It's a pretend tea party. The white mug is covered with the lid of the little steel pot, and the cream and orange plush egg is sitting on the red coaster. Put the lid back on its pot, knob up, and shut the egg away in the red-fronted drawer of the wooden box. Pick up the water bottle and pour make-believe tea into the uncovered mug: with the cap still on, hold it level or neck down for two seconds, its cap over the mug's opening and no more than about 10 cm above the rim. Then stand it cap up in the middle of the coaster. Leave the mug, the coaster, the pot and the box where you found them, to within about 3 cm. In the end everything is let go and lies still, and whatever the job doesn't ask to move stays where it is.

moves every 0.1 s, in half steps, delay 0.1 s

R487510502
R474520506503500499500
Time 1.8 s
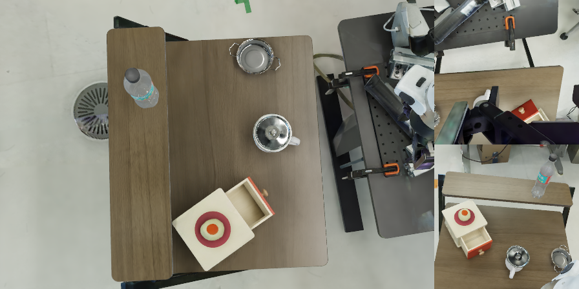C583 R601788287497598481506481402089e716699332

R438550513505498498491
R405574523509498500491
R377596532513496498486
R360608539514494496493
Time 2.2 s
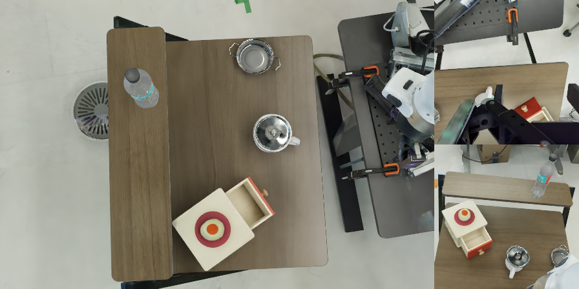C583 R594794288496598482506482402078e708696330

R351612538515494494487
R344614537515494494493
R343614536515494494487
R343614536514494496492
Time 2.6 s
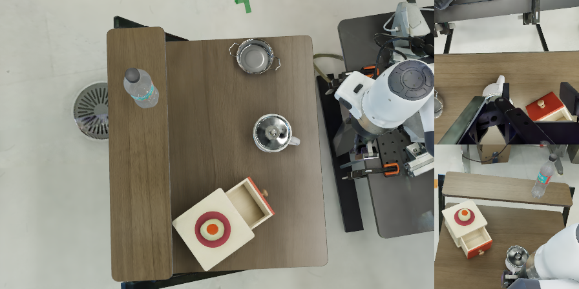C583 R576810293497599488507489401063e682691324

R343614536514494496487
R343614536514494496492
R354606533513494498487
R364598530513494498492
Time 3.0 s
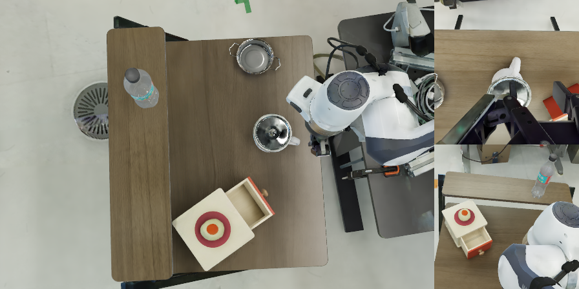C583 R556826297499600494509494401048e655695320

R393574523510494499495
R417552518507496499500
R445526513506496501500
R465508510
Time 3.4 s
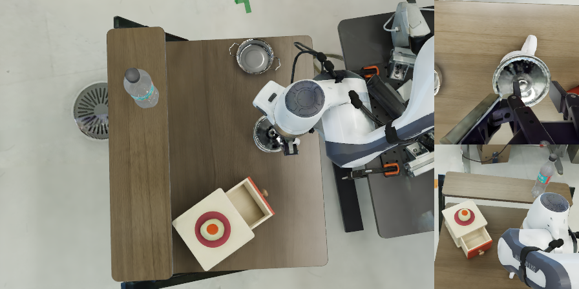C583 R543838300501600498510498401041e638703318

R478498511
R485494510
R490496510
R493498508
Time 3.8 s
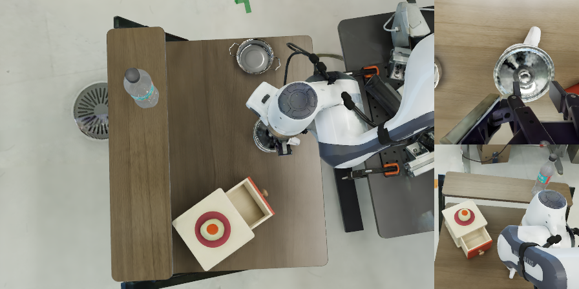C583 R540838300500600499511499401041e636705317

R499500506
hold
hold
hold
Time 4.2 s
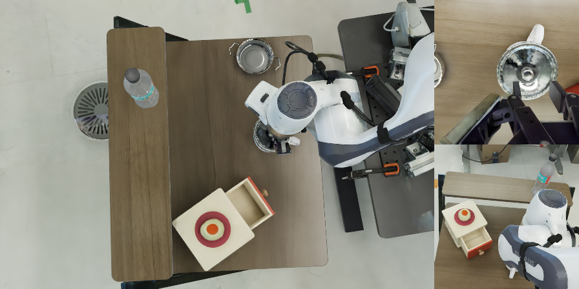C583 R539838301500600500512500401041e635705317

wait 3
R500514500
R500530500
R499550502
R496566500
R491564500
R489556499
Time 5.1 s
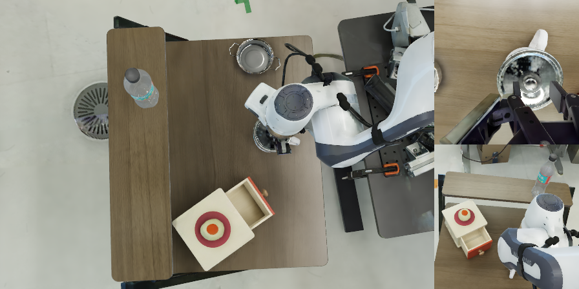C583 R541844302503600501512500401041e633707317

R488538498
R488522498499500506500
R488510498499502506500
R488502498499502506500
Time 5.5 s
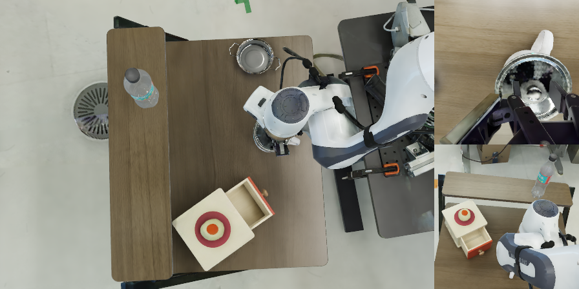C583 R541851302503600501512500401041e629710317

R489500499499502506500
R489500499499500506500
R492502498499500506460
R496502500500500504460
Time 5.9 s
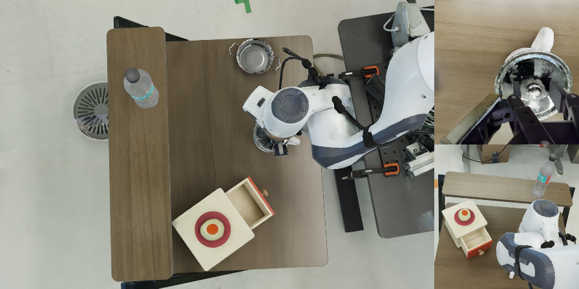C583 R540850302502600500512500401041e629710317

R500504500499500502462
R503502499499500502472
R504502500499500502481
R504502500500500500482
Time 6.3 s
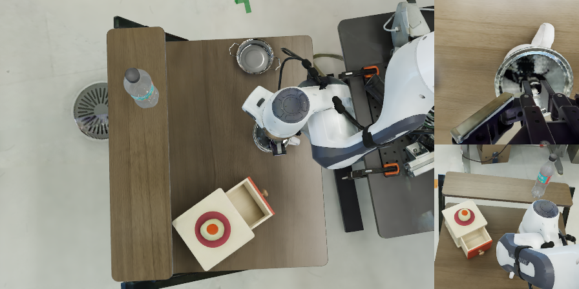C583 R539851301500600500512500401018e629711316

R506502501500500500482
R506502501500500500482
R506502501
R506502501
R506502501
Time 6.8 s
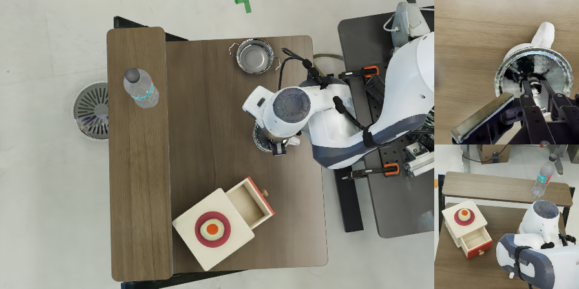C583 R539851301500600500512500401018e629711317

R506502501
R506502501
R506502501
R506502501
R504502500
R504502500
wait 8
R504492500
R504484500
R502464505499502497490
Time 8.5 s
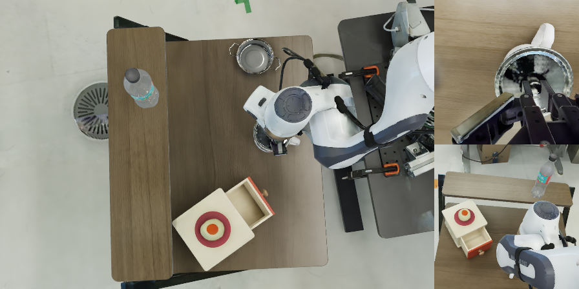C583 R539851301499600500512500401018e629710317

R499446511501504498490
R487446561500518500490
R473450611499530502490
R465464650499540502490
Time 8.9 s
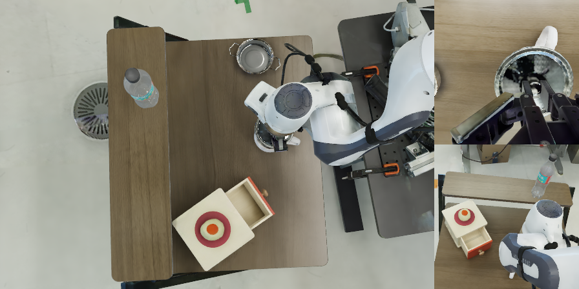C583 R539848306500600501508501400018e630709318

R462478667497546501490
R458490662497548501490
R450500653496548503490
R444512638496546503490
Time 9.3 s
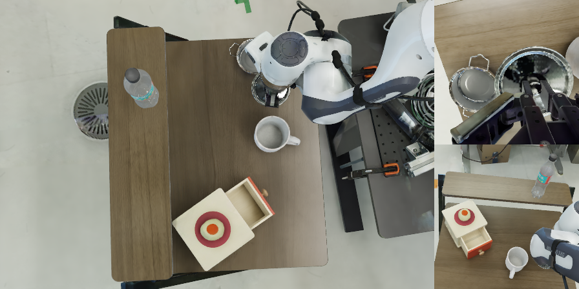C583 R538847333500600502485502401018e630709325

R440522629496544503490
R441520598496534503490
R444514567496526503490
R451502530496514503490
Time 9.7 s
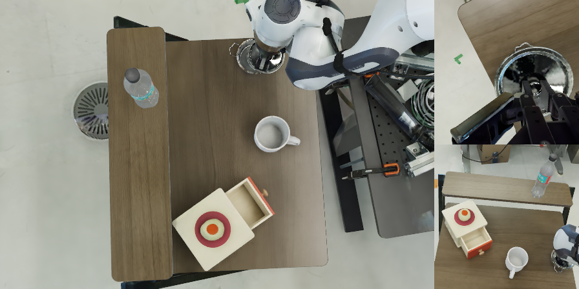C583 R535851352500600502467502406018e626713330

R456492505495508502490
R460484494495504502490
R464482491495504502490
R465482492
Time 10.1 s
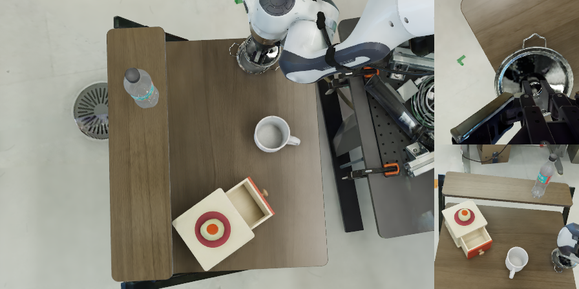C583 R533854357501600502462502408018e623716332

R468482491
R472486493
R481492494
R490498494
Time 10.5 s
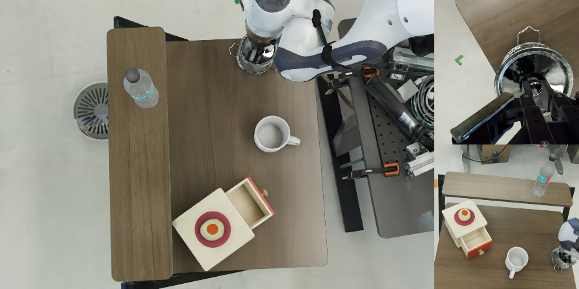C583 R530851357500600500460500408018e623716332

R497502496
hold
hold
hold
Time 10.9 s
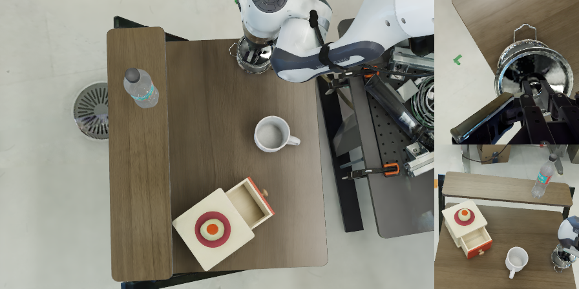C583 R529852356500600500460500408018e622717332

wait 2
R502510501
R502522501
R502544501
R500562500
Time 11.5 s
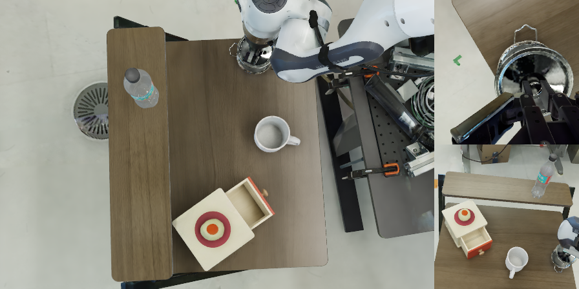C583 R529852356500600500460500408018e622717332

R496568503
R491568504
R488552505
R485536506
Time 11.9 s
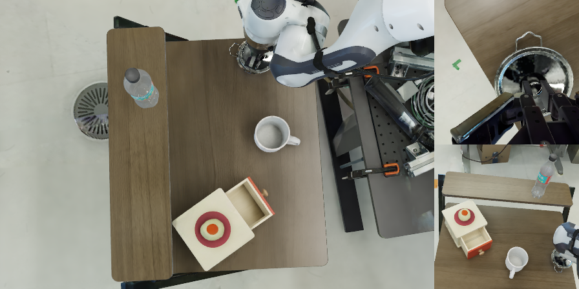C583 R531862355502600500460501408018e618721332

R484520507502500505490
R484512507502500505490
R487508507501500507490
R488508505501500507490
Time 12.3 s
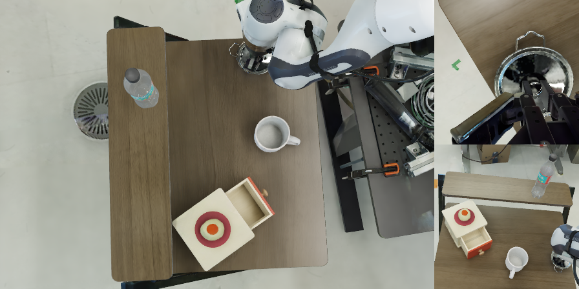C583 R531865355502600500460501408018e616724332

R490506506
R493506505
R493504505
R493504505
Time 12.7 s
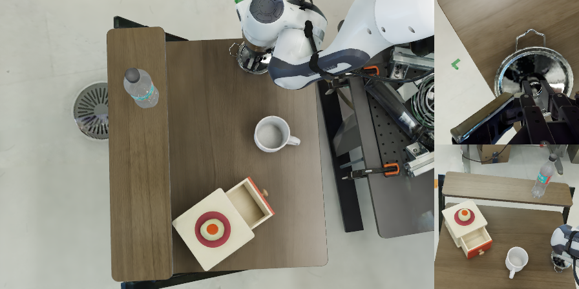C583 R530865356502600500460501408018e616724332

R495504504
R499504502
R502502501500500500520
R503500499500500500520
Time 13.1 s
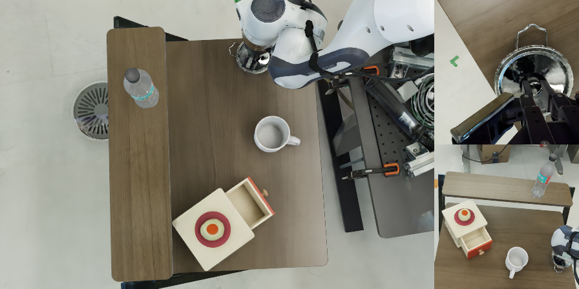C583 R529866356499600500460500408018e616725333

R503498499500500500519
R503498499500500500511
hold
hold
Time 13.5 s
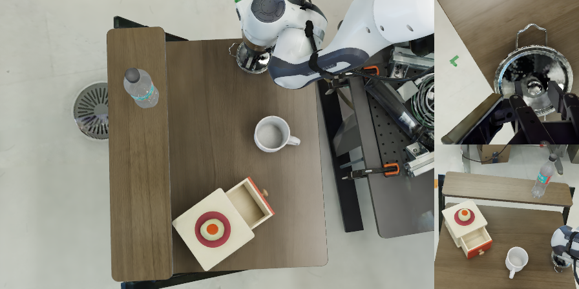C583 R529866356499600500460500408038e616725333

hold
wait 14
R500484500
R498468499
R495448472500492500500
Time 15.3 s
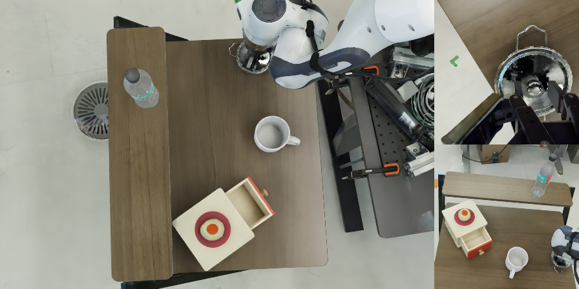C583 R529865356499600500460500408038e617724332

R492436445499484502500
R487438399499474502508
R485444366501466503508
R483452349501460503511
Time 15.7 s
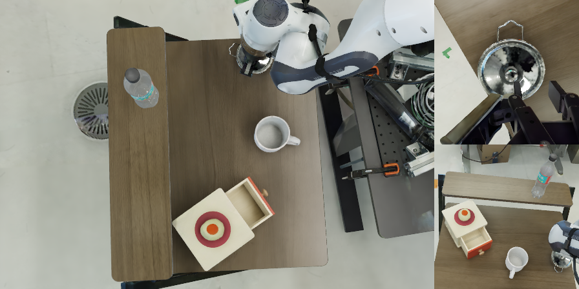C583 R525857348495600499468497405043e620720330

R482458346503458504500
R480462354503458506508
R476462361505458507500
R473462364505458507508
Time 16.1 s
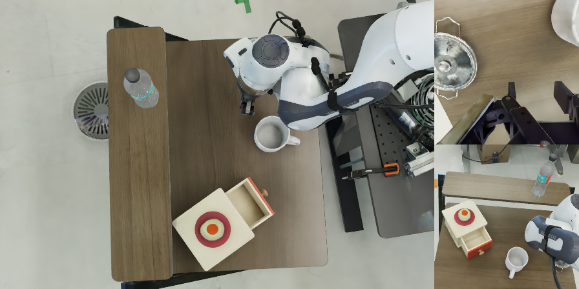C583 R522850322491600496488495401054e622716323

R468462363504456509505
R460462361503456511509
R456464361505458512505
R453464362505458512508
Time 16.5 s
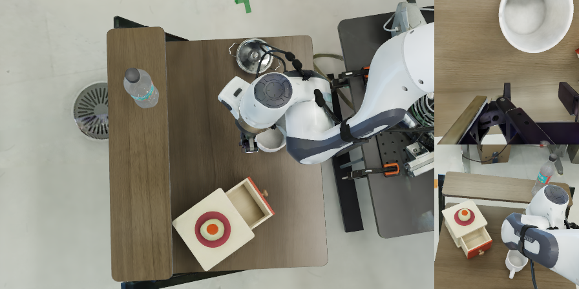C583 R519844298488599493511494401064e624715317

R451466361505458512505
R449470357503458511509
R446474358504458509505
R444480357505458507509
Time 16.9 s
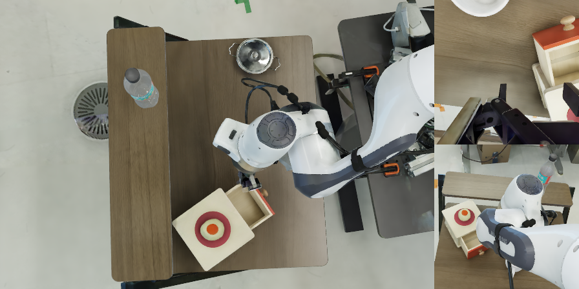C583 R514836275482598488532495405073e624715312

R444482357507458508505
R447486370506462506508
R450490383506466506505
R454498417507474504500
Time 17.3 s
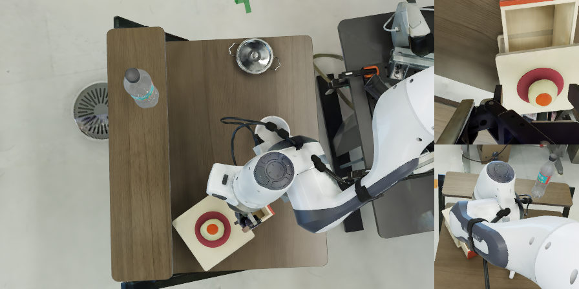C583 R510830255479597484549497413080e622719307

R459506445506482501500
R468514475507490499500
R474516493507494499500
R481518501508498498500
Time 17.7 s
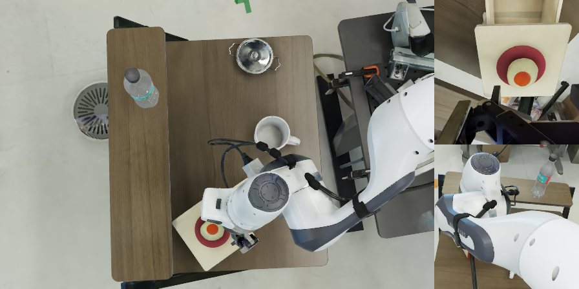C583 R506828243479596482559498419084e620723303

R485516503506498497500
R486516504506500497500
R487516502506500497500
R487512502
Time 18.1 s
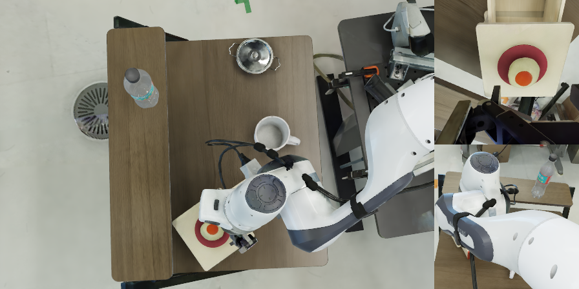C583 R506829243479596483560498420084e619724303

R488508500
R492502498
R497498498
hold
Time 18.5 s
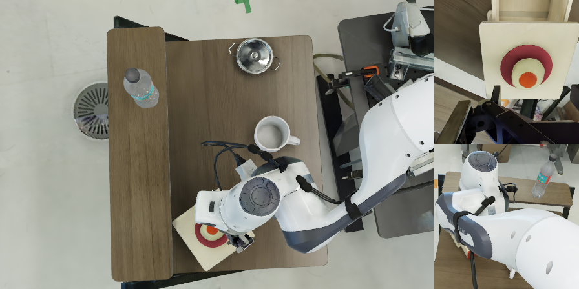C583 R504830243480597484560499420084e617726302

R503496499
R503498502
R503500504
R503500504
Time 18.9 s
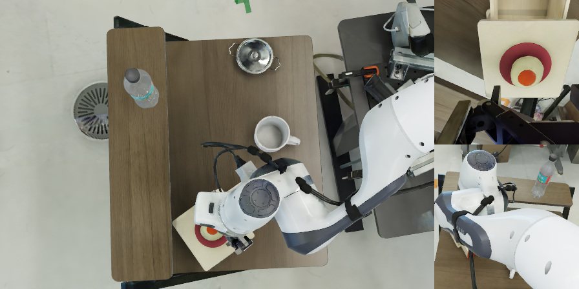C583 R504830242480597484560499420084e617727302

R503500504
R503500504
R503500504
R503500504
R503500502
R503498502
R504498500
R500508500
R498518499
R491540495
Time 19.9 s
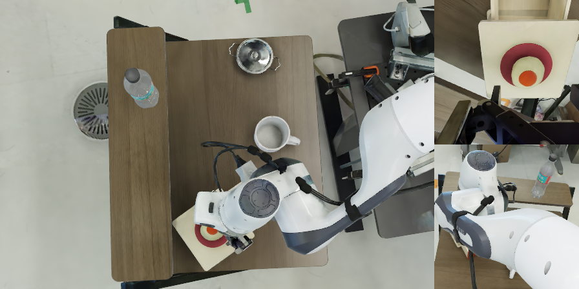C583 R504830243480597485559500420084e617727302

R484558491
R480568487
R470572484
R465558481497500505500
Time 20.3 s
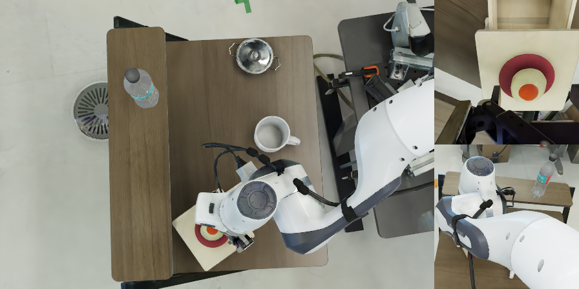C583 R505836243482597486560499420084e616729301

R465546481496500507500
R466528483496500507500
R469518485496500507500
R473508487496500507500
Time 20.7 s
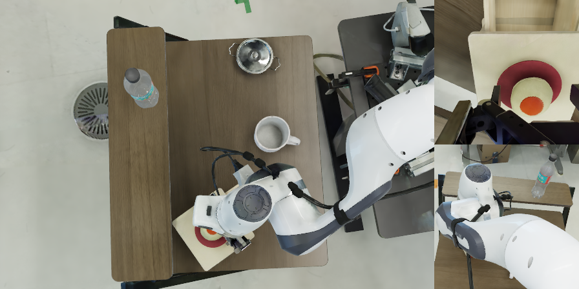C583 R504844242483597486560499420084e613734300

R475504488496500507500
R476504489496500507500
R476504489496500507500
R478506490496500507460
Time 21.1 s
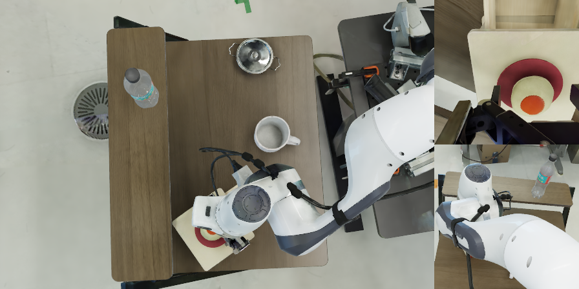C583 R503844242482597486560499420084e613735300

R482506492497500505460
R487506495498500503460
R492502498499500502460
R497500498500500500460
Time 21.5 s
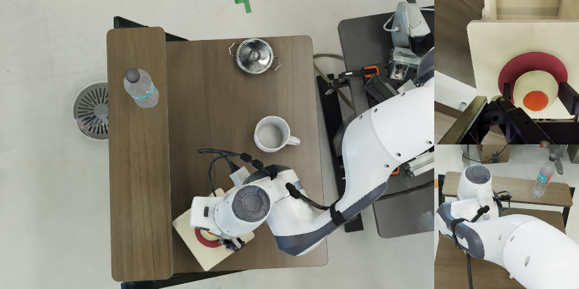C583 R501845241480597485560500420062e612737299

R500498500500500500460
R502498501500500500460
R503500502501500498460
R503500502501500498460
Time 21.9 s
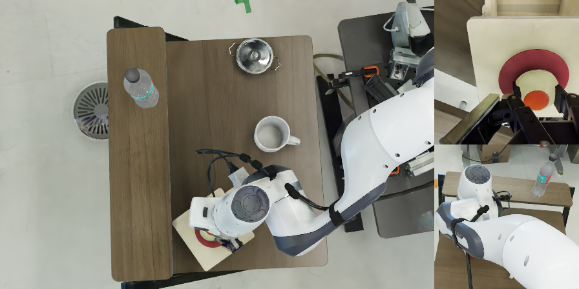C583 R500845240479597484560500420041e612737299

R503500502501500498460
hold
hold
hold
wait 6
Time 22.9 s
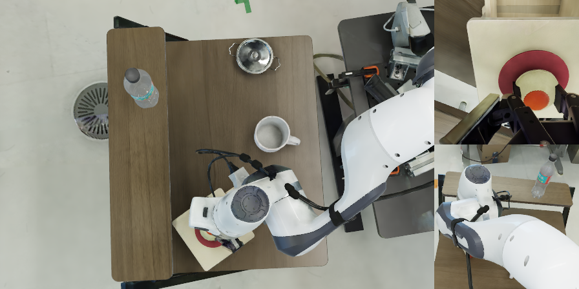C583 R500845241480597485560500420041e612737299

hold
hold
R500488500
R500476500
R507458504
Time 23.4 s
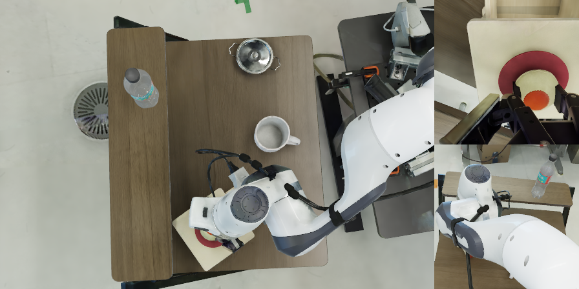C583 R501845241480597485560500420041e612737299

R515442510501500498490
R560462540507502492490
R605488570510504485490
R632512587512506482490
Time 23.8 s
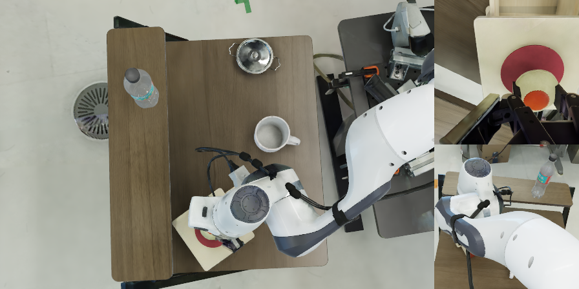C583 R502840242481597486560500420041e614733300

R643522593513508480490
R622514577509506484490
R598506559506504490490
R565496536503504495490
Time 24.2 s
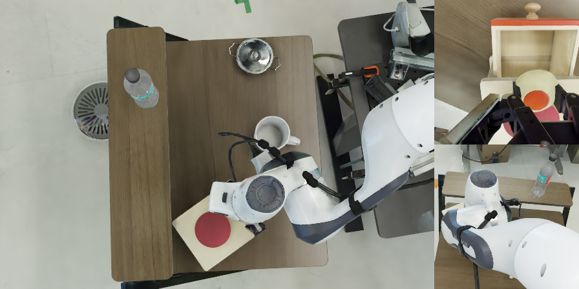C583 R517844253490599493558500418041e619724302

R541492521
R526492510
R519492506
R516494504
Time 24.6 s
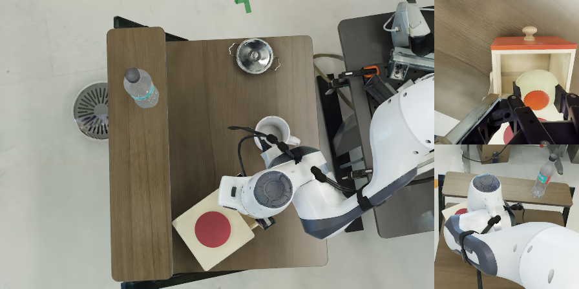C583 R522844256493600495557500418041e621721304

R510494503
R504494500
hold
hold
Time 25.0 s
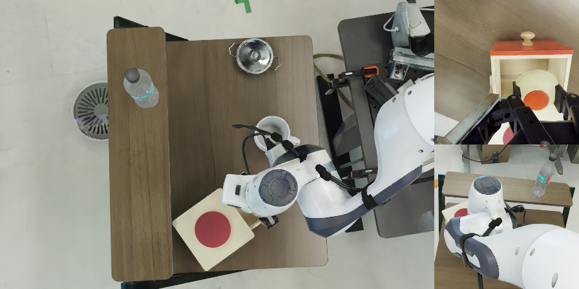C583 R524843257492600495556500417041e623719304

hold
R497502496
R497502496
R497502496
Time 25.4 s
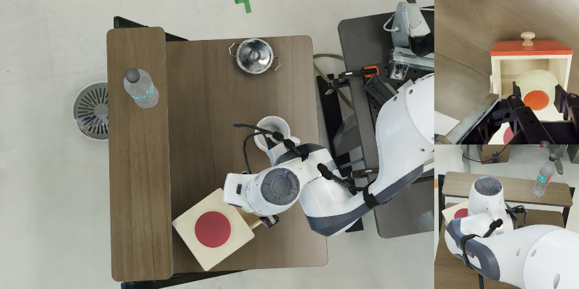C583 R524843257491599495556500417041e623719304

R497502496
R497502498
R497502498
R498502499
R498502499
R497514498
R497526498
R495548497
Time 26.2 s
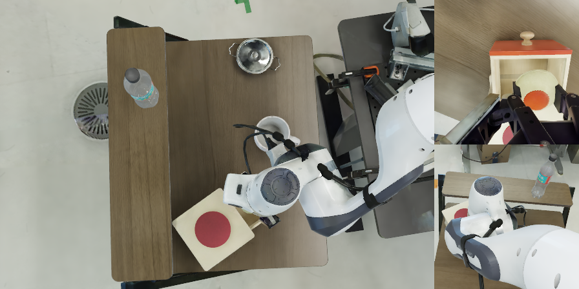C583 R524843257491599494556500417041e623719304

R493568496
R491580495
R489586496
R486572497
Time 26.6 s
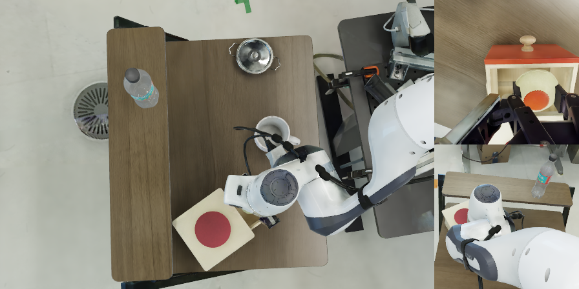C583 R525850257492599494556500417041e620722304

R483558497
R482538499
R482524499
R483512502
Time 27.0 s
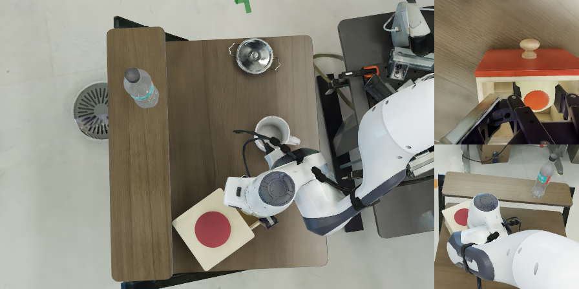C583 R525860256492599493556499417041e617727303

R485506503
R485506503
R487506502
R487506502502500501524
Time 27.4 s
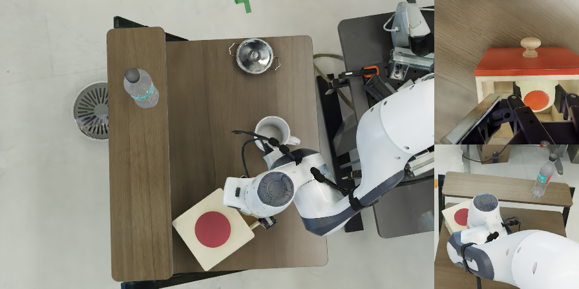C583 R525860256492599493556499417041e616728302

R489506503502500501524
R492504502502498501524
R497502501503498499517
R501500498503498499508
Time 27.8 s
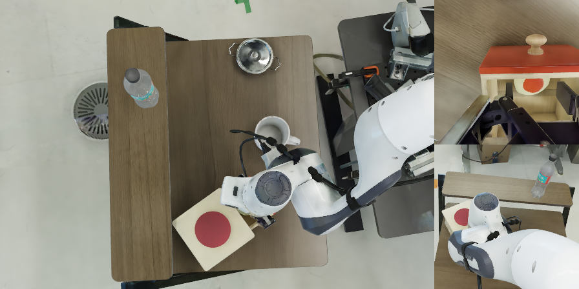C583 R523861256491599494556500417061e616729302

hold
R504498500
R503498502
R503500504
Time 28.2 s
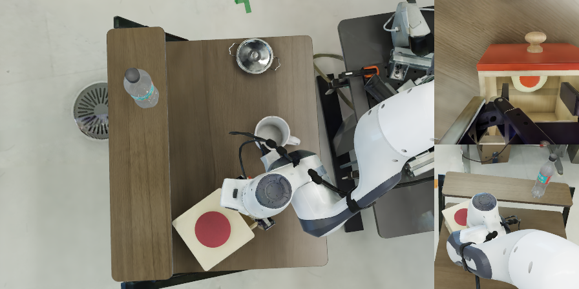C583 R523861256491599494557500418065e616729301

R503500504
R503500502
hold
hold
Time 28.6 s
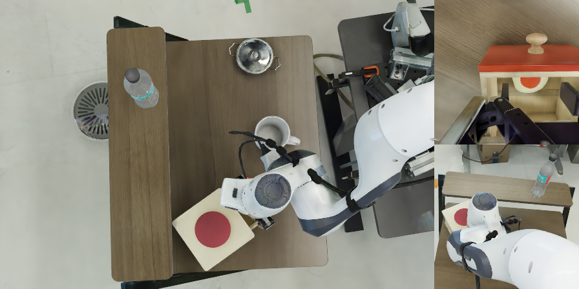C583 R523861256492599495557500418065e616729301

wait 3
R502490501
R502482501
R503456502
R507434504
R519420511496500503500
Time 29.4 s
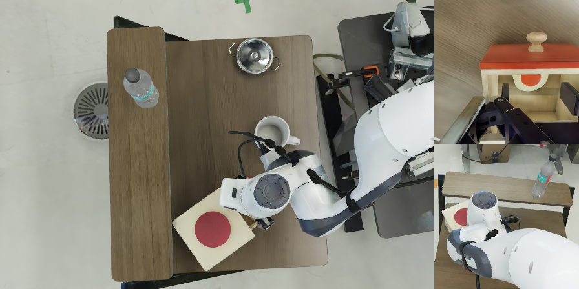C583 R522859256492600495557501418065e616728302

R532418516495500504500
R563440535491500509500
R589464549486500513500
R600486555483500518500
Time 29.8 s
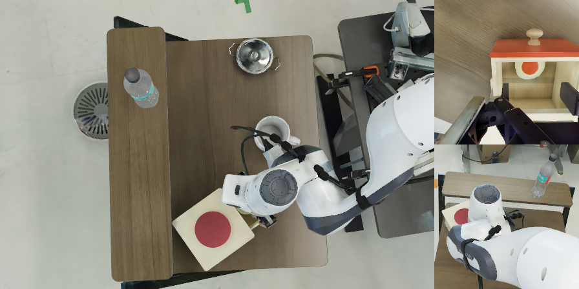C583 R523850257489599495556502417065e620723303

R603500557482500520500
R582524541485500515500
R557542525488498509500
R522542501492500507500
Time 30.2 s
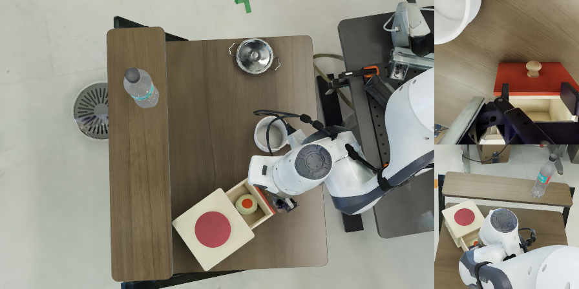C583 R534853265481598489556501417065e625715308

R493536484493500505500
R469524469493500505500
R449514460493500505500
R438506454494500506500
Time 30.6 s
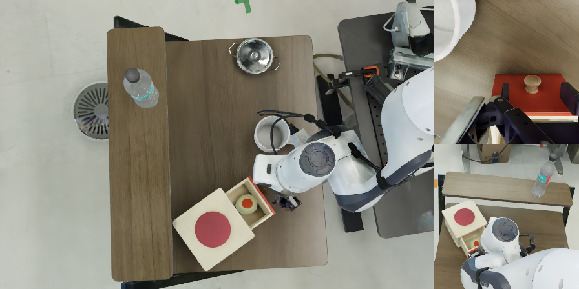C583 R535858265481597488557501418065e623718308

R435504452495500504500
R438506452
R437506453
R442506461
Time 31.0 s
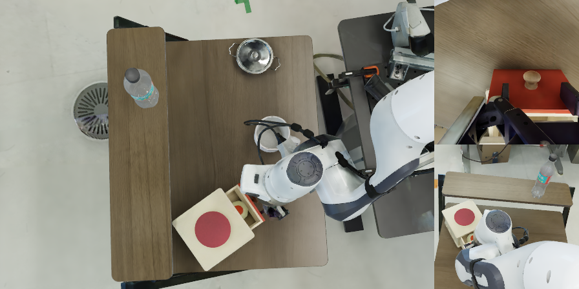C583 R527858258479597486558501418065e620722306

R448508466
R459508475
R469506481497506498500
R478506486497506498500
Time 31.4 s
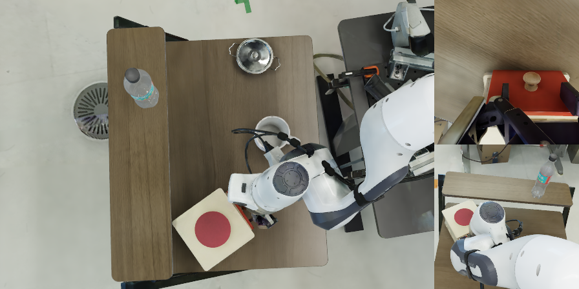C583 R520858254479597486559501419065e617727304

R485504490498506499500
R489502491
R495502493
R496502495
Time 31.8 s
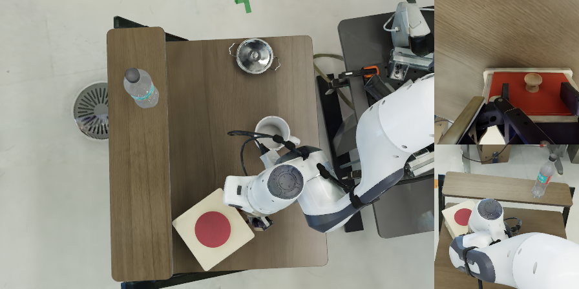C583 R518859253479597486558501419065e616728303

R497502496
R497502496
R497502496
hold
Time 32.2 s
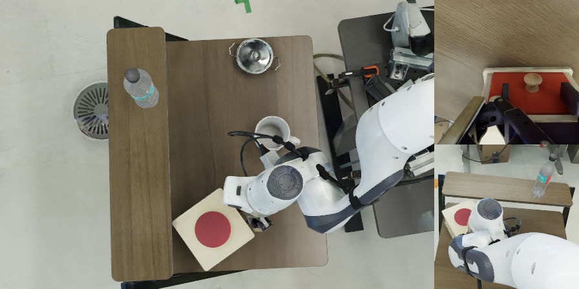C583 R518859253479597486557501418065e616729302

hold
hold
hold
hold
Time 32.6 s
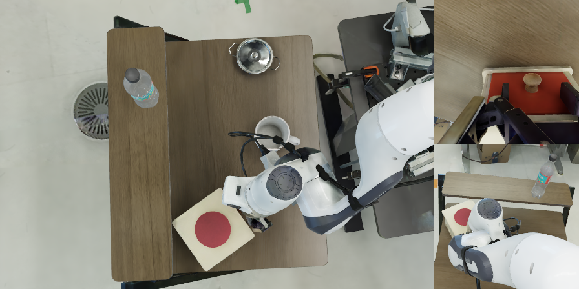C583 R518859252479597486556500417065e616728302

R508490507
R518482512
R524460534495498504500
R528438557493498508500
R505418590488498518500
R484404612481496526500
R466400627478494531507
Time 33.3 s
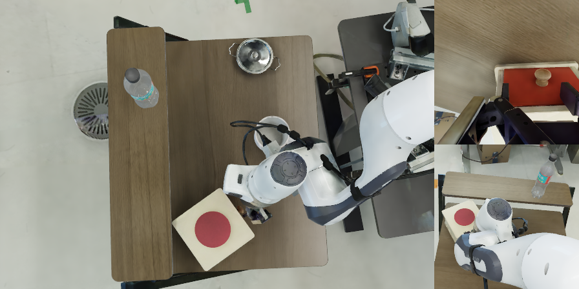C583 R516853259474595483555500416065e618725308

R459400633476492535507
R453402630477492538508
R452404624477492538500
R448404618478492540505
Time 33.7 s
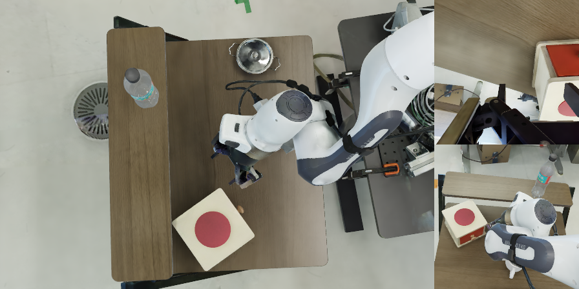C583 R507841277462588472555498416073e619720325

R444406613478492540500
R437410609477492542505
R431410608476494544500
R425408607475494545505
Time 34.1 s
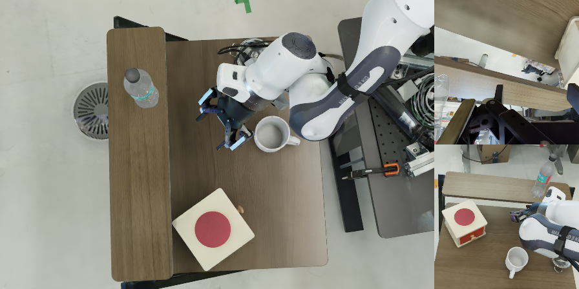C583 R497826299447575461556497418079e623723351

R415402608475494545500
R411400611474494547505
R408398612474496547500
R418404603476494544505
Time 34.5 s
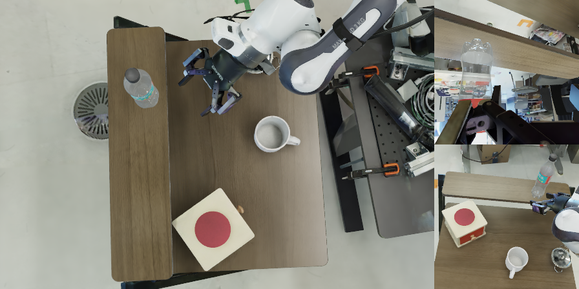C583 R486815316435559452557497418085e628736372

R424410595479494541500
R441428570484494532500
R455440548490496526500
R473456524497496519500
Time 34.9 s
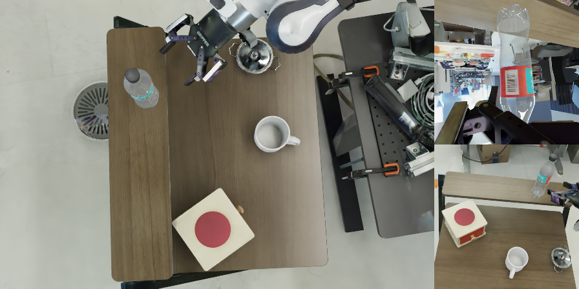C583 R477806330428543446558495419089e631751383

R483464509501496514500
R494468503505496512500
R496470503506496510500
R498470503509496509500
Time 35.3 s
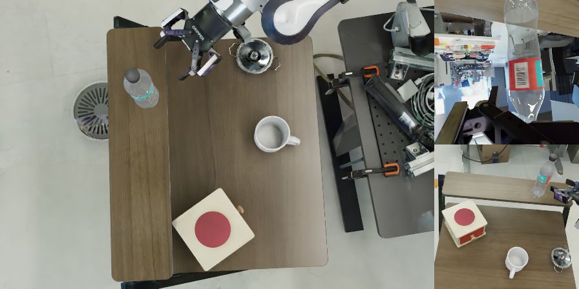C583 R474804332426539444558494419089e630756385

R500472504509496509500
R500476504508498507500
R503486506504498505500
R504494505
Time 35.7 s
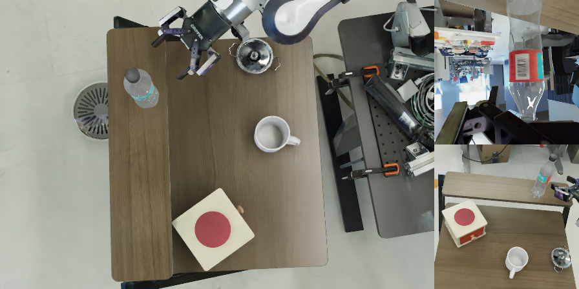C583 R473801332426537444559498420089e630756385

R505500503
R504502500
R504502497
R505502496
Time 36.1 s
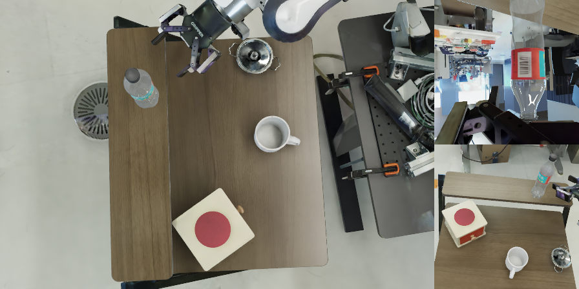C583 R473801333426537445560500420089e631756385

R505502496
R504500497
hold
hold
hold
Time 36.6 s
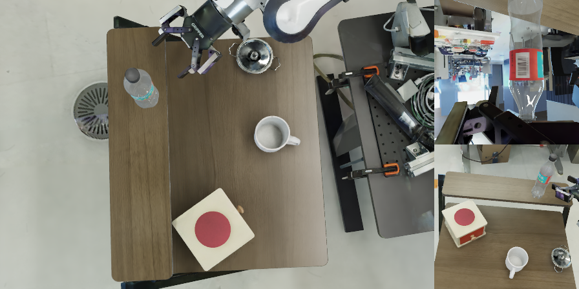C583 R474801332426537444560500420089e631756385

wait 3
R489504491
R478510486
R456520469
R435530457
R415540451
R407546449
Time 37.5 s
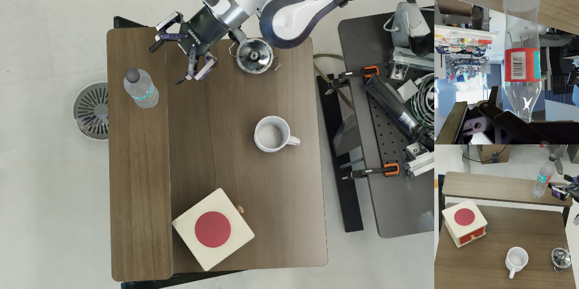C583 R471802328426537443561500421089e628758382

R413544459
R424540472
R443530487
R457524499
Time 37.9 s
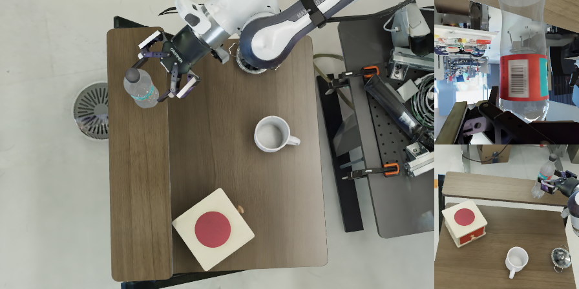C583 R461806319426537443561499420089e619762374

R472520505
R480518507
R485516506
R486516504
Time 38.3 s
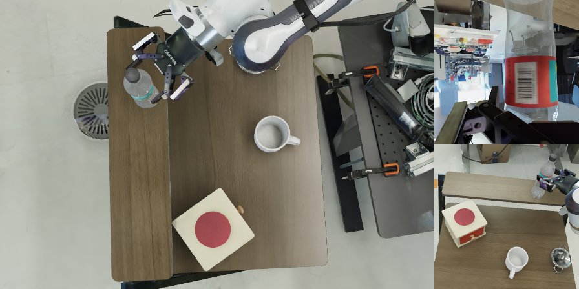C583 R459807319426536444560499420089e616764372

R488516500504500497460
R488516500503500499460
R491510500501500498460
R494506499500500500460
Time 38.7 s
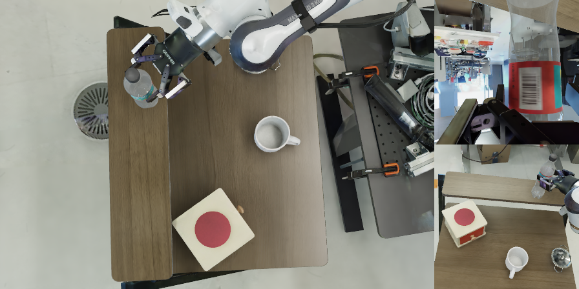C583 R458809320426537444560500420071e616765371

R497502501500500500460
R502502501500500500460
R503502502500500500460
R503502502500500500460
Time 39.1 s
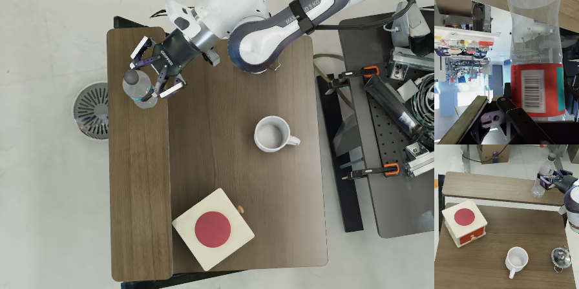C583 R457809320426538444560500420060e615765370

hold
hold
hold
hold
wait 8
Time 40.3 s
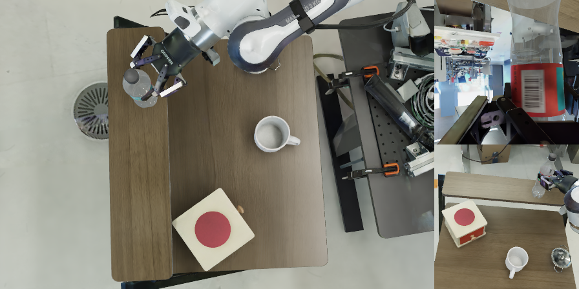C583 R457809320426537444560500420060e615765370

hold
R502494497
R502486497
R502464497
R502442497
R519438490494500490490
R537436482487500482490
R578462466475500463490
R613490457466500449490
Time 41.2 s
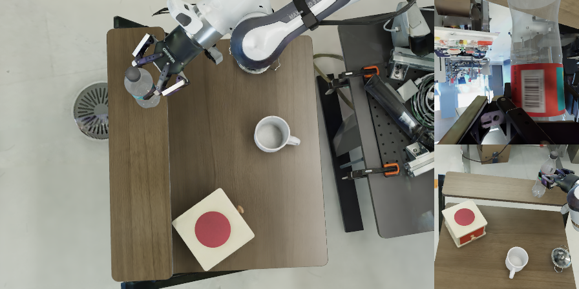C583 R459805319427538443560495420060e617761372

R639514451463498438490
R651528451462498433490
R655532451461500430490
R653530450463500431490
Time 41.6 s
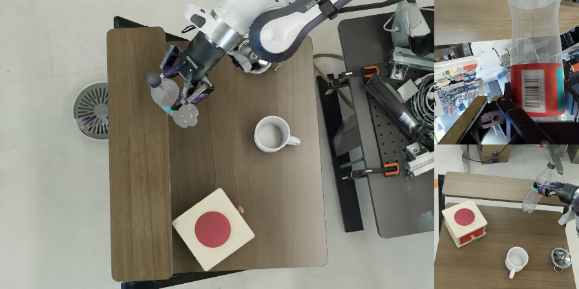C583 R477809312440543433556463426060e625753378

R652526449463500431490
R648524447463500431490
R645520445463500431490
R642518446462500433490
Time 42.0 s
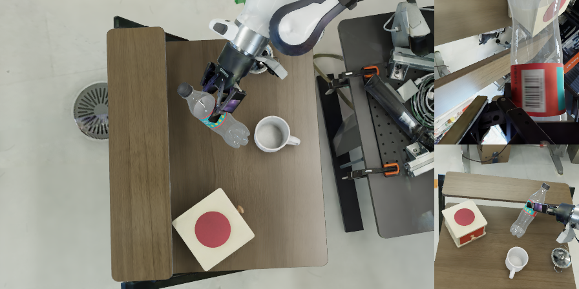C583 R497817306454545424542435436060e632749384

R639518447462500433490
R637518448463500434490
R636520449463500434490
R633520450463500434490
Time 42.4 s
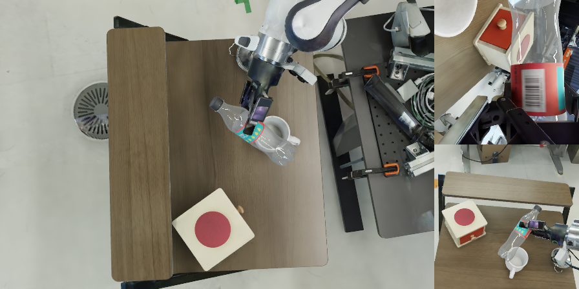C583 R522825297470539413514411456060e640748389

R631520449462498433490
R628520450462498433490
R615514454463498438490
R601510458465500444490
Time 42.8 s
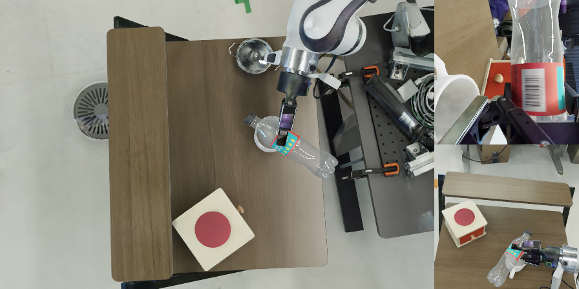C583 R544832290482529406484405474060e645749393

R569498467471500457490
R544490474478500470490
R513482484486500481490
R496476491492498489490
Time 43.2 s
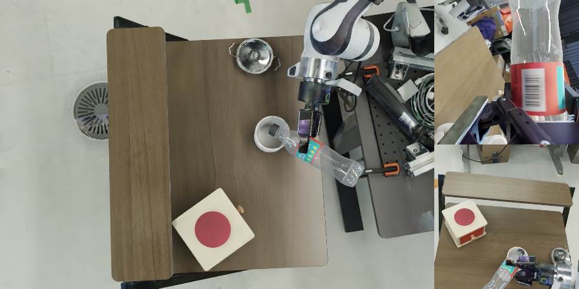C583 R557836286487520403465407486060e648752395

R487474495495498493490
R486474497497498494490
R483474497498498495490
R483474497
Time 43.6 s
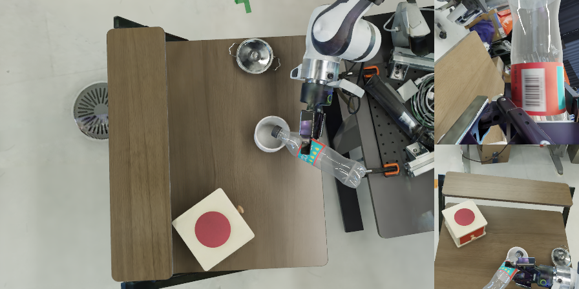C583 R559836285487518402463408488060e649753395

R483476497
R487482499
R491492500
hold
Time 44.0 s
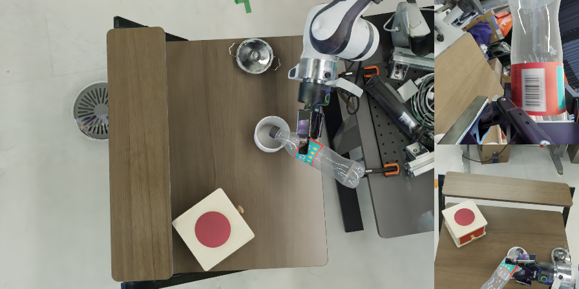C583 R557833285488517402461409489060e649752395

R500506500
R503506499
R503506499
R503506502
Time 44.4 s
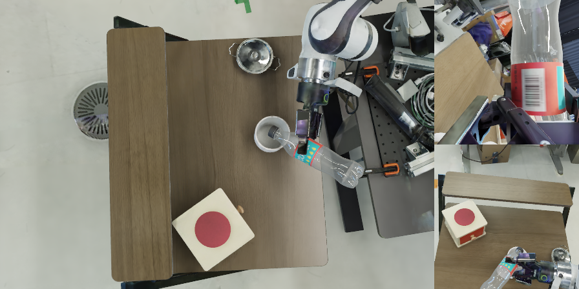C583 R556833285488517402461409489060e648752395

R503506502
R503506504
R503504502
R502504501
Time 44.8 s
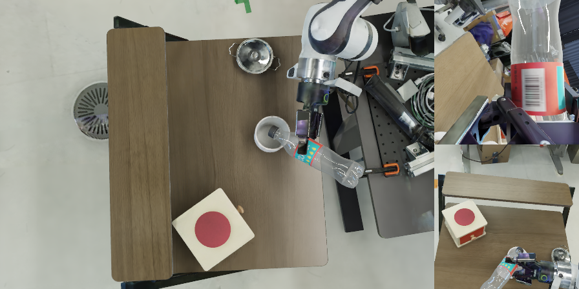C583 R556833285488518402461409488060e648751395

hold
hold
hold
hold
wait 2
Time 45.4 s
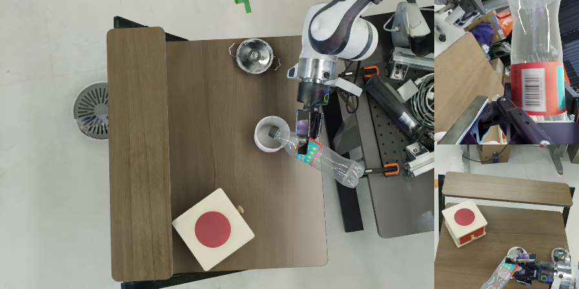C583 R557833285488518402460409488060e648751395

hold
hold
hold
hold
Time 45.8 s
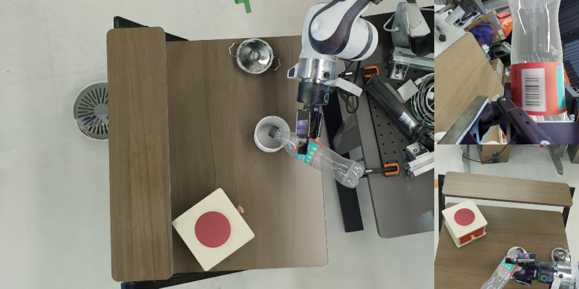C583 R557833285488518402460409488060e648751395

hold
hold
hold
hold
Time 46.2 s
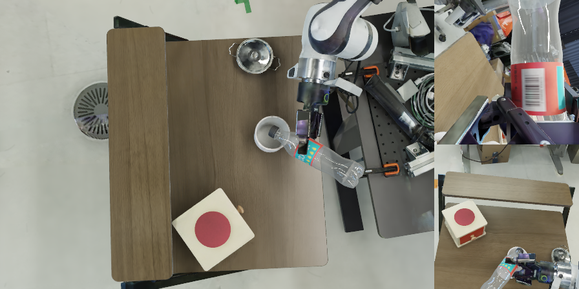C583 R557833285488518402460409488060e648751395

hold
hold
hold
hold
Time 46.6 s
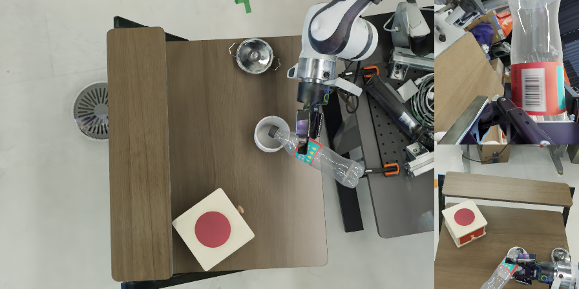C583 R557833285488518402460409488060e648751395

hold
hold
hold
R494494494501498507490
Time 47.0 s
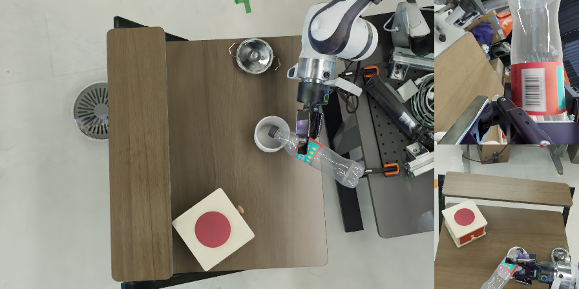C583 R557833285488518402460409488060e648751395

R488486489502498513490
R471468475509494530490
R455450461514492544490
R440436451518490558490
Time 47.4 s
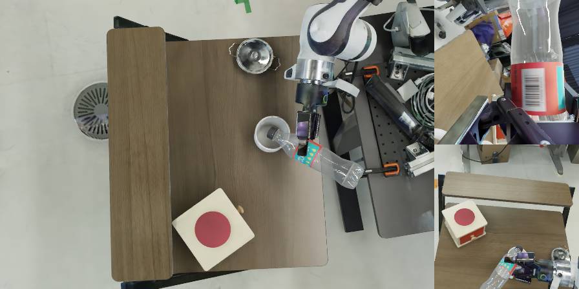C583 R555831283490519402468406485060e647751394

R430432445521492564490
R425432445522492567490
R424432447524492568490
R422436450524492568490
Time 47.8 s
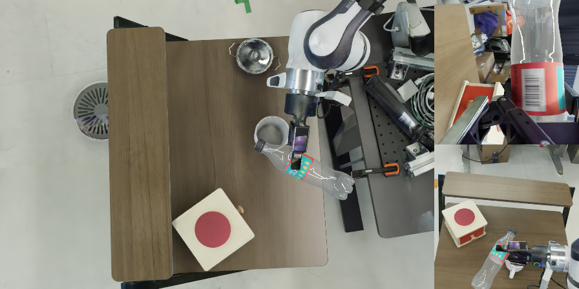C583 R547821275491524403500403476060e642749391

R421438452523494570490
R419444453523494570490
R417448452523494570490
R411454451523494570490
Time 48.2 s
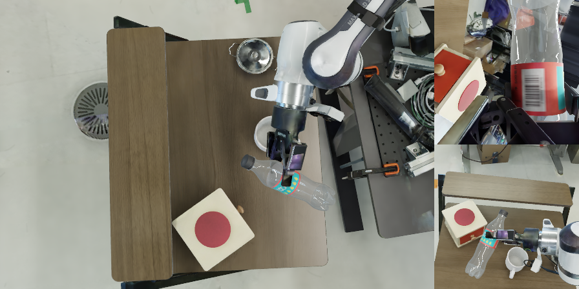C583 R537812266488531406535412467060e636747386

R407456449522494572490
R404462447522494572490
R401466447522494572490
R398474445520496571490
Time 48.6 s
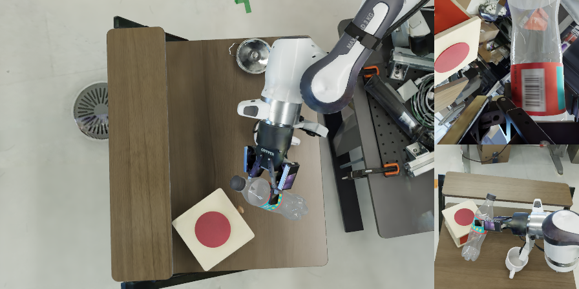C583 R528807258484536408562431462060e629747380

R395480446518496571490
R393490445518496571490
R389498445518494571490
R395504451514496565490
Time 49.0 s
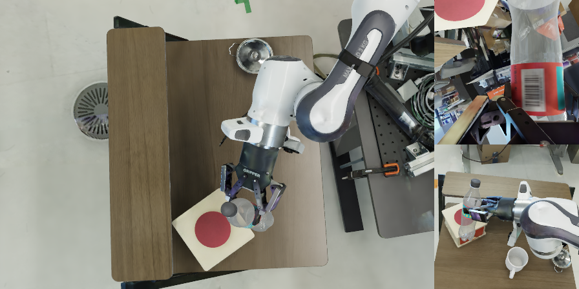C583 R515803246477540411586466462060e619748370

R401504456511498559490
R417506472507502545490
R433506485504504534490
R449506501500506521490
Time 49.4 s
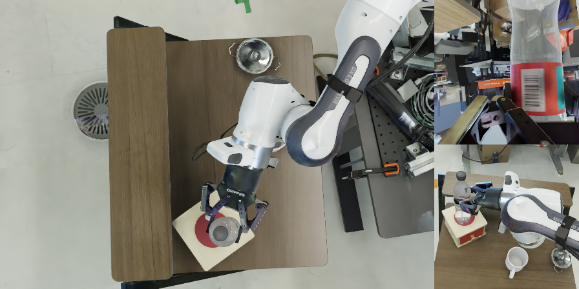C583 R505803237472540413594493466060e612752362

R462504511498508512490
R469504515498510508490
R475504516496510507490
R478504515497510505490
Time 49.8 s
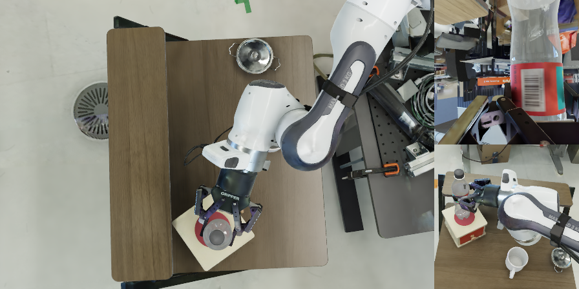C583 R503803236471539413594498467060e611754360

R479504513497510505490
R483504511498508503490
R489504508
R495502504
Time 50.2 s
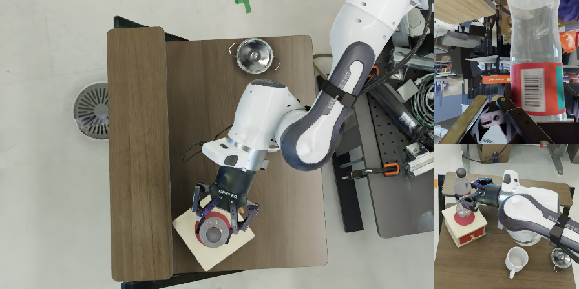C583 R500803237467538413593499464060e611755360

hold
hold
hold
hold
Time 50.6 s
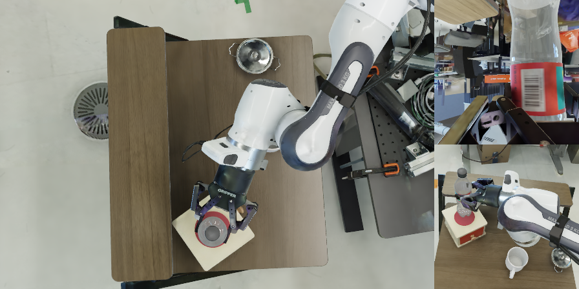C583 R500804238466537414593500463060e611756360

R500506500
R500512500499498497490
R500526500
R500536500
R498540499
R499538497
R498530495
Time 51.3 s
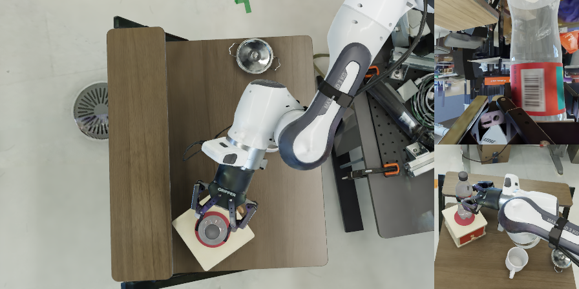C583 R500808239466537414593499463060e610758360

R498522495
R497514494
R498510495
R498506495
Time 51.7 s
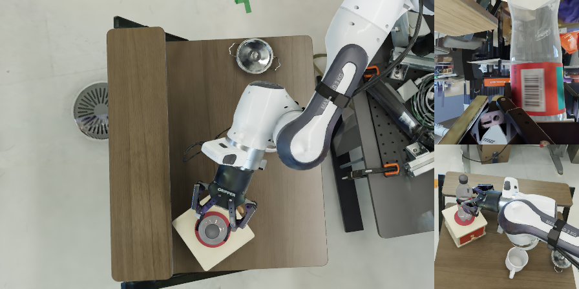C583 R500811238467537413593498463060e610761360

R498504495
R497504496
R497504496
R499504497500500500528
R499504497500500500528
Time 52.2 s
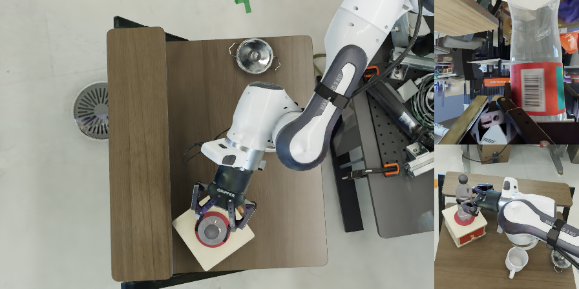C583 R500812238466537413593499463060e610761360

R501502498500500500528
R500502500500500500521
R502502501500500500512
hold
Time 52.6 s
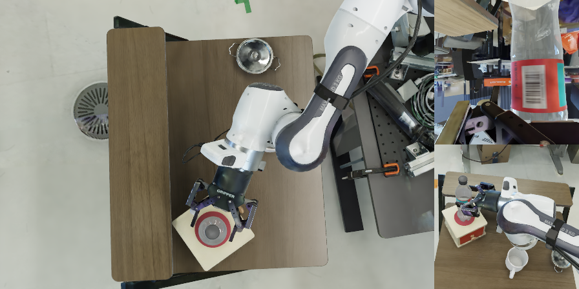C583 R499812238467537413593499463087e609761360

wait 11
R503496506
R505494512
R513488530
R521480544
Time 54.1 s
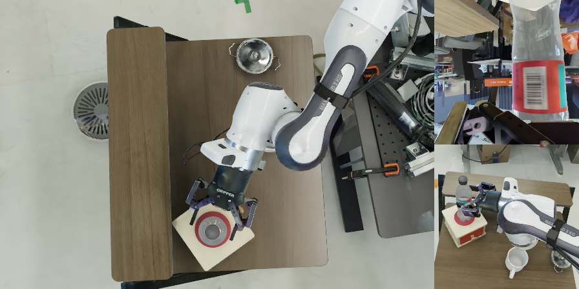C583 R499812239466537413593499463089e610762360

R530470558
R538460567
R546446578
R554434585
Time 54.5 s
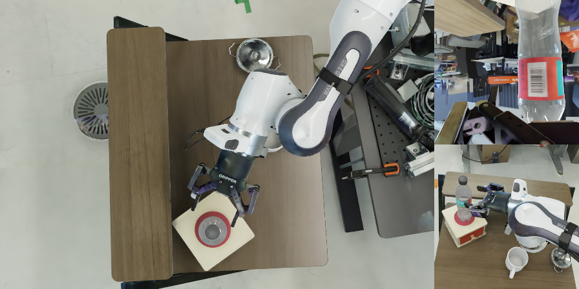C583 R500809247464536414592499461089e614760367

R556434577504494497500
R553438569505494496500
R544458540505494496500
R534476517504494493500
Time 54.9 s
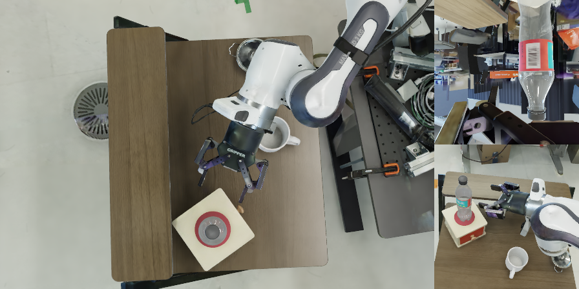C583 R505801260464535414592500461089e621756376

R526488498502496492500
R521492491502496492500
R516490493501496494500
R512490495501498494500
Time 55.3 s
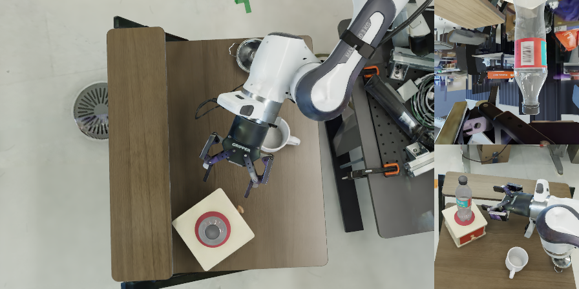C583 R507800261465536413593501463089e624754378

R510488499501498494500
R507490499
R504494500
R503498504
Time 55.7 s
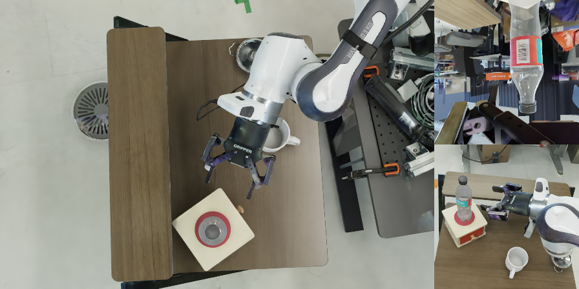C583 R508799260467537413593499464089e624752377

hold
hold
hold
hold
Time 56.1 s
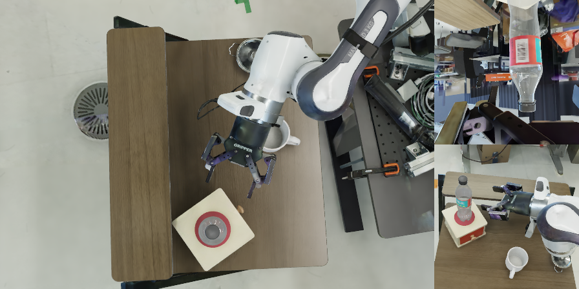C583 R508798261467538413593498464089e624751377

hold
hold
hold
hold
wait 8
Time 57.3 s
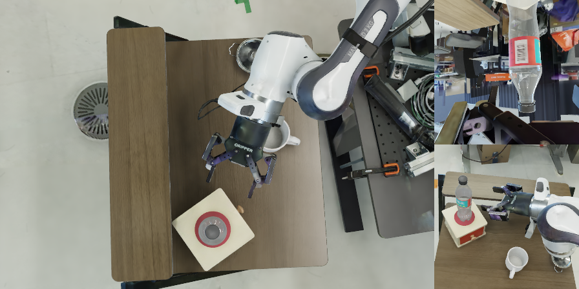C583 R509799261467537413593497464089e624752378

done
